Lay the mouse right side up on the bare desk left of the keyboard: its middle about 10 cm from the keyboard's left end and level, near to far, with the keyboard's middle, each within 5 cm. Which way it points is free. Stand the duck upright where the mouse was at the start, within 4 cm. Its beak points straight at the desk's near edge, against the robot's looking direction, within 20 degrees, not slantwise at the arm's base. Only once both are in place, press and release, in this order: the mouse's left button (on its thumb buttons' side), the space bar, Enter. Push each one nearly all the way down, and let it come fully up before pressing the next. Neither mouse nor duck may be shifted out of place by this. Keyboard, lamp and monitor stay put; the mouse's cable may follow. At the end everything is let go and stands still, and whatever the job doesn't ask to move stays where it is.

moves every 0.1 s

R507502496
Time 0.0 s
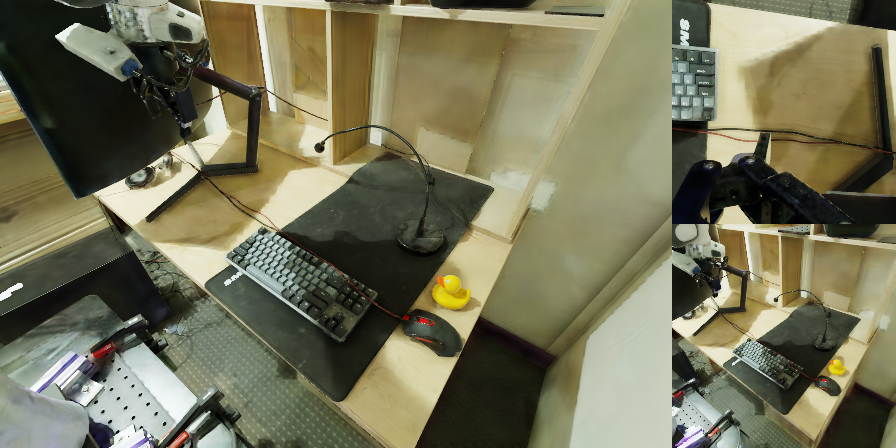C541 R416565398482597514419478554088e391466279

R513505493
R526509487500498499500
R536512482501497499500
R550516475501492497500
R559519470501489496500
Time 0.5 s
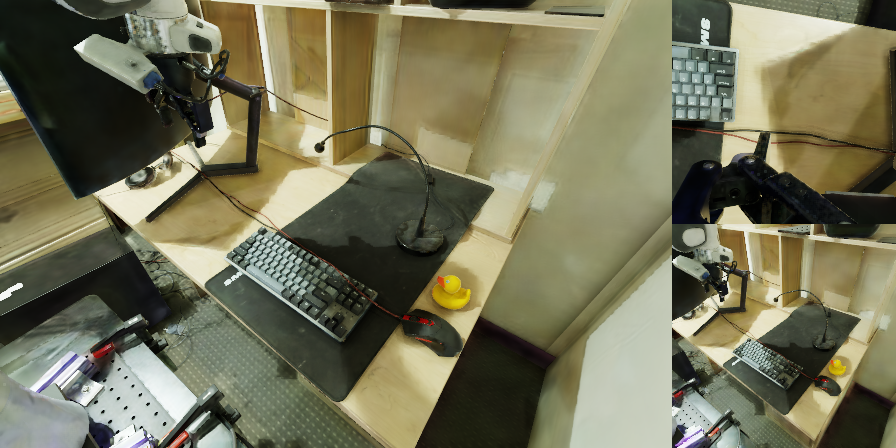C541 R426568393482597513417478552088e393466279

R568523465501484494500
R573526463501480493500
R576528462501477493500
R577529462501476493500
R578529462501476493500
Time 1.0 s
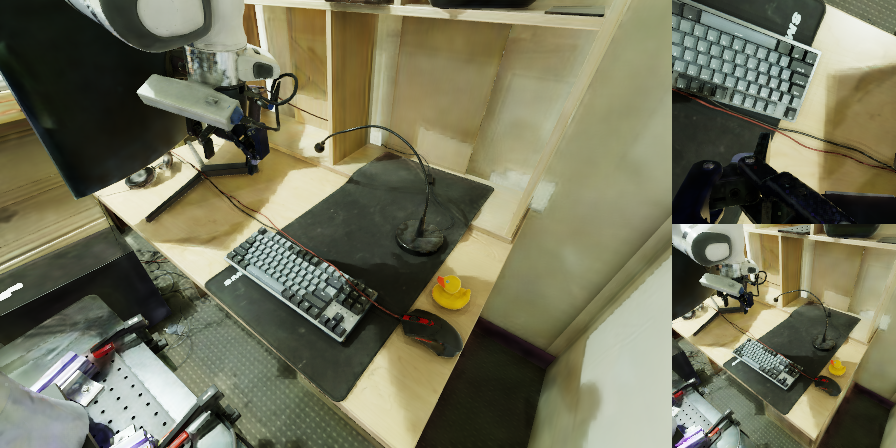C541 R452577378485598511406482530088e397466281

R578529463500475492500
R579528463500475492500
R579527464500475493500
R581526466499475493500
R583526466499474493500
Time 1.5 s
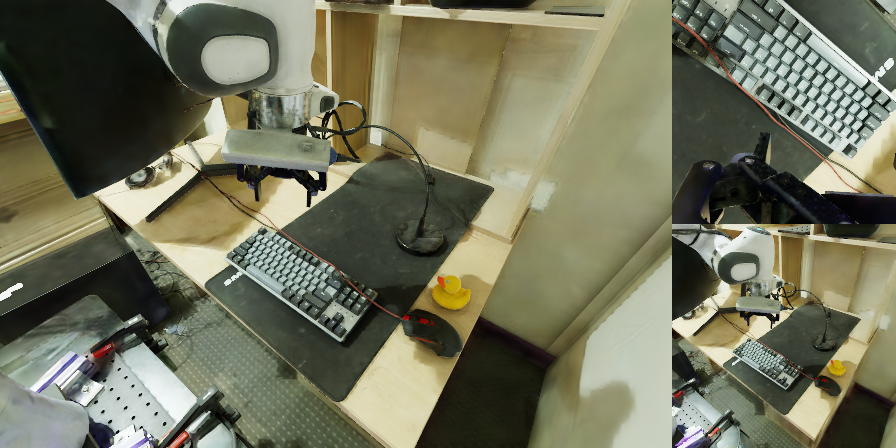C541 R478588363489599508401489502088e405467286

R585527466498474493500
R585528466498474493500
R586528466497474494500
R586528466497475494500
R587528467497475494500
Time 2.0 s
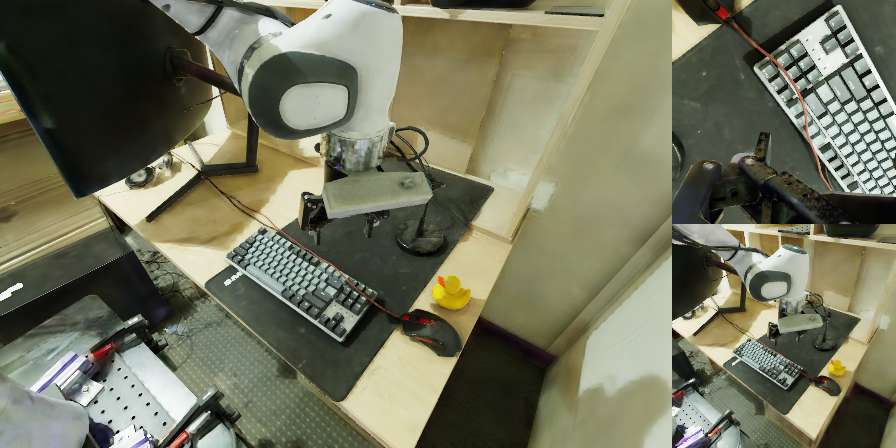C541 R506597348495600504404496471088e418472295

R587529467497475495500
R585530469498476496500
R585531470498477496500
R577533475499482497500
R570534479500487498500
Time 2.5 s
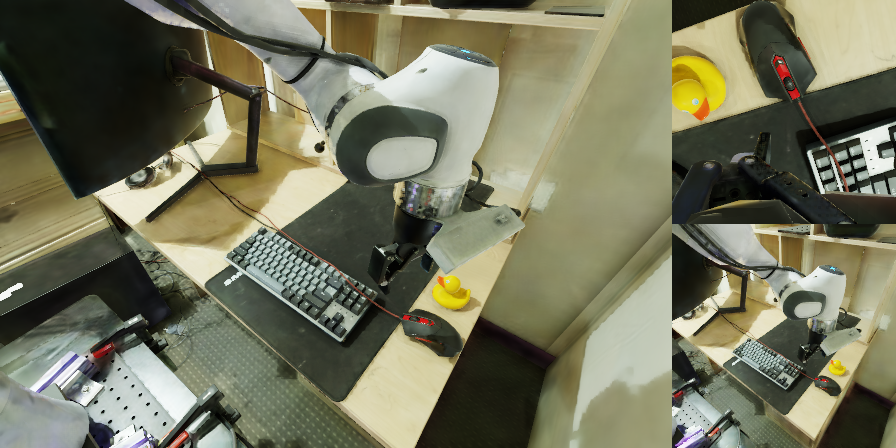C541 R532607333499600499415498447088e434481303

R557534487501491498500
R548532492502494499500
R537528498502497499500
R529524501502498499500
R522519504
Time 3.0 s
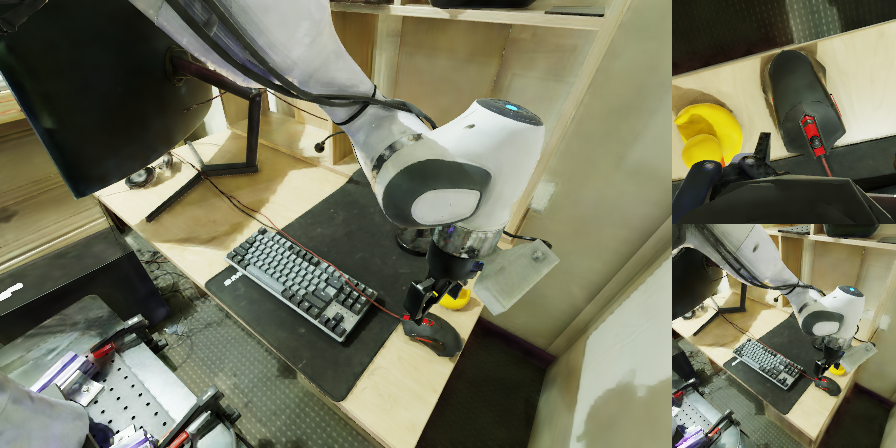C541 R544619328499600498418497443088e445491306

R517515506502499498500
R513508506503499498500
R512504506503499499500
R511500505503499499500
R511499504
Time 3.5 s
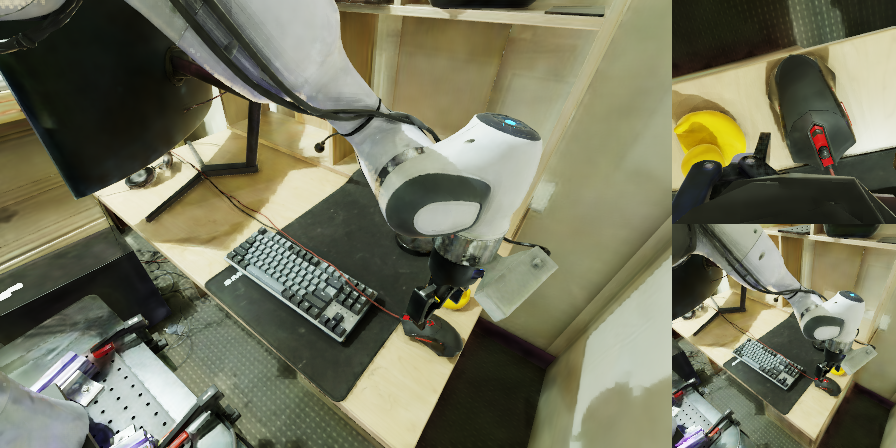C541 R545622328499600498418498443088e447493307

R510499504
R509499504
R508500504
R505500502
R503501502
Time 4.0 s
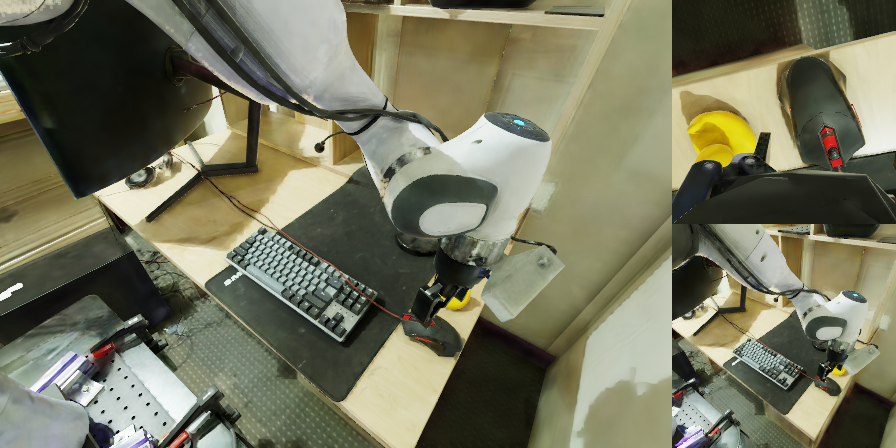C541 R547622329500600500418500442088e448494306

hold
hold
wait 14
R499502499500498500500
R499505499500496500500
R499513498500486500500
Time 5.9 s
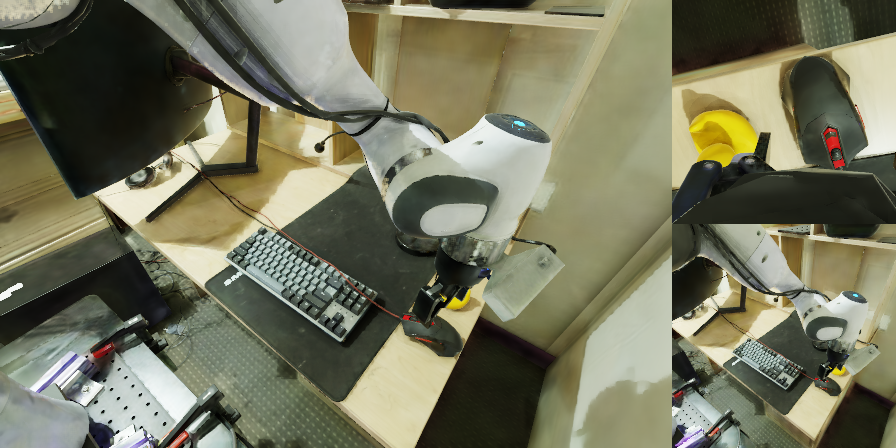C541 R548622329500600500420500440088e449495306

R500522498500477500500
R500531497500470500500
R502537496499467499500
R503537496499475499500
R503535497498485499500
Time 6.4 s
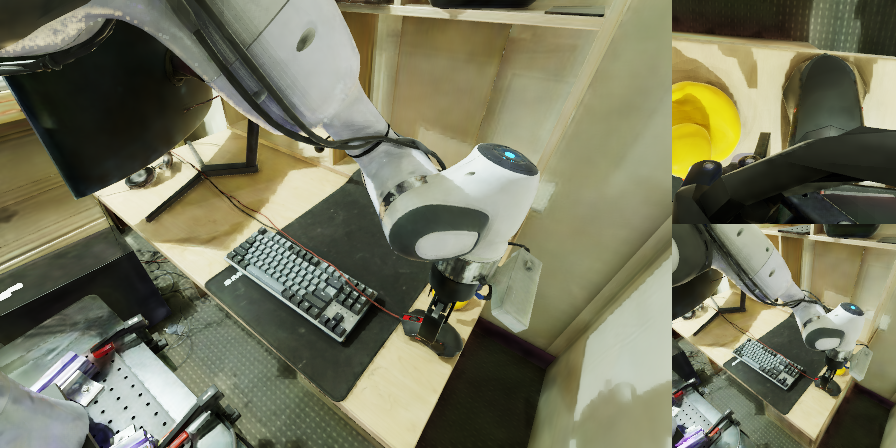C541 R546632329499600501442500419088e452498305

R504527498499492499500
R505521499499495499500
R506513500499497499500
R507507500499497499500
R507504500
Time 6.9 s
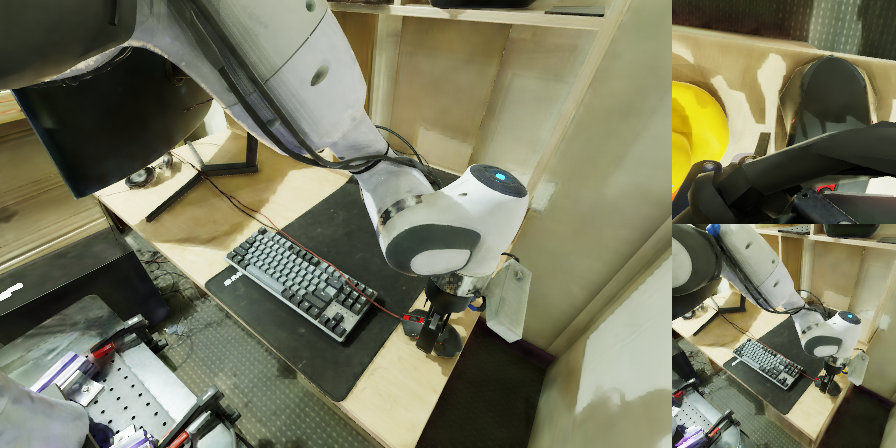C541 R546637329499600501445500416088e455501306

R506503500
R505504499
R505504499
R504504499
R504503499
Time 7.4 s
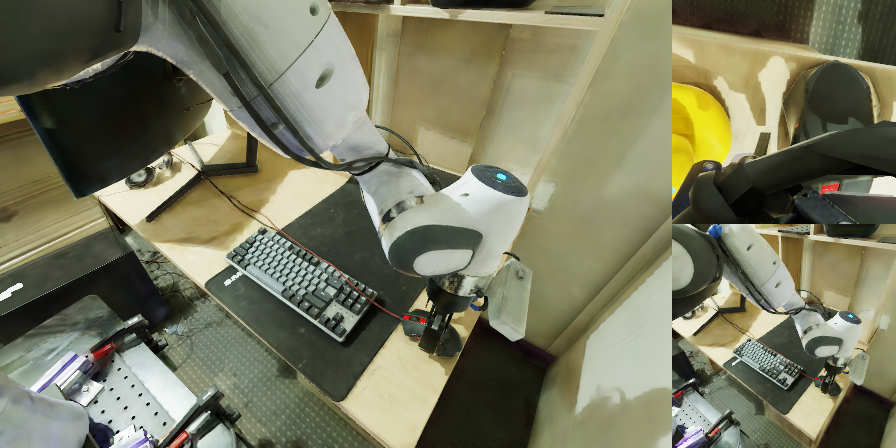C541 R547638329499600500447500415088e455502305

R502502500
hold
hold
hold
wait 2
R499499500500501500460
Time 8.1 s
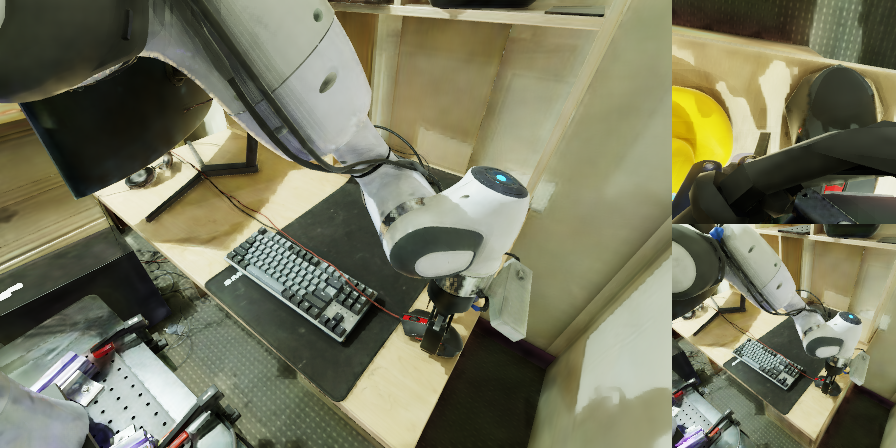C541 R548638329500600500447500415087e456502305

R499499500500501500460
R499499500500501500460
R499499500500501500460
R499499500500501500460
R499499499500501500460
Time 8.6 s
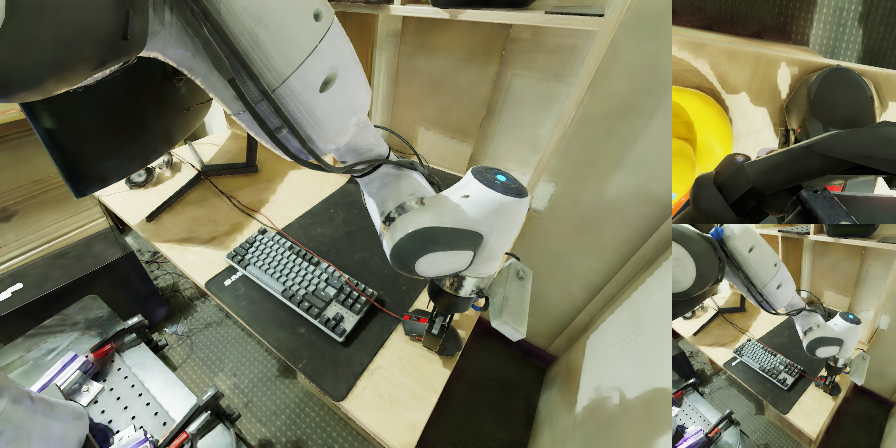C541 R548638329500600500447500415062e456502305

R499499499500501500460
R499499499500501500460
hold
hold
hold
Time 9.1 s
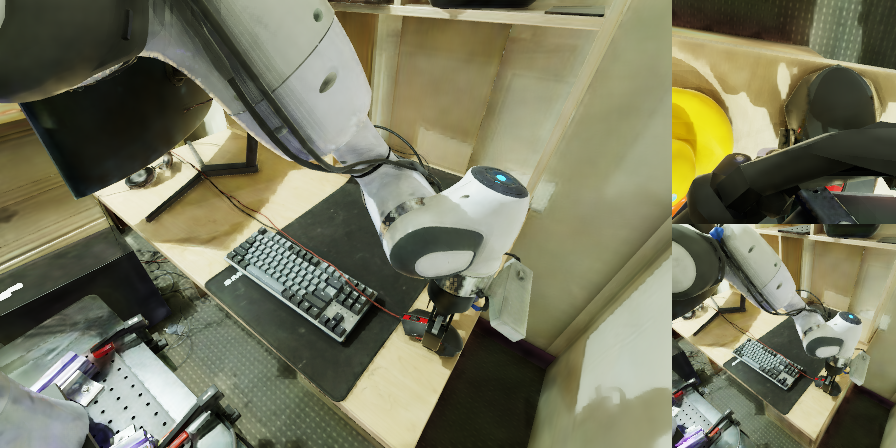C541 R548638329500600500447500416062e455502305

hold
R499492499
R498484498
R496469499
R492456500
R480450506499504501490
R469448511499508502490
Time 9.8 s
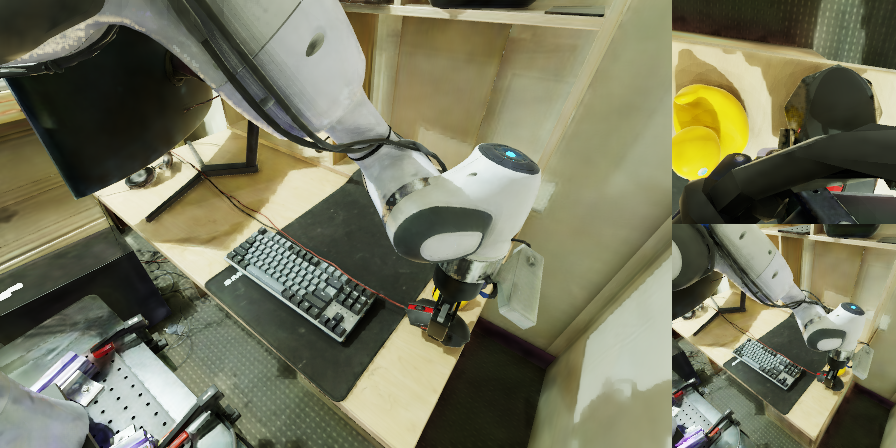C541 R549629330501600501444502417062e452497304

R457458520499523502490
R450469526499536502490
R447482529499547502490
R447490530499552502490
R451494530500555501490
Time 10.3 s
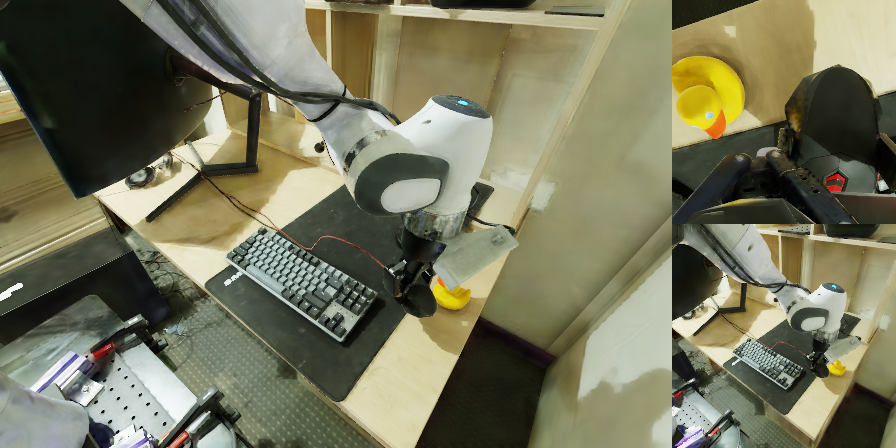C541 R534620340500600499412499453062e441488308

R454496530501557500490
R456496530501557500490
R456495531501558500490
R457494532501558499490
R458494533502558499490
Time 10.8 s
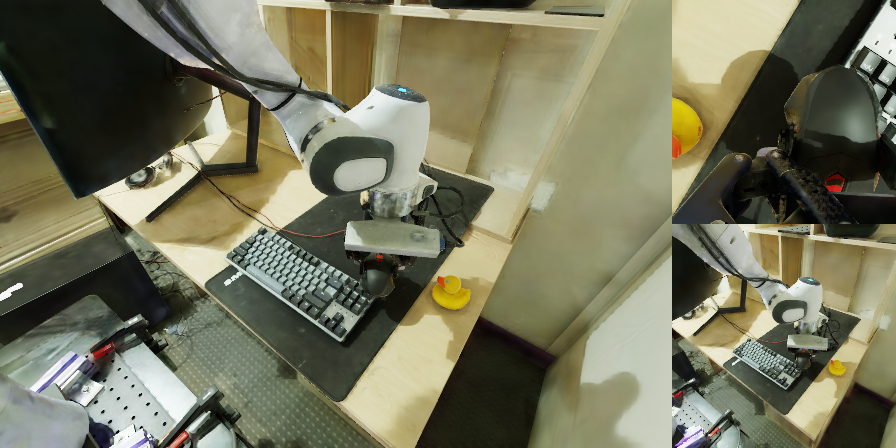C541 R520620353500600498403500524062e432485314

R458495533502558499490
R458495532502558500490
R459496532502557500490
R460496533501557500490
R456497537501546499490
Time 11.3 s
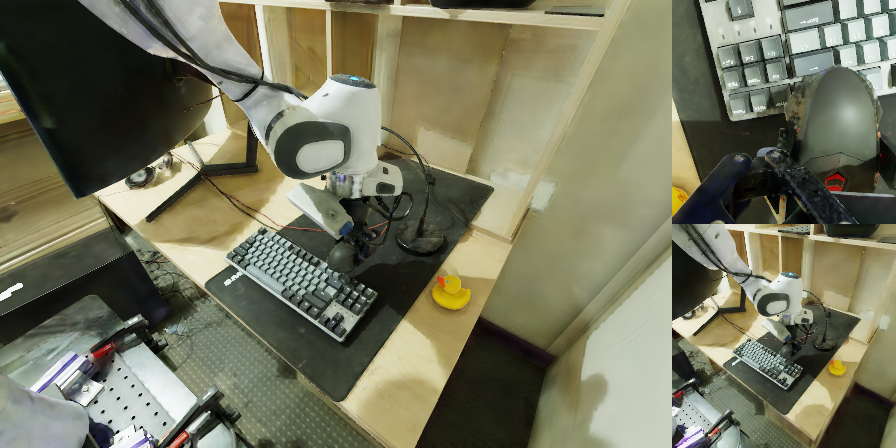C541 R506620366500600499443501582062e423484320

R452497542501536499490
R445498547502522500490
R441498549502513500490
R438499549502506500490
R436499549502503501490
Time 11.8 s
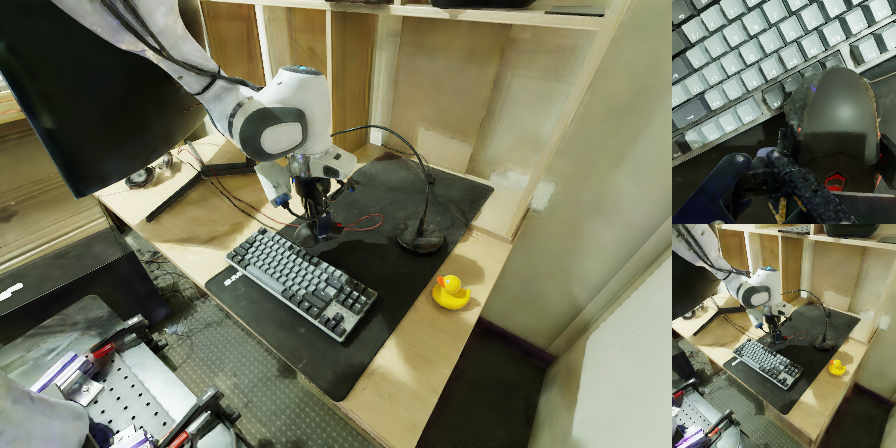C541 R486621384500600499464501593062e414483324

R434500548
R433501546
R433501544
R433502543
R431504539
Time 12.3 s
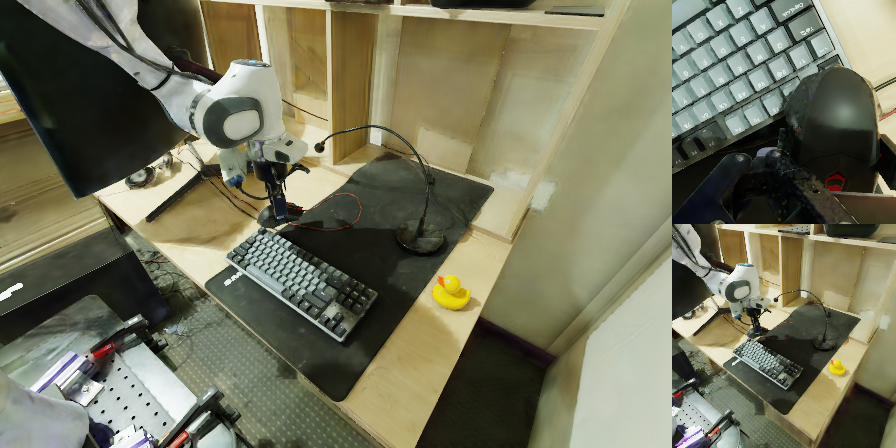C541 R460622402499600500465499594062e405483328

R430506535
R431508523
R433510512
R438513495
R441513482
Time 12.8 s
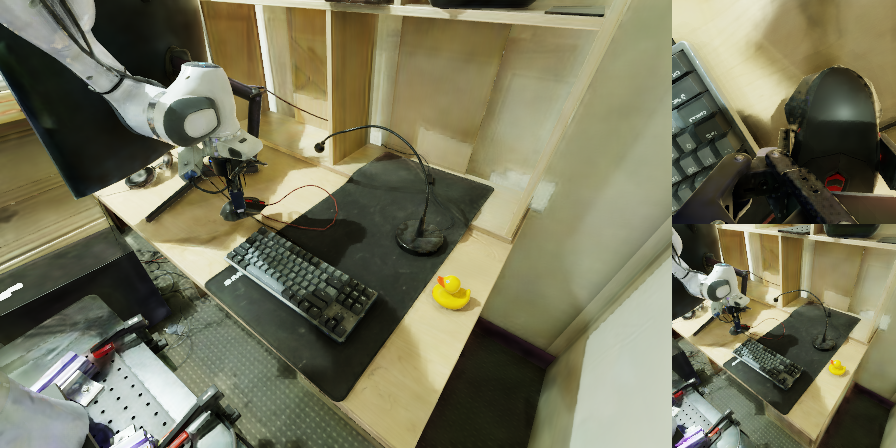C541 R434626410499600501465499594062e396483329

R449515476
R455515475
R469515479
R479517485
R489515490
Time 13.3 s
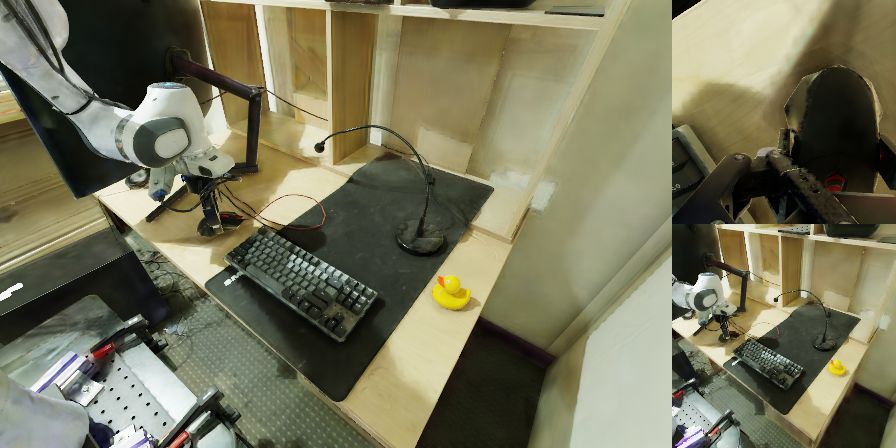C541 R420633403500600500465500594062e392483329

R495515495
R497515498
R499515499
R499514500
R500512500
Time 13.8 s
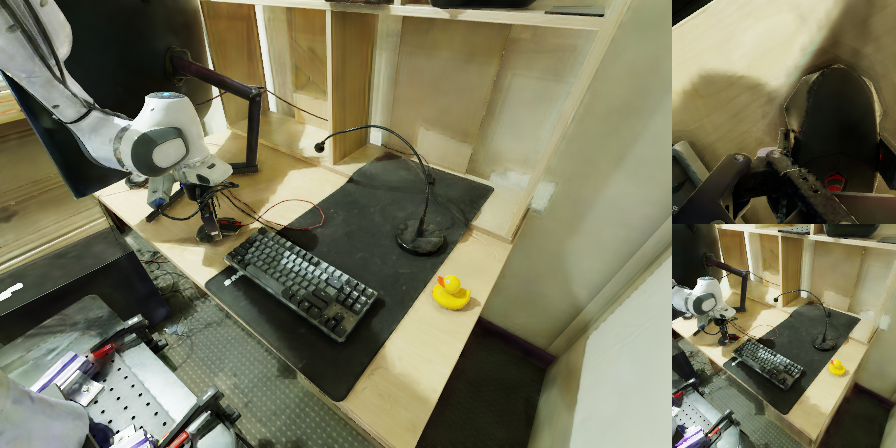C541 R419637402500600500465500594062e391485331

R500509501
R500506502
R500504502
R499503502
R500503502
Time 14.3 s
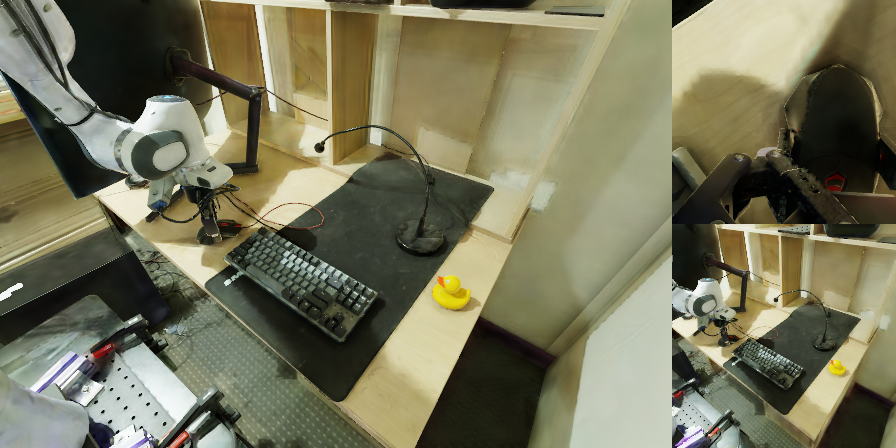C541 R419638402500600500466500594062e391485331

R500503502
R501502502
R501502502
R500502502
hold
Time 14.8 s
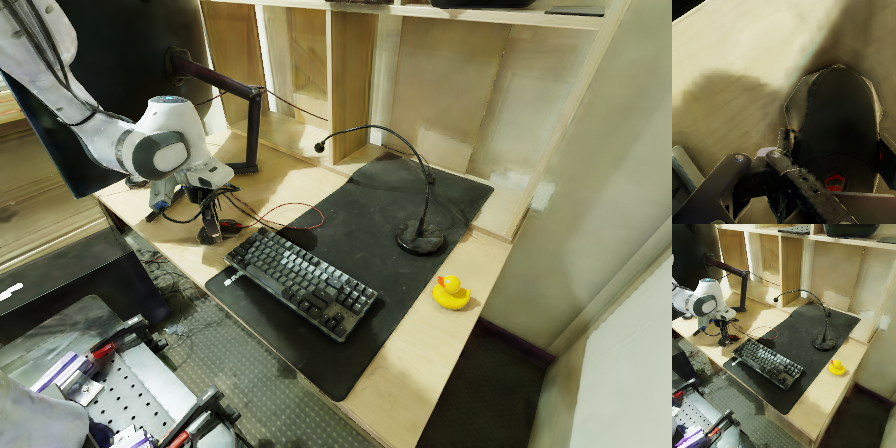C541 R419638402499600501465499594062e392486332

hold
hold
R500501499499500500526
R500501499499500500526
R500501499499500500526
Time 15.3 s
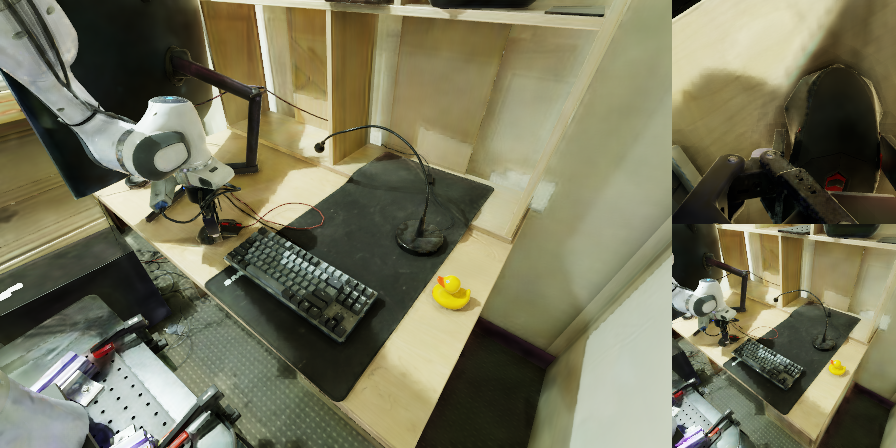C541 R420639402500600500465499594073e392486332

R500500499499500500519
R499499499500500500510
R499497500
R499497499
R499497499
R499497499
R499497499
R499497499
R499497499
R499497499
R499489499
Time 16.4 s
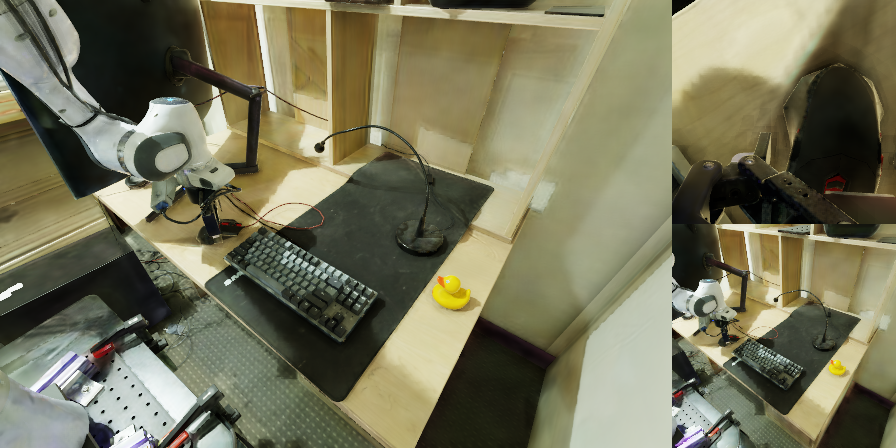C541 R420639403500600500465500594088e392486332

R499481498
R500467497
R502456494
R509447489
R515444484499502499500
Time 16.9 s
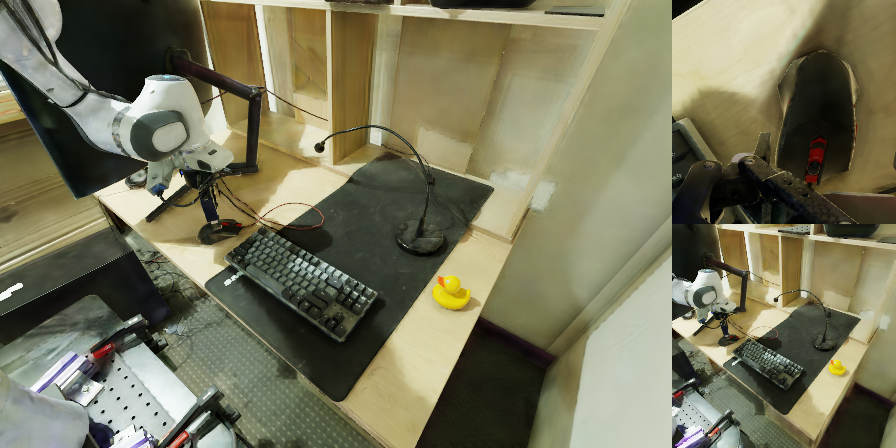C541 R421627405499600501464499593088e392481325

R527451476498503499500
R536459470498504499500
R549474464499506499500
R559485460499508499500
R569493456499509499500
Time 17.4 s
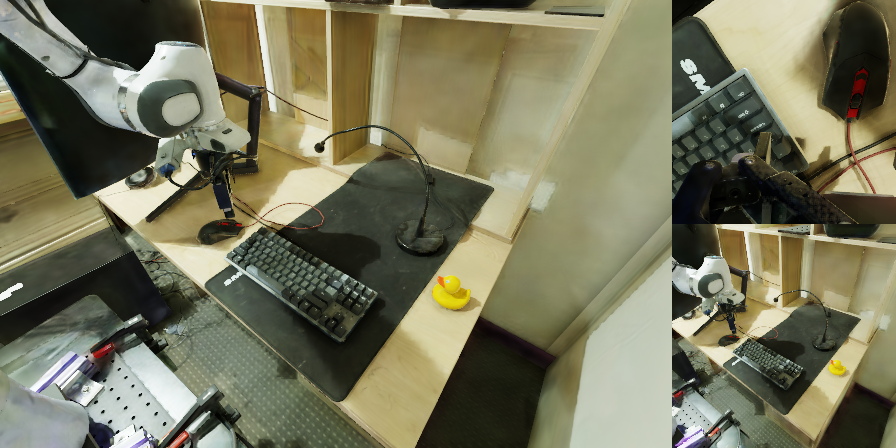C541 R437614396499600501471498596088e398474314

R576496454498509500500
R580497454498509500500
R581497456499509500500
R581497460499509500500
R580496464499509500500
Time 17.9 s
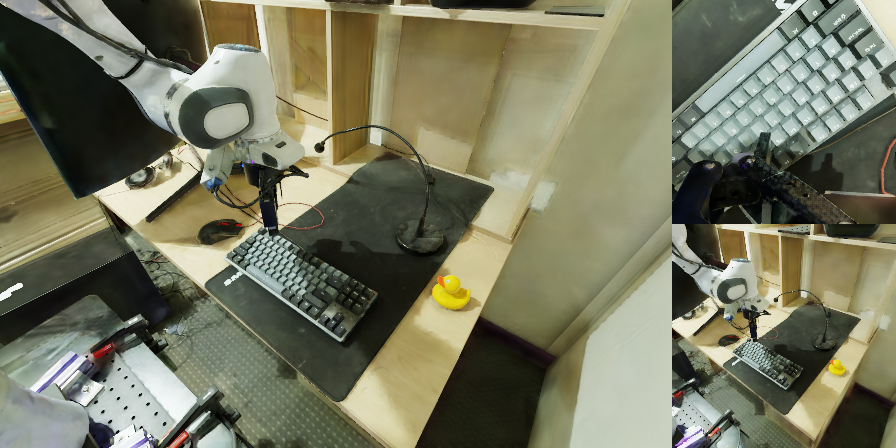C541 R468612380500600501484499599088e406474311

R582497468499509500500
R585501471499509500500
R588504473498509500500
R590507474497510500500
R592509475497510499500
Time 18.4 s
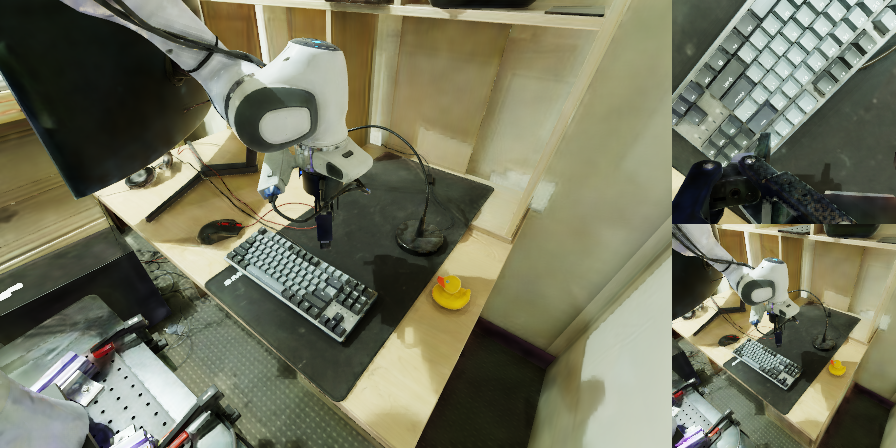C541 R497609367499600503497497600088e415477313

R593510477497510499500
R594512478497509500500
R594512479497509500500
R595513481497509500500
R595514483497508500500
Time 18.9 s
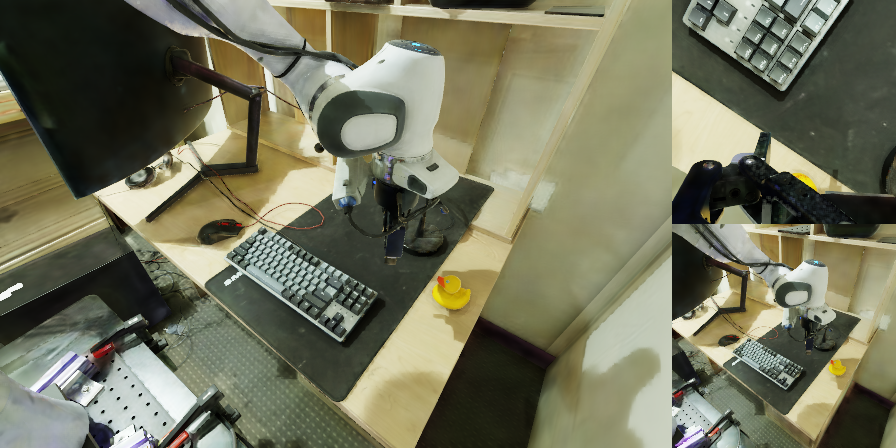C541 R529608356500600502511498599088e429487319

R588517486498506501500
R582519488498504501500
R570522491498502501500
R560523493
R547525497
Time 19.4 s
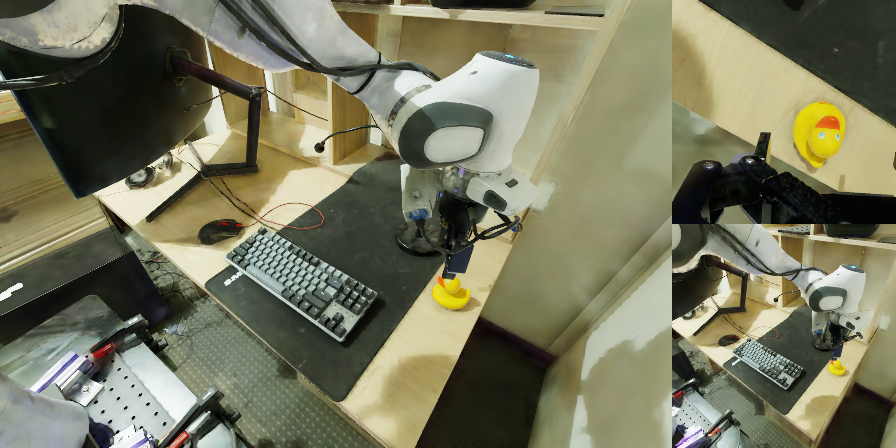C541 R553611350500600501517499599088e444501322

R537525500
R527524502
R519523503
R513518503
R510513502
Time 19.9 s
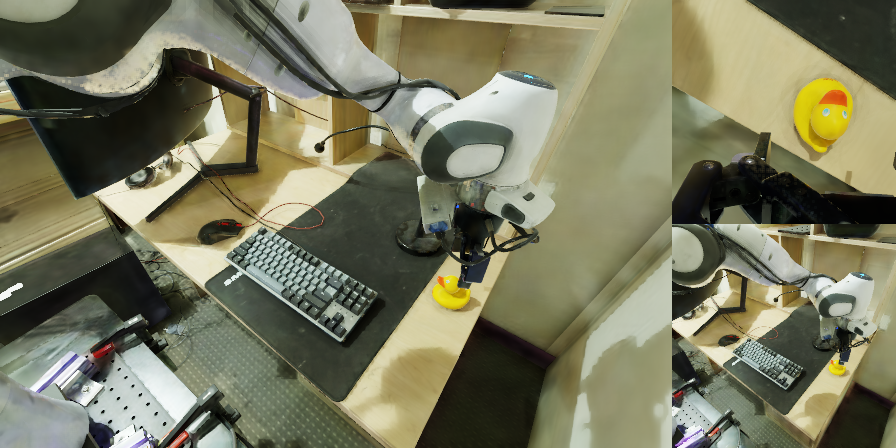C541 R560616349500600500517500599088e450509322

R508510502
R507508501
R506508501
R505508501
R505508500
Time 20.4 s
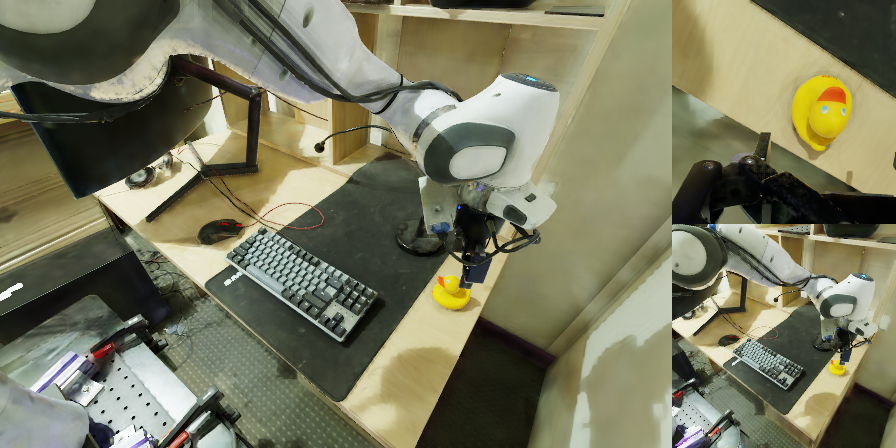C541 R561617350500600500517500599088e451510322

R504507500
R503504500
hold
R500498501
R499497501
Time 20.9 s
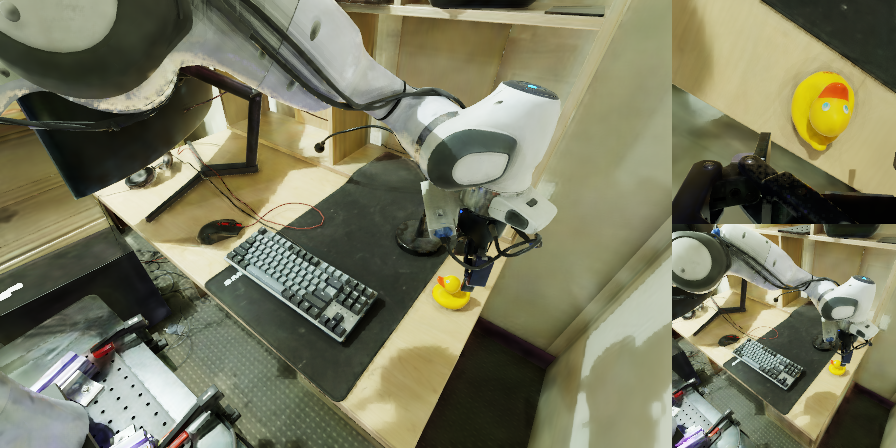C541 R562619350500600500516500599088e452512322

R498498500
R498498499
R498499499
R498499499
R498499499
R498499499
R498499499
R498499499
R498499499
R498499499
R498499499
R498499499
R498499499
R498503500500502500500
R498507500
R499517502500506500500
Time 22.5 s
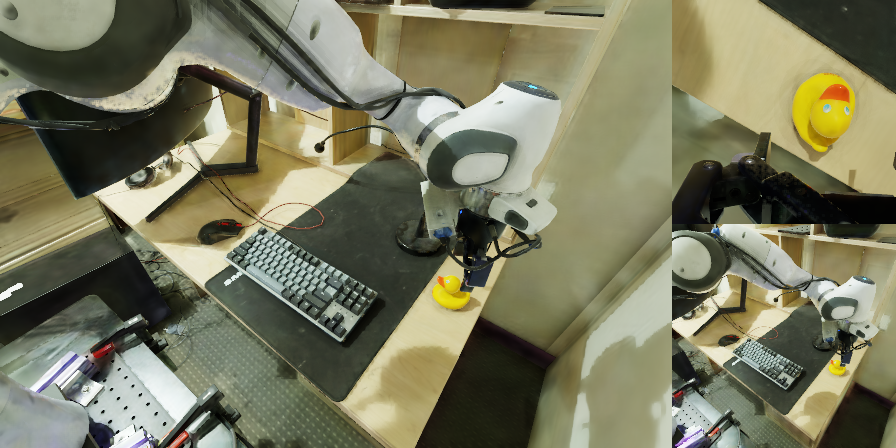C541 R562619349499600500517500599088e452512322

R500525503500509499500
R502535505500509499500
R505544505500508498500
R507547504499506497500
R509547503499504497500
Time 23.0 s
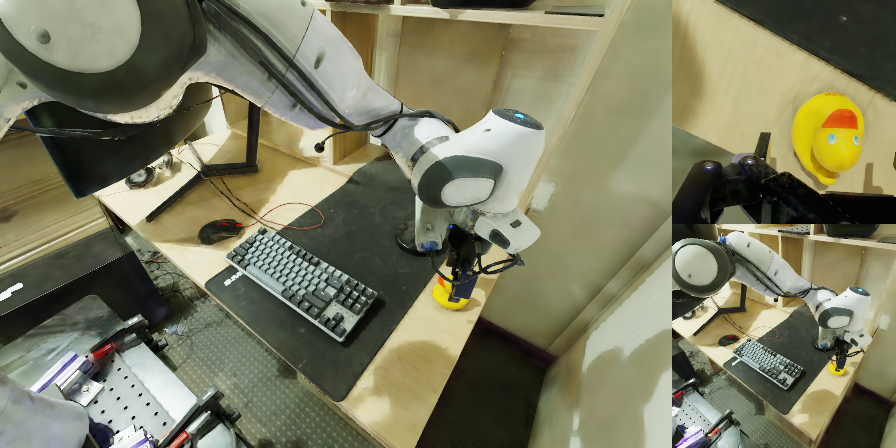C541 R559630350497600500524500597088e453516323

R510538502499503497500
R511530503500502497500
R513519504500502497500
R514511505500502497500
R514507505500502497500
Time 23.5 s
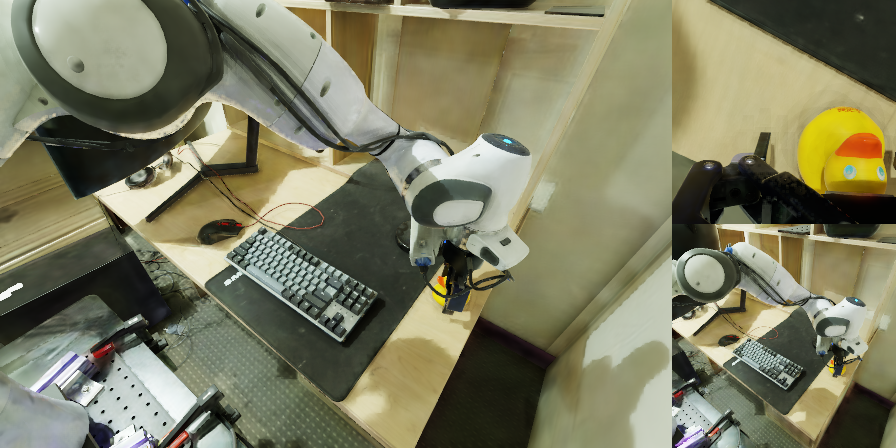C541 R558637349497600500525501597088e455520324

R514506506500502497500
R513507505500502497500
R512508505500502497500
R511508504
R508507503
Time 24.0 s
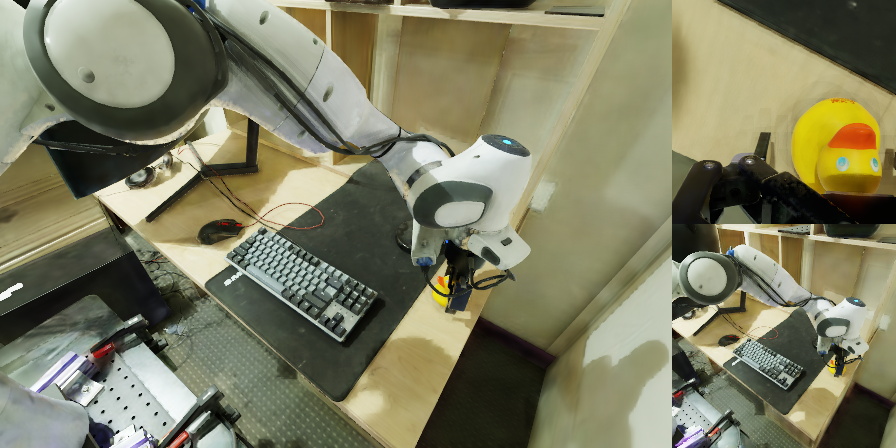C541 R561638350499600500526500596088e455521324

R506504502
R503501501
R501498501
R500497500
R499497500
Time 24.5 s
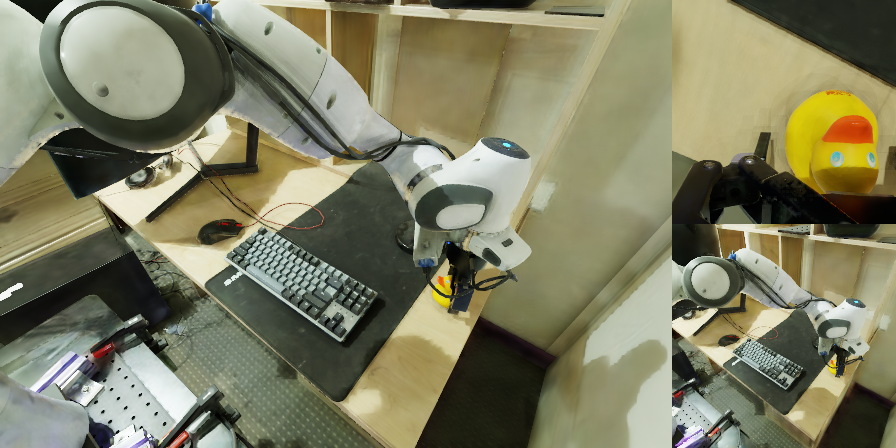C541 R562639351500600500527500596088e456523324

R498498499
R497499499
R497499499
R497499499
R497499499
R497499499
R497499499
R497499499
R497499499
R497499499
R497499499
R498498500
R498498500
R498498500
R498499500
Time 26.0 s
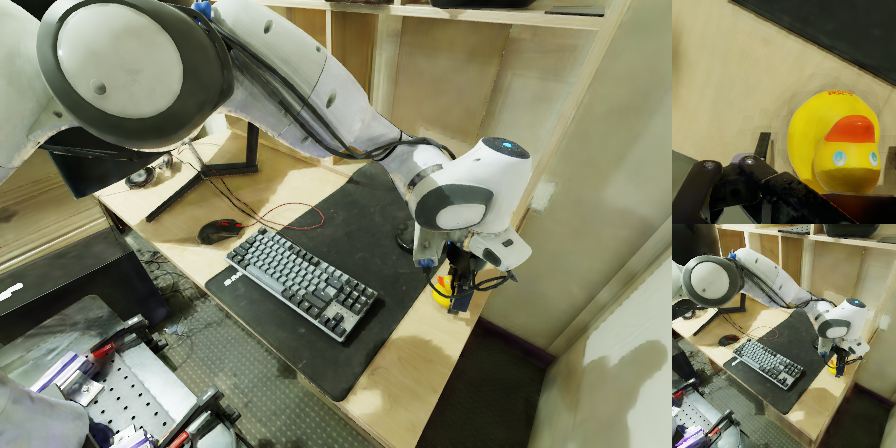C541 R562639350500600500527500596088e456523324

hold
R499500501500499500460
R500500501500499500460
R500500500500499500460
R500500500500499500460
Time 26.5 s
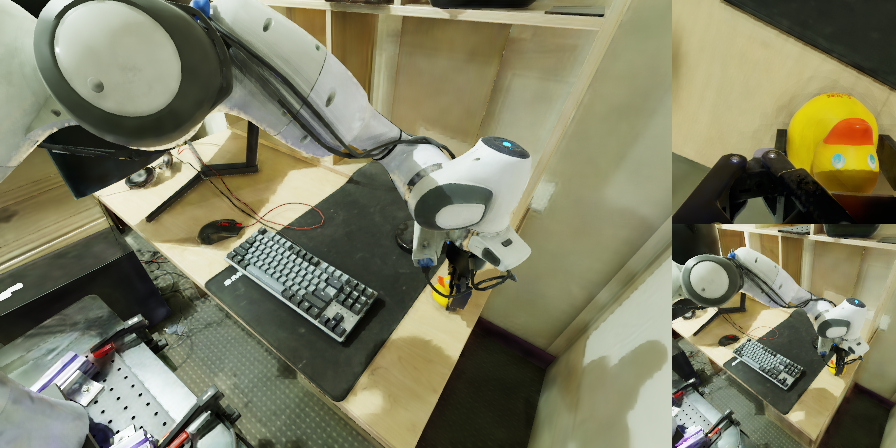C541 R562639351500600500527500596063e456522324

R500500500500499500460
R500500500500499500460
R500500500500499500460
R500500500500499500460
hold
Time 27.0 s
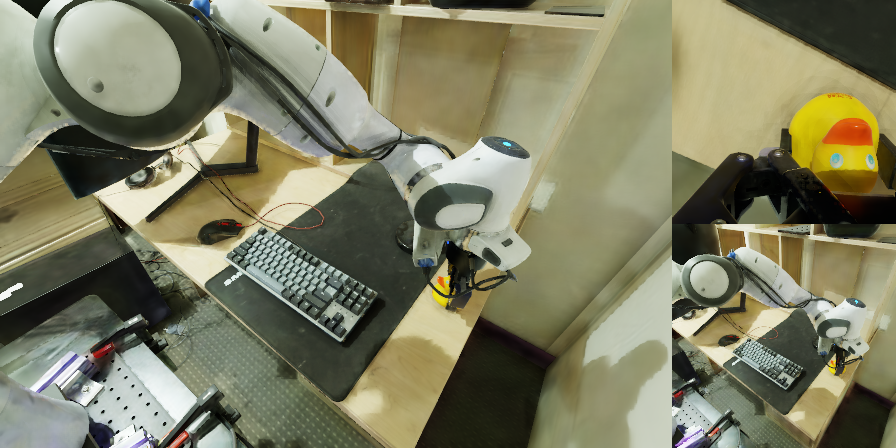C541 R562639351500600500526500597060e456522324

hold
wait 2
R500492499
R500485499
R498477497500493500490
R496471494499486500490
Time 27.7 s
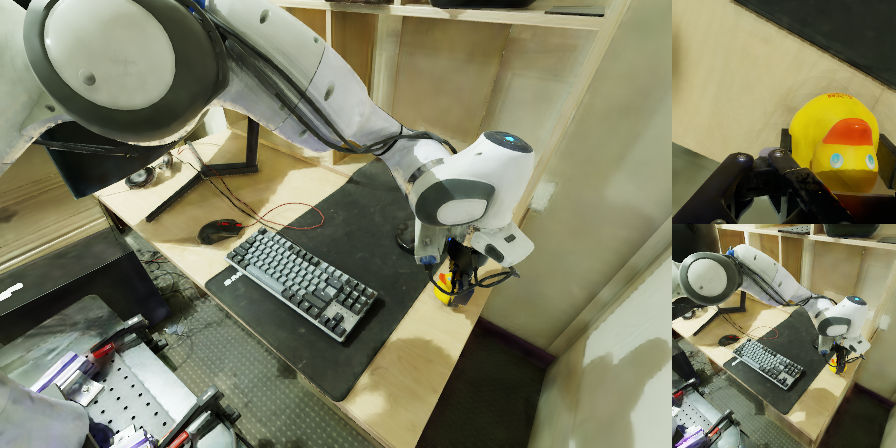C541 R562635351500600501523499597060e455520324

R491472488499478501490
R487475483498473501490
R481483476498467501490
R478489472498463500490
R475494467499456499490
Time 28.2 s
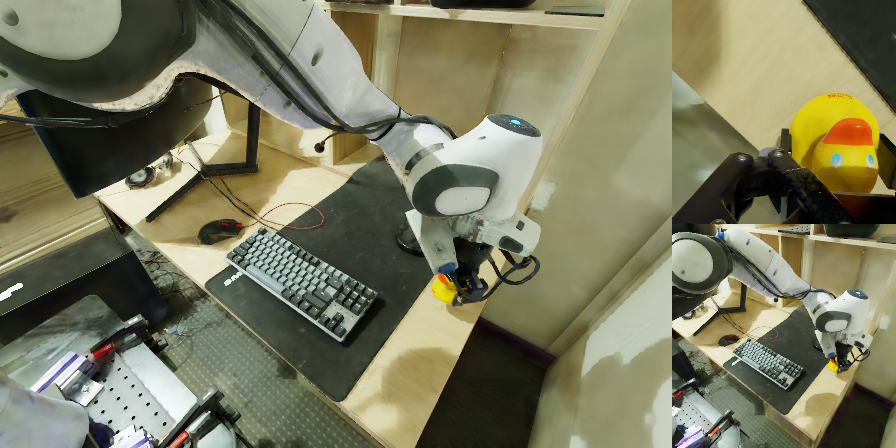C541 R557629346499600501485499599060e452511321

R473496462499450499490
R473497461500450499490
R474496463500452499490
R479500469500458499490
R484505475500464498490
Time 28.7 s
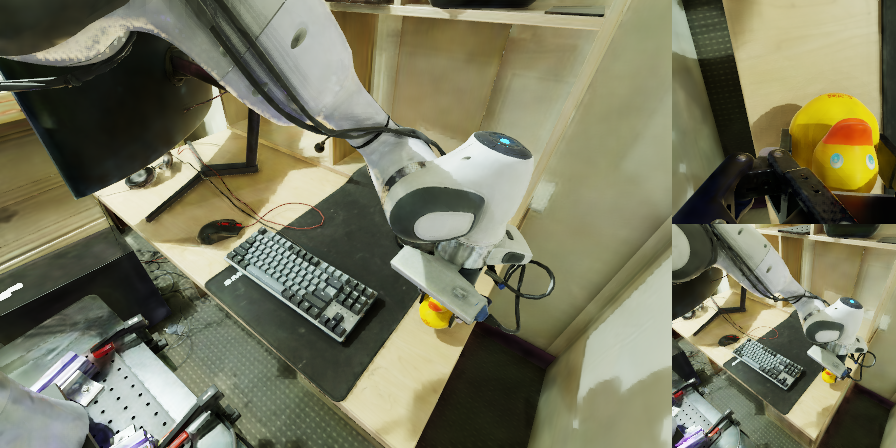C541 R548630334498600500432498574060e450501313

R491513483500474498490
R496519488500483498490
R502520492499491498490
R506519494499495497490
R510517494498498497490
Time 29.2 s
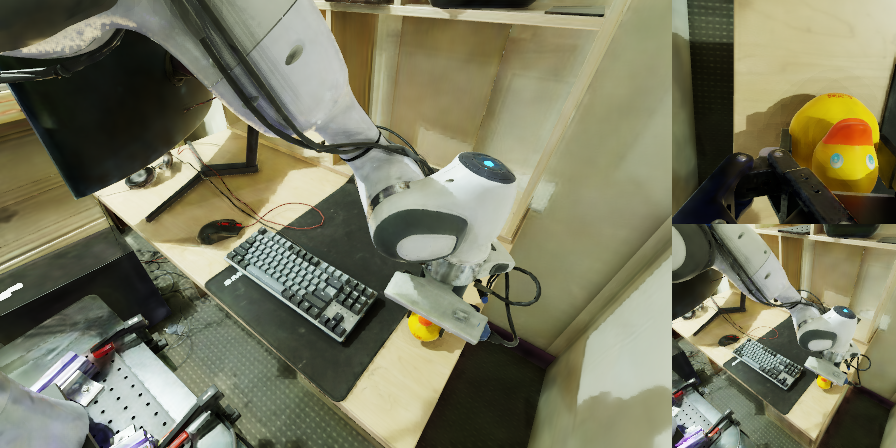C541 R543635331497600501420497560060e451499311

R512517495498499497490
R513515494498499497490
R514514494499500497490
R514511494
R514508495
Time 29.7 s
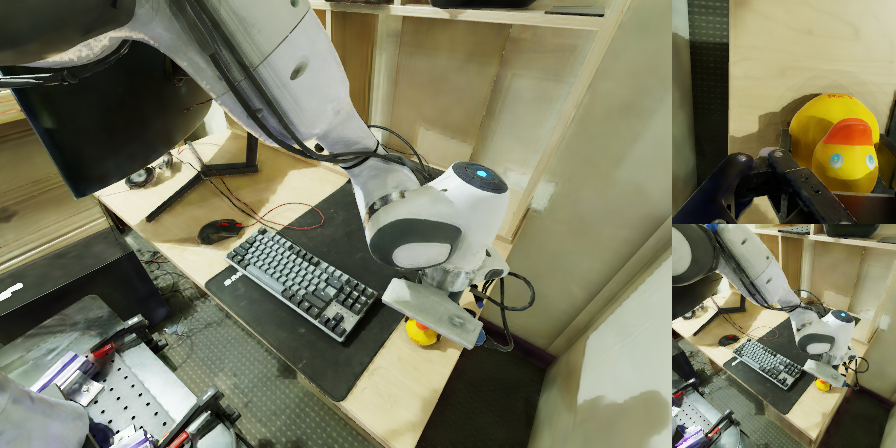C541 R543638331498600501420498559060e451501311

R514507495
R514506496
R514506496
R514506496
R512505496
R510504497
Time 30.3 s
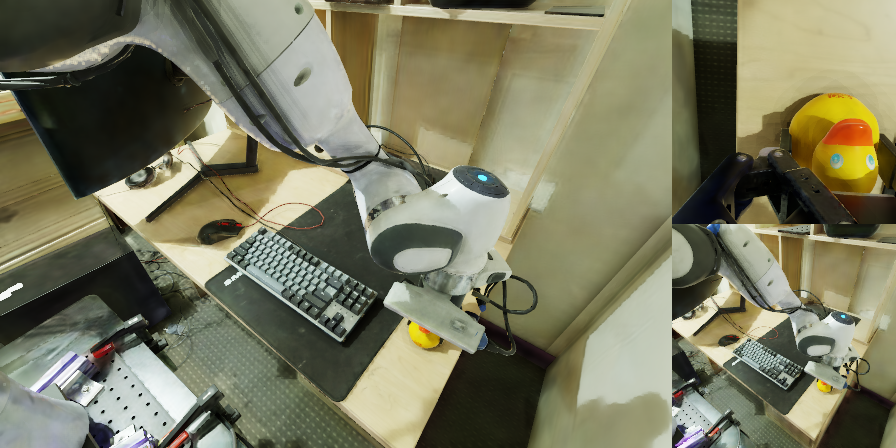C541 R544639330499600501420499560060e452501311

R509503499
R506503500
R504503500
R503503500
R503503500
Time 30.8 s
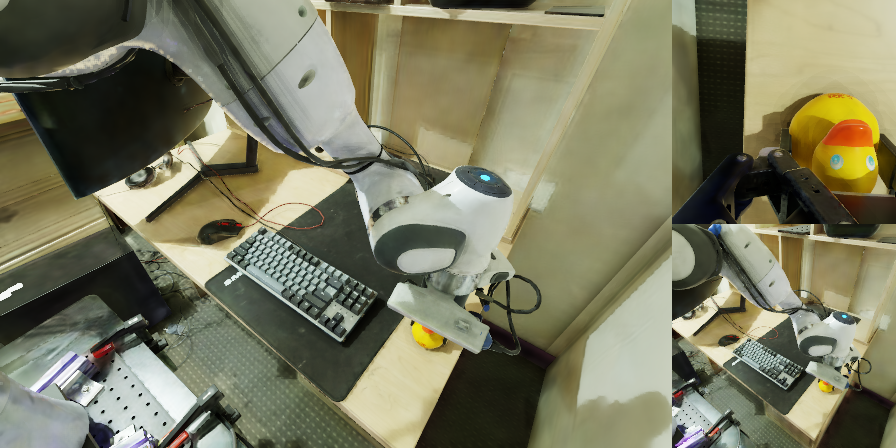C541 R546639330500600501419500559060e453502311

R502503500
R502503500499500500528
R502503500499500500528
R501503500499501500528
R500502500500501500521
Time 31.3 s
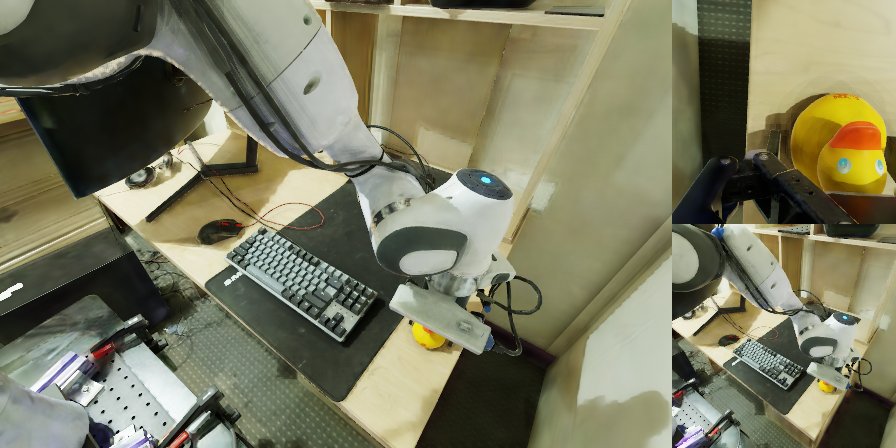C541 R547640330500600500419500559079e454503311

R499498500500501500513
R498496501
R497496501
R497496501
R497496501
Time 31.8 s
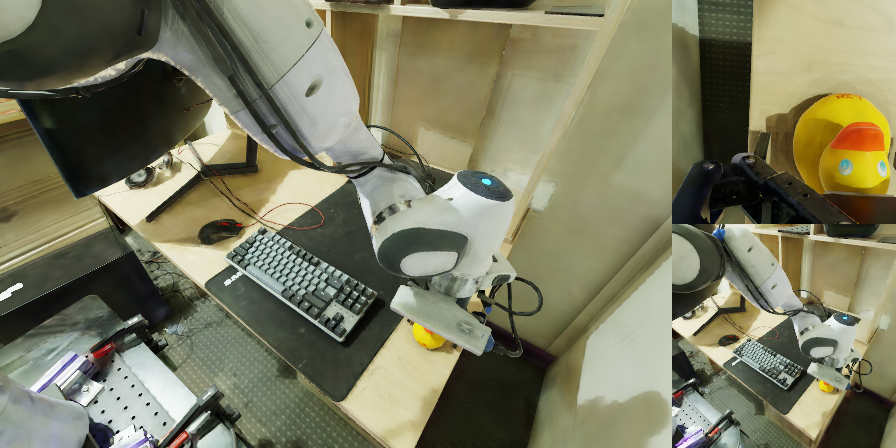C541 R547640330500600500419500559088e454504311

R497496501
R497496501
R497496501
R496497501
R496489500
R496482499
R495468498
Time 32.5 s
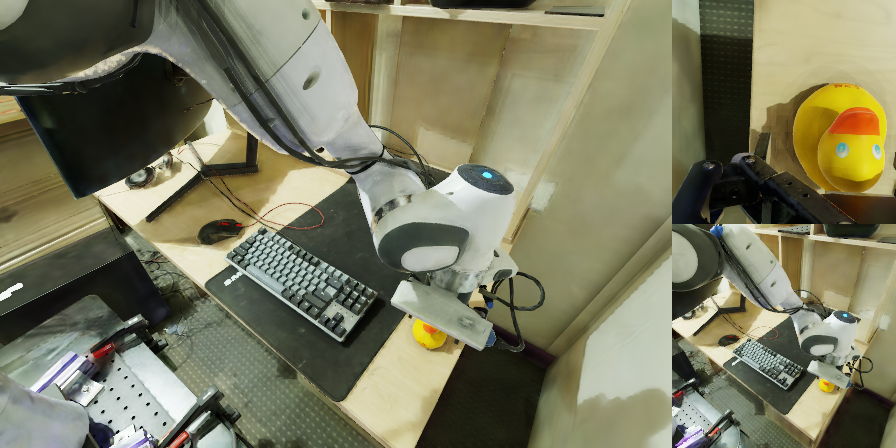C541 R548638331501600500419501559088e453502311

R494456496
R489445498
R485438499
R473444506499501502500
R464452512
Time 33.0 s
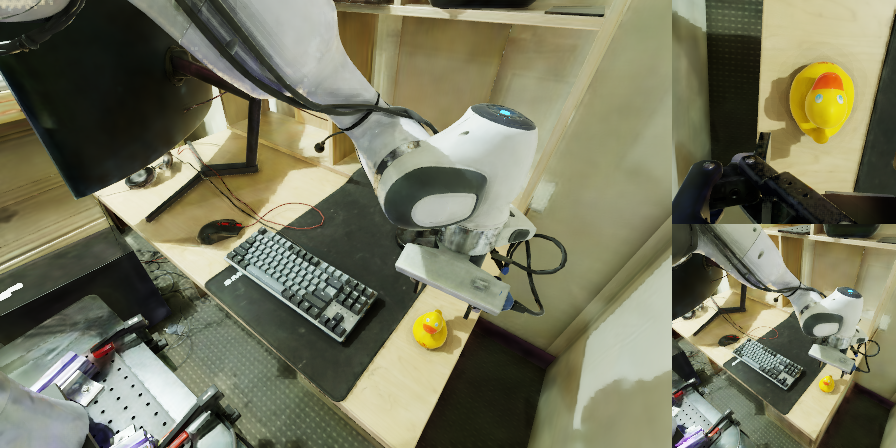C541 R547618333501600500420501560088e445492308

R450469521499504502500
R440483527499506502500
R429495533499509502460
R423500537499510501460
R421502539500512500460
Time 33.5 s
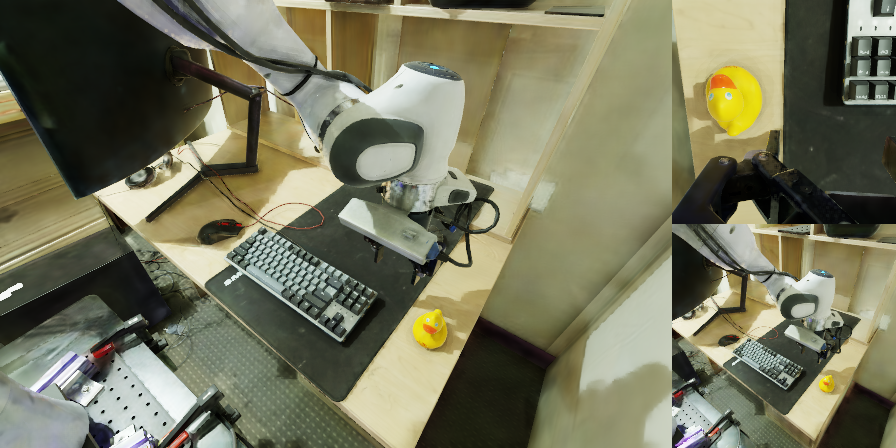C541 R525613347499600500425499567071e433483309

R420502540500512499460
R420501539500513499460
R421500539500513499460
R423500539501513499460
R424500540501513499461
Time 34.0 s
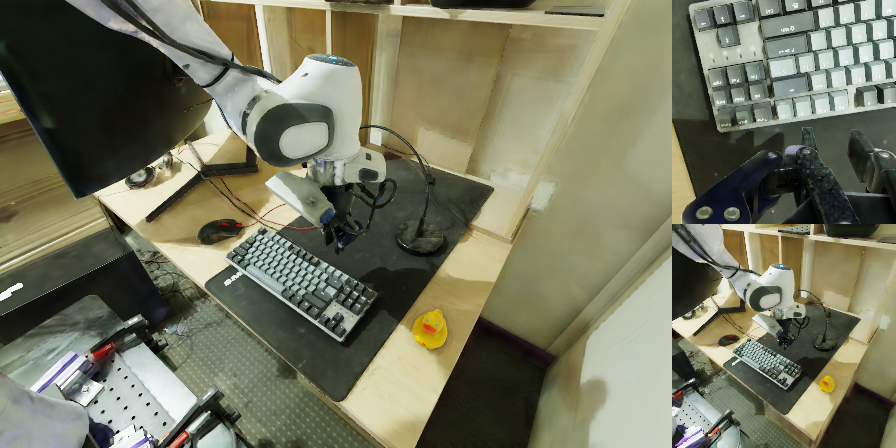C541 R496614365499600499437500578025e420477310

R425500541501514499470
R425501542501514499479
R426501542501514499488
R426502542500513499500
R427502542500513499500
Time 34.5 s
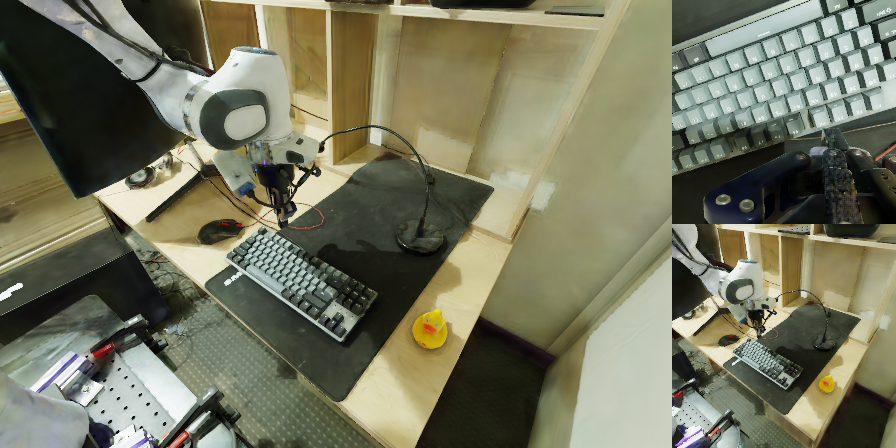C541 R467614384499600499451500587000e411475311

R428502543500513499500
R430503544501513499500
R432505544501513499500
R439509541500510499500
R447513539500508499500
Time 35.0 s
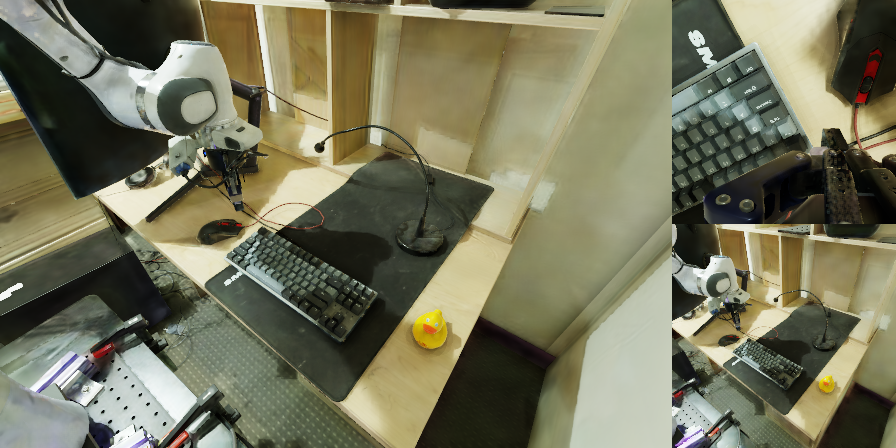C541 R438614399499600500464499593000e403475315

R460520534500505499500
R471525531499503499500
R483529524
R491530519
R498527515
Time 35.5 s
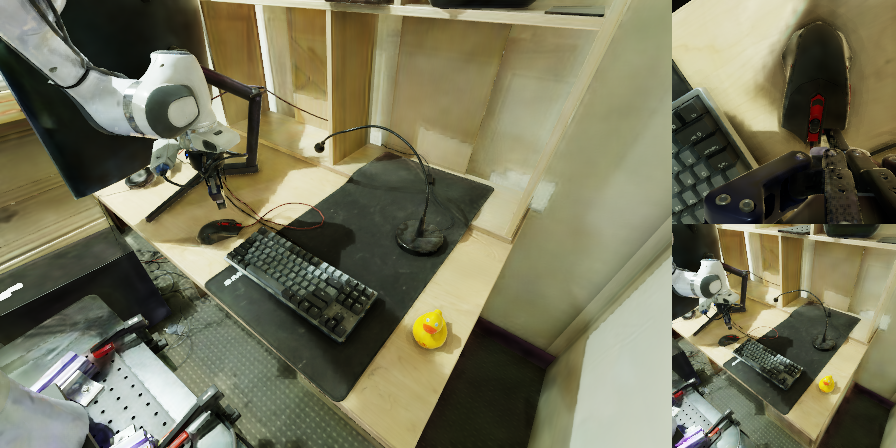C541 R426620407500600500467500594000e400478321

R501524511
R503518510
R502513509
R502509508
R502507508
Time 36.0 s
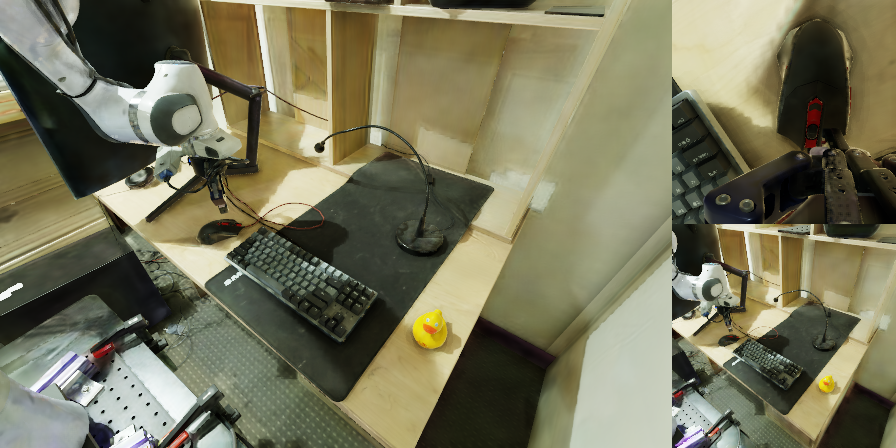C541 R426624408500600499467501594000e400480324

R502507507
R502507507
R501507506
R501506504
R500504503
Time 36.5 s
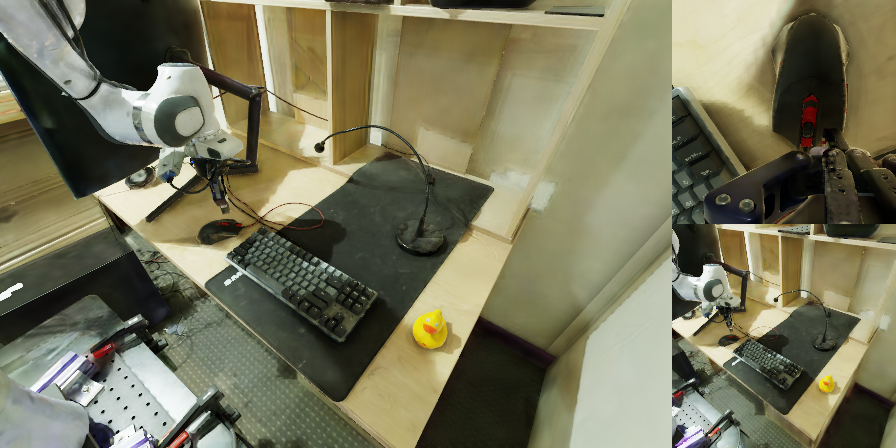C541 R426625409501600499467501594000e400481326

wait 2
R499498499
R499498499
R499498498
R499498498
R499498498
R499498498
R500498498
R500498498
R500498498
R500498498
R500498498
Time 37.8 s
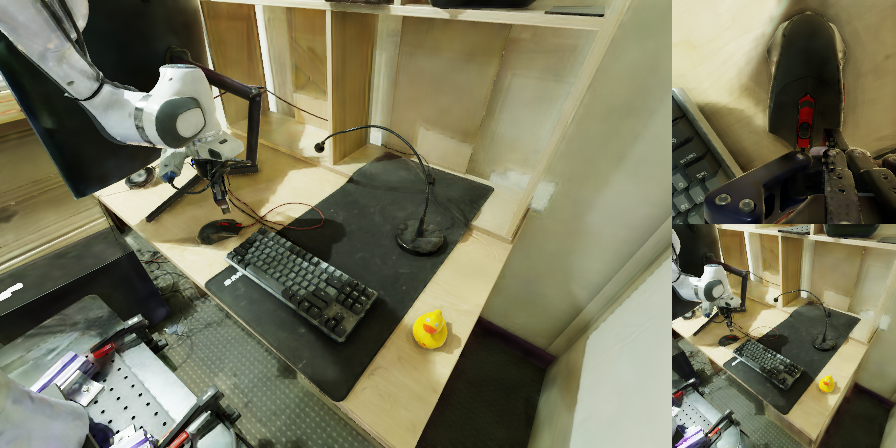C541 R426626410500600500468500595000e400482327

R500498498
R500499498
R500499497
R500500497
R500500497
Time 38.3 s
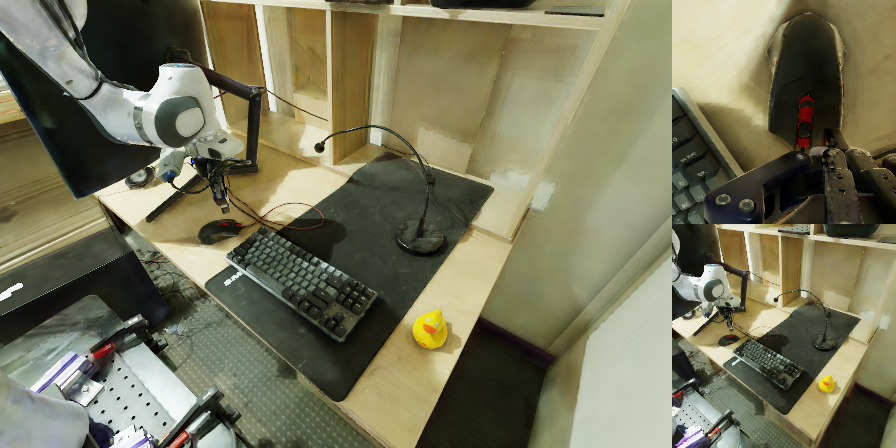C541 R426626410500600500467500595000e400482326

hold
hold
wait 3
R501507502500499500500
R501513503
R501518503500498500500
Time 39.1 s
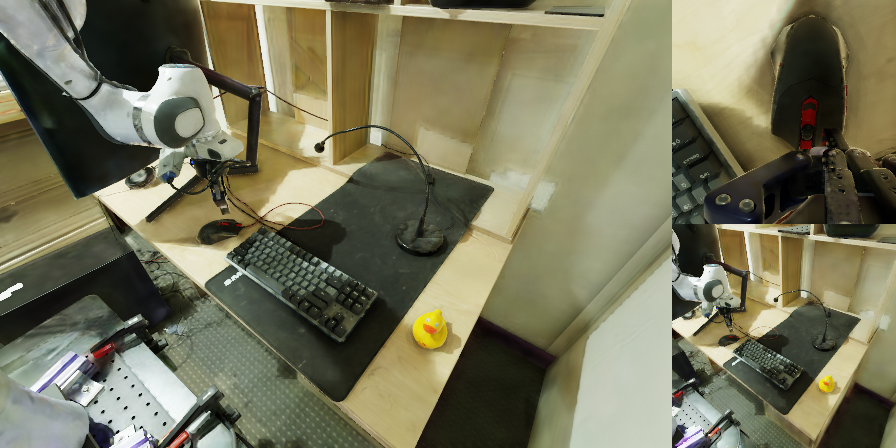C541 R426626409500600499467501594000e400482326

R502521504
R502522505
R502521506
R501518507
R501515507
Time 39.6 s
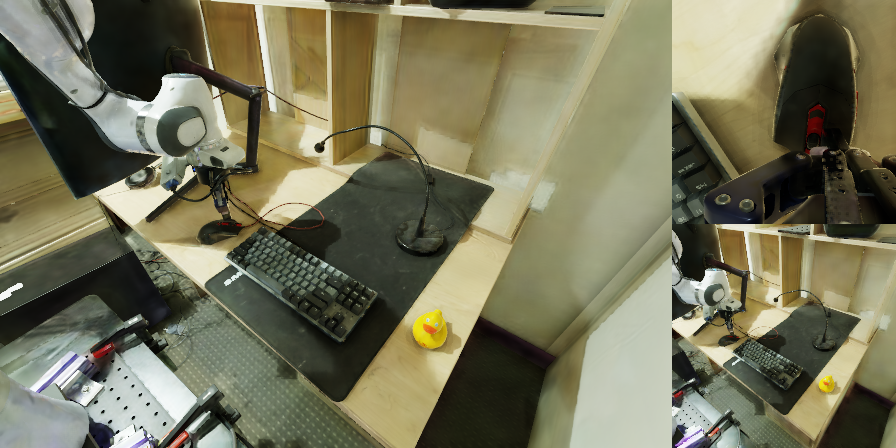C541 R426630408500600499466501594000e400483328

R501513508
R501513508
R501511508
R501511508
R501510508
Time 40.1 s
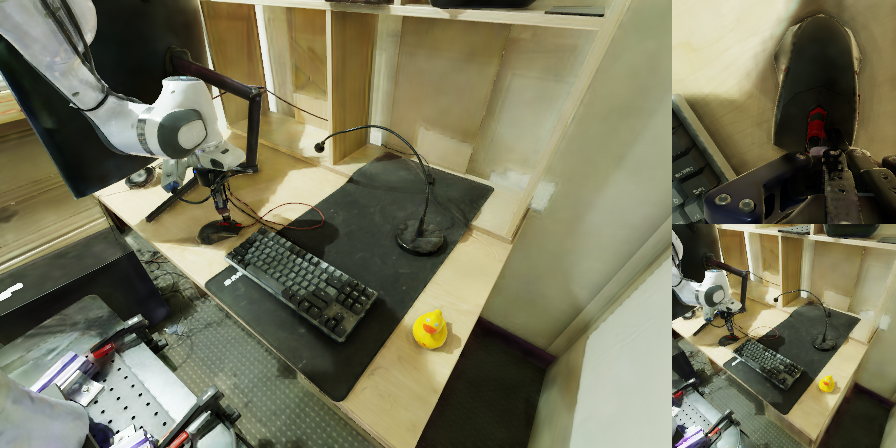C541 R426631408500600499466501594000e401484329

R501510508
R501510508
R501510508
R501509507
R501508506
R500507504
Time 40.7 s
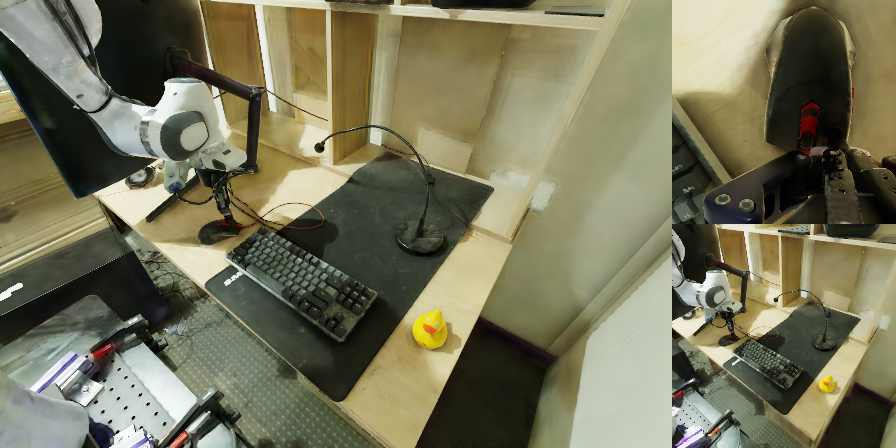C541 R427632410500600500466500594000e401485330

R499506501
R499504498
R498503496
R498503495
R498503495
R499494497
R500486499
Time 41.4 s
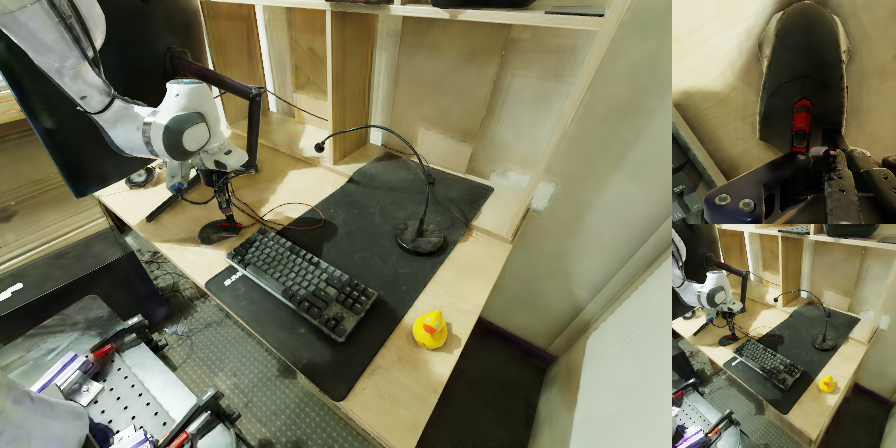C541 R427633411500600501465499594000e401486331

R500474499
R500462499499501501500
R504458491499504501500
R508456483499507500500
R517464466499515500500
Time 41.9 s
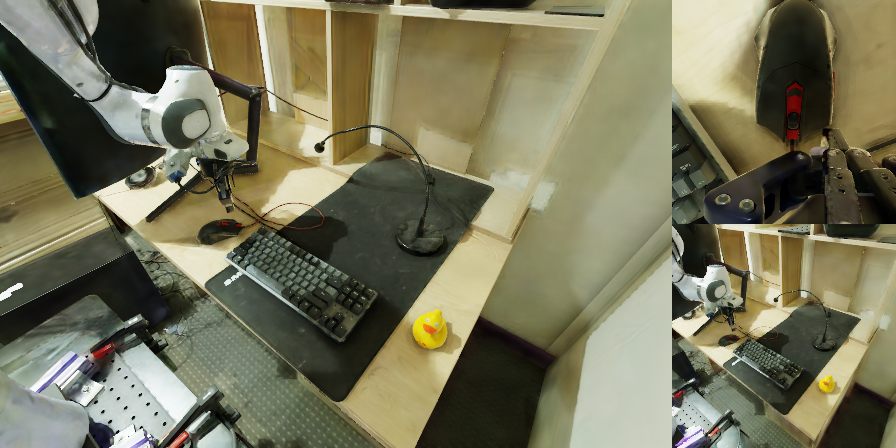C541 R429626413500600501468499595000e401483328

R522473452499523500500
R529481434498532500500
R533485424499539501500
R536486417500544500500
R537486414501547500500
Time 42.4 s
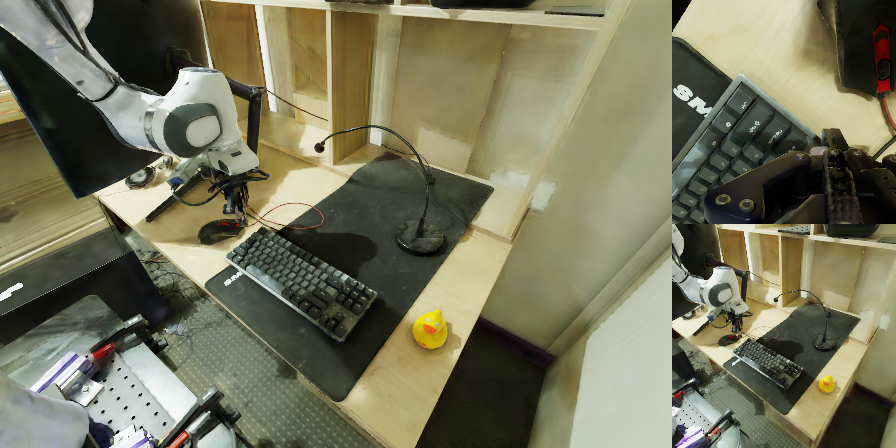C541 R443624392501600498508502600000e404478319

R535486415502547500500
R532486417502547500500
R525487426503539501500
R520489435503532501500
R512497449502521501500
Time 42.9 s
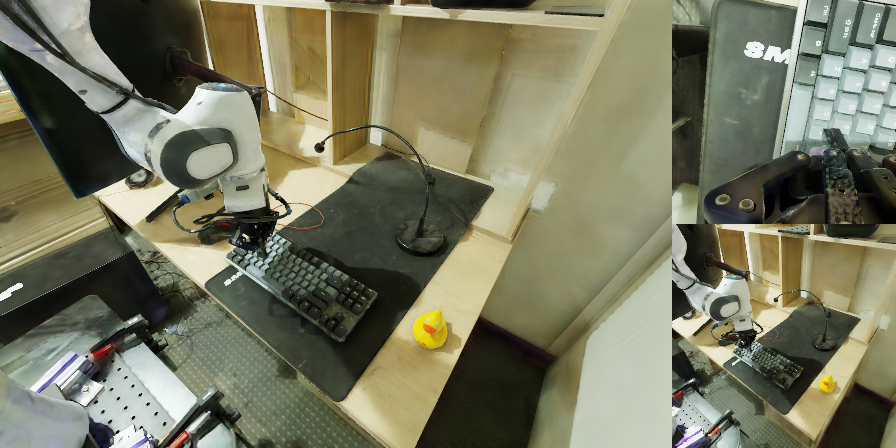C541 R459624366501600498554501584000e407473309

R506505461502513501500
R499512475502507501500
R495516485502504500500
R493517491
R493516494
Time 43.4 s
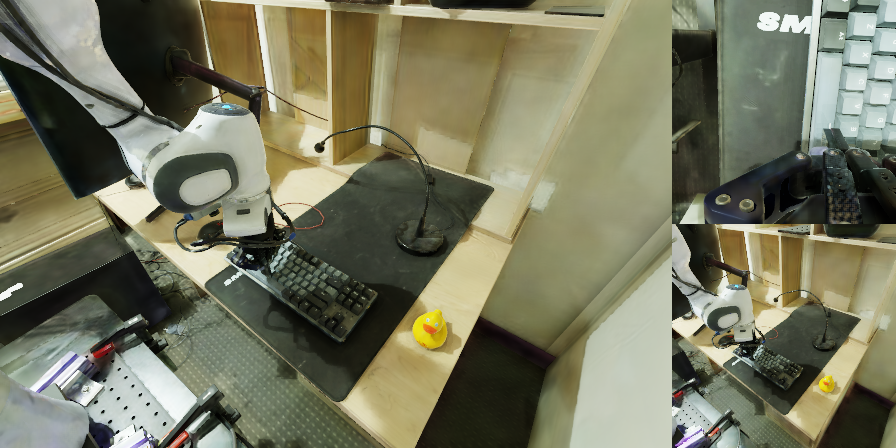C541 R461629359501600500561500579000e409474310

R494512495
R495508496
R497504496
R497502497
R497503497
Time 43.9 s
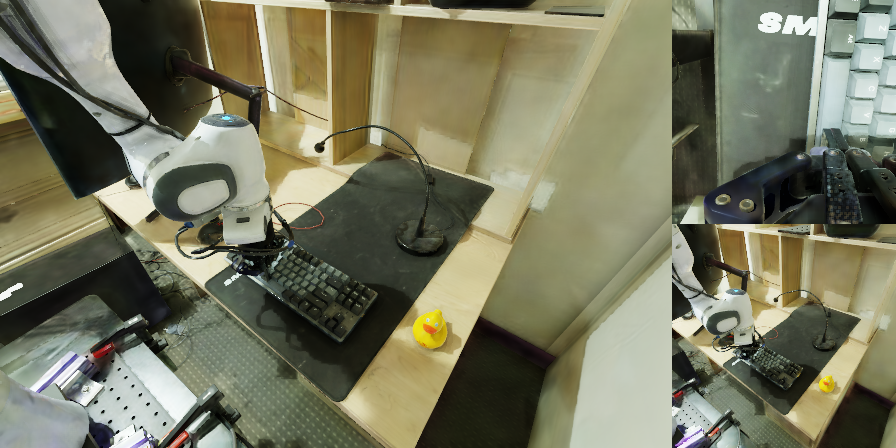C541 R461632359501600500561499579000e410475313

R497504496
R497504496
R496504496
R496504496
R496504496
R496504496
R496504495
R496504495
R496504495
R496496495
R496488495
R499479495
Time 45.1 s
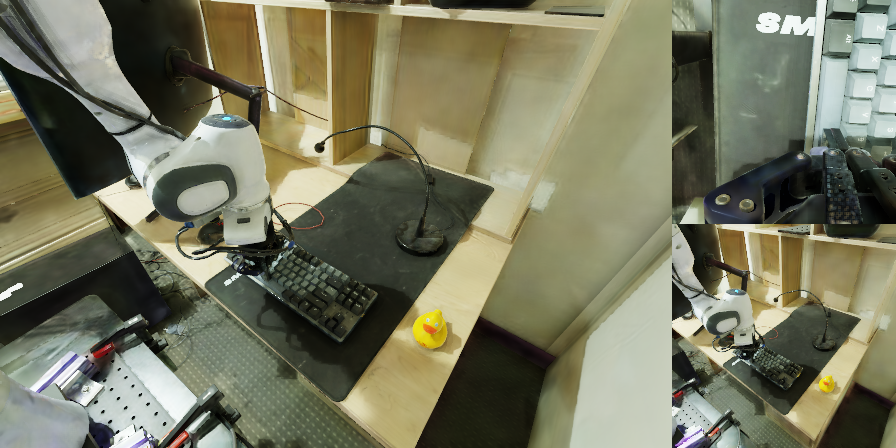C541 R461632359501600501561499580000e410475312

R501470494
R507468492
R511470490
R521476486
R530483483
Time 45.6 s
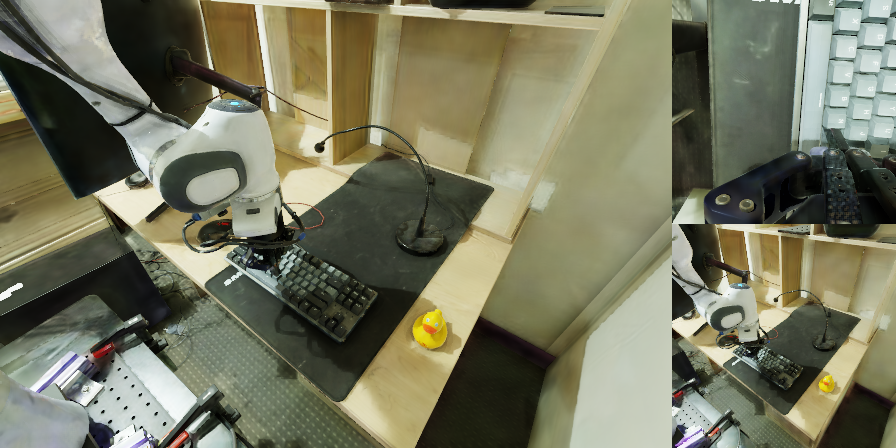C541 R468626357502600501561498579000e411473308

R542488478
R551491476
R551494477499500503500
R548497480498500503500
R538503485498499503500
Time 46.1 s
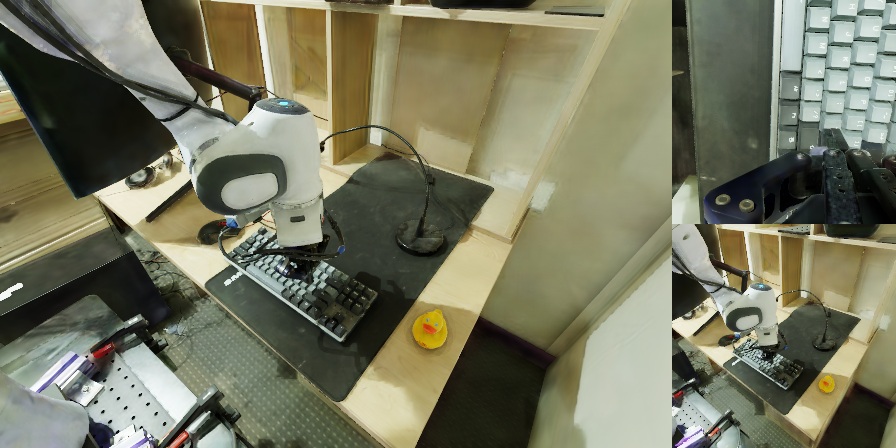C541 R487624349502600501561498579000e416475308

R529507489
R517513494
R508516497
R502515500
R500513501
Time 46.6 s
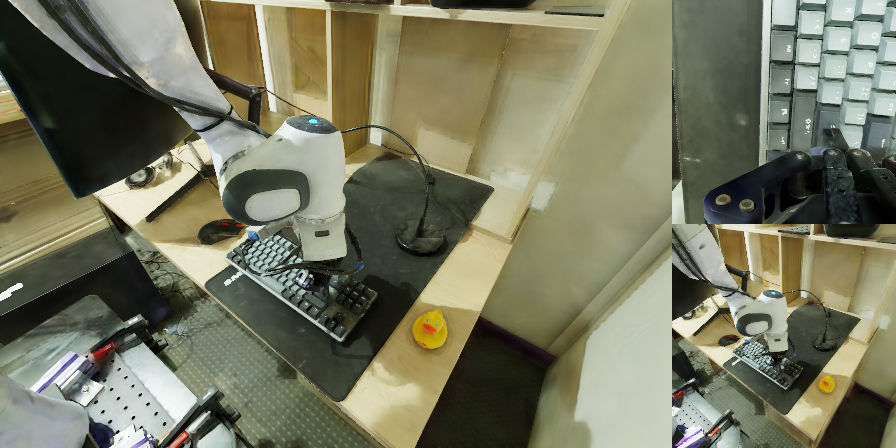C541 R493630346500600499560501580000e421479313

R500508502
R501505501
R501502501
R500500500500500500500
hold
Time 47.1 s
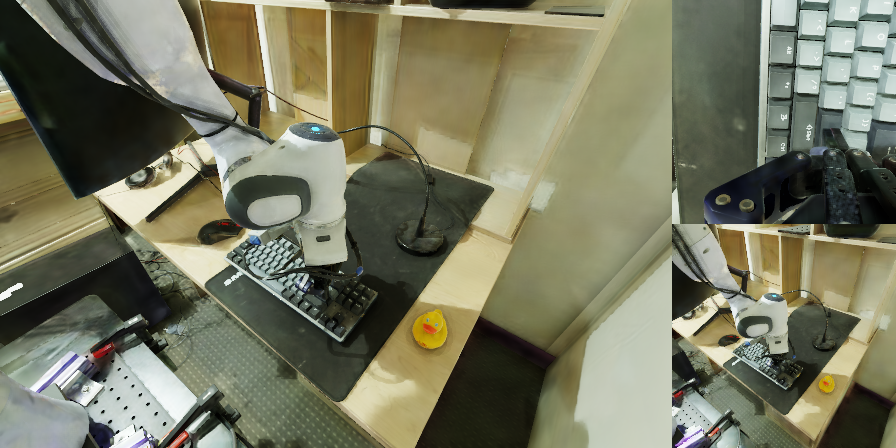C541 R493632346499600499560501580000e422480315

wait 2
R500491500
R500483500
R499467499
R498451497
R492434494500501501540
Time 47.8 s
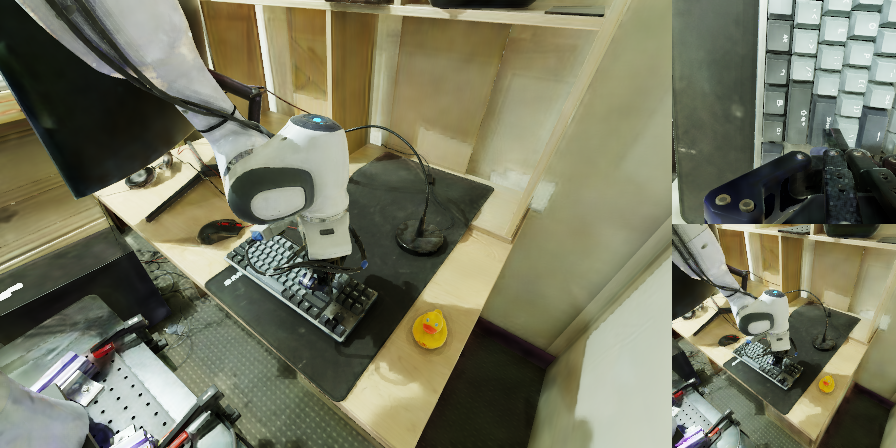C541 R496627346501600498559501581001e421479312

R485424491501502502540
R480426489501502502540
R476433486502502502540
R474447485502502502540
R473458485501502502540
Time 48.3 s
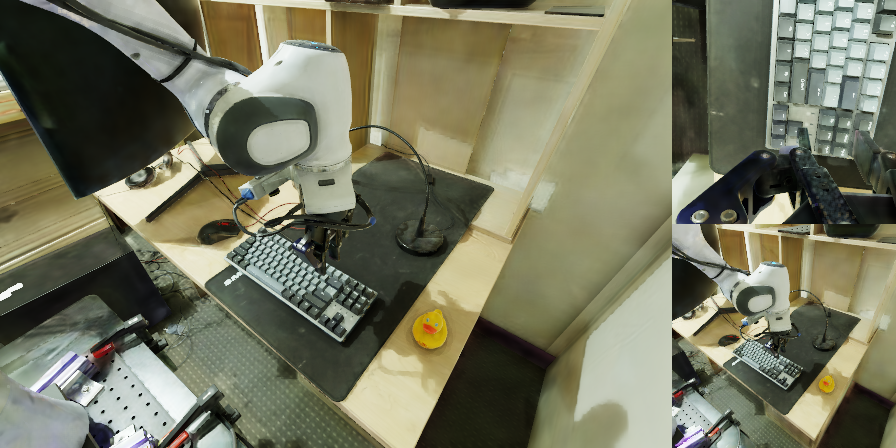C541 R496605345502600499559500581041e413470296

R475469487501502502540
R477476489500502502540
R480484490500502502534
R483490491499502502525
R484493491499502502516
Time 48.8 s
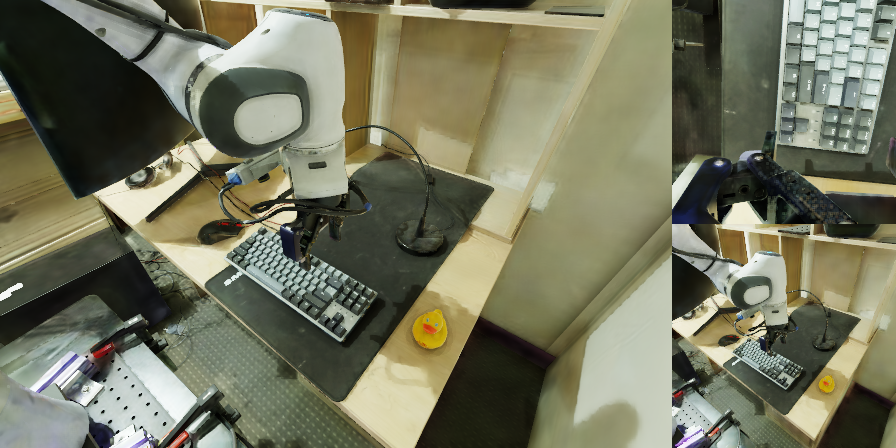C541 R493599344501600500559500581084e410468288

R485495491499502502508
R486495492
R486495492
R488494494
R491494497
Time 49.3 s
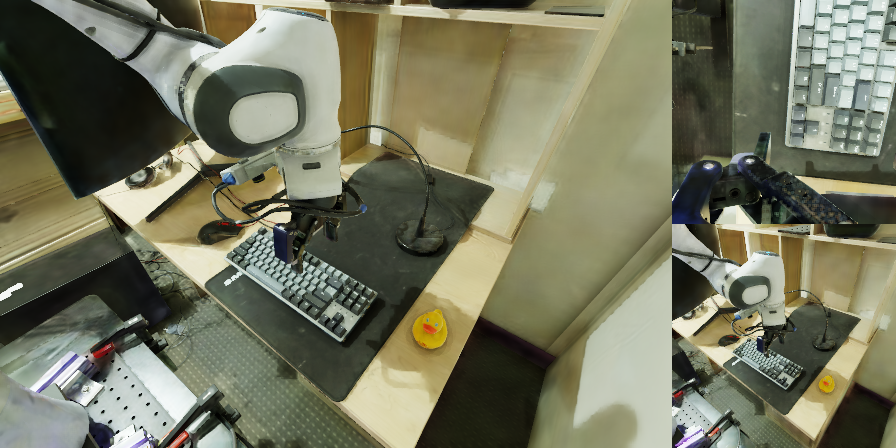C541 R491599342500600498560502580088e409468286

R494495499
R498497500
hold
R502502501
R502502501
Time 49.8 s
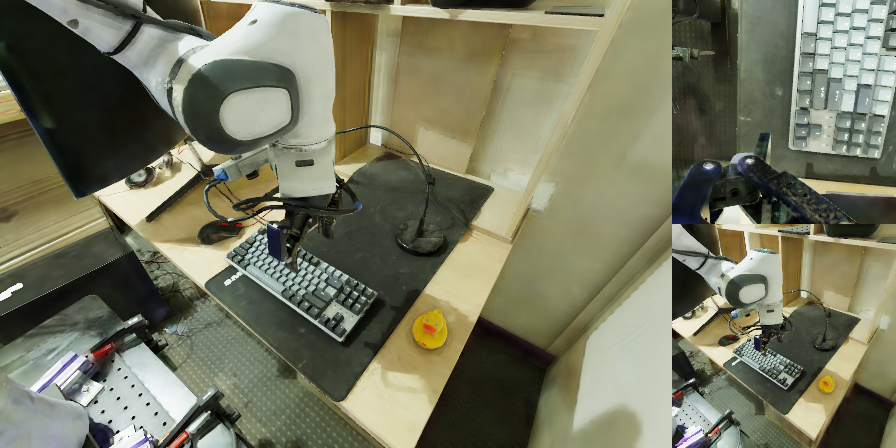C541 R489597341499600499560501580088e408467283

R502503501
R503502500
R503502500
R503502500
R503502500
R503502500
R503501501
R503500501
R503499502
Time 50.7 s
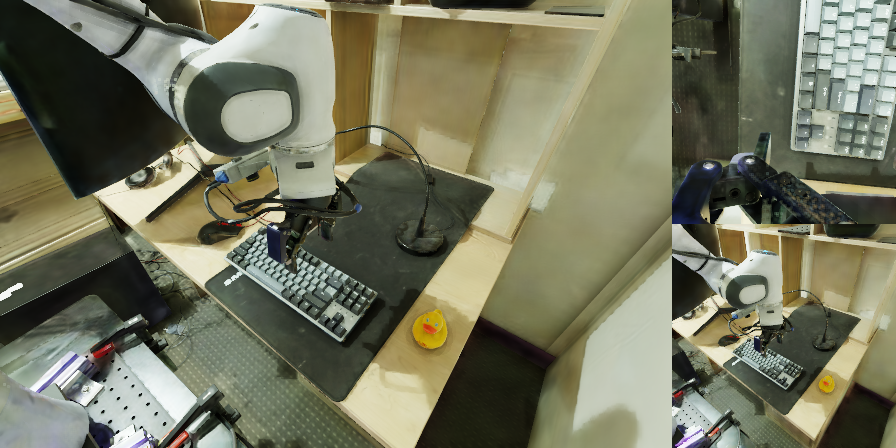C541 R489598341499600499560502580088e409467284

R503499502
R503499501
hold
hold
hold
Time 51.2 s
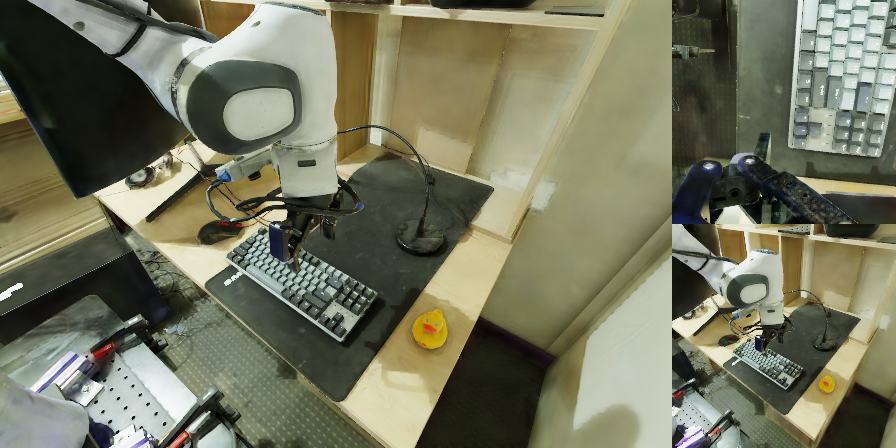C541 R490598341499600499560501580088e409467284

hold
hold
hold
hold
hold
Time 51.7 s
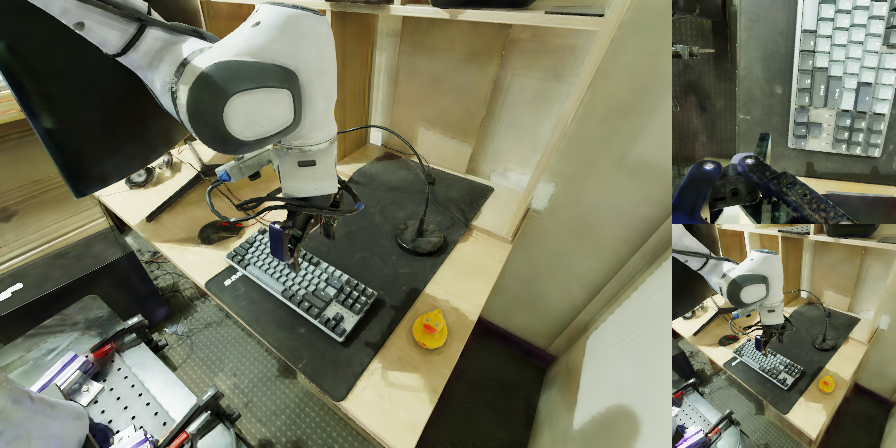C541 R490598341499600499560501580088e409467284

hold
hold
hold
hold
hold
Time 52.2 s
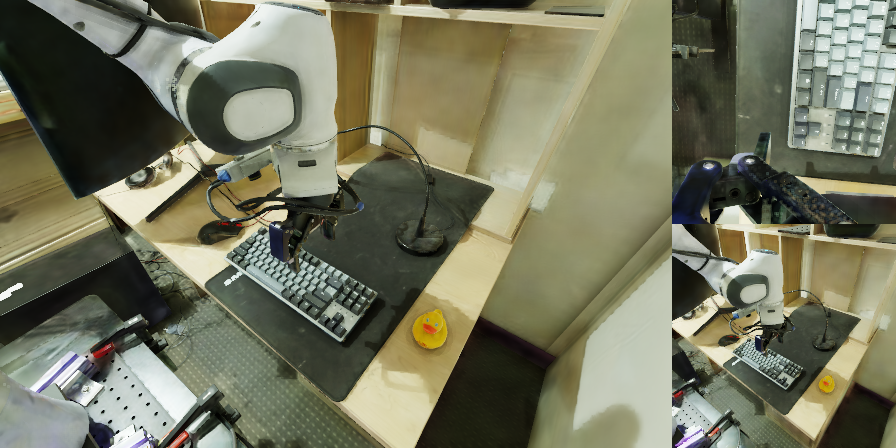C541 R490598341500600499560501580088e409467284

done
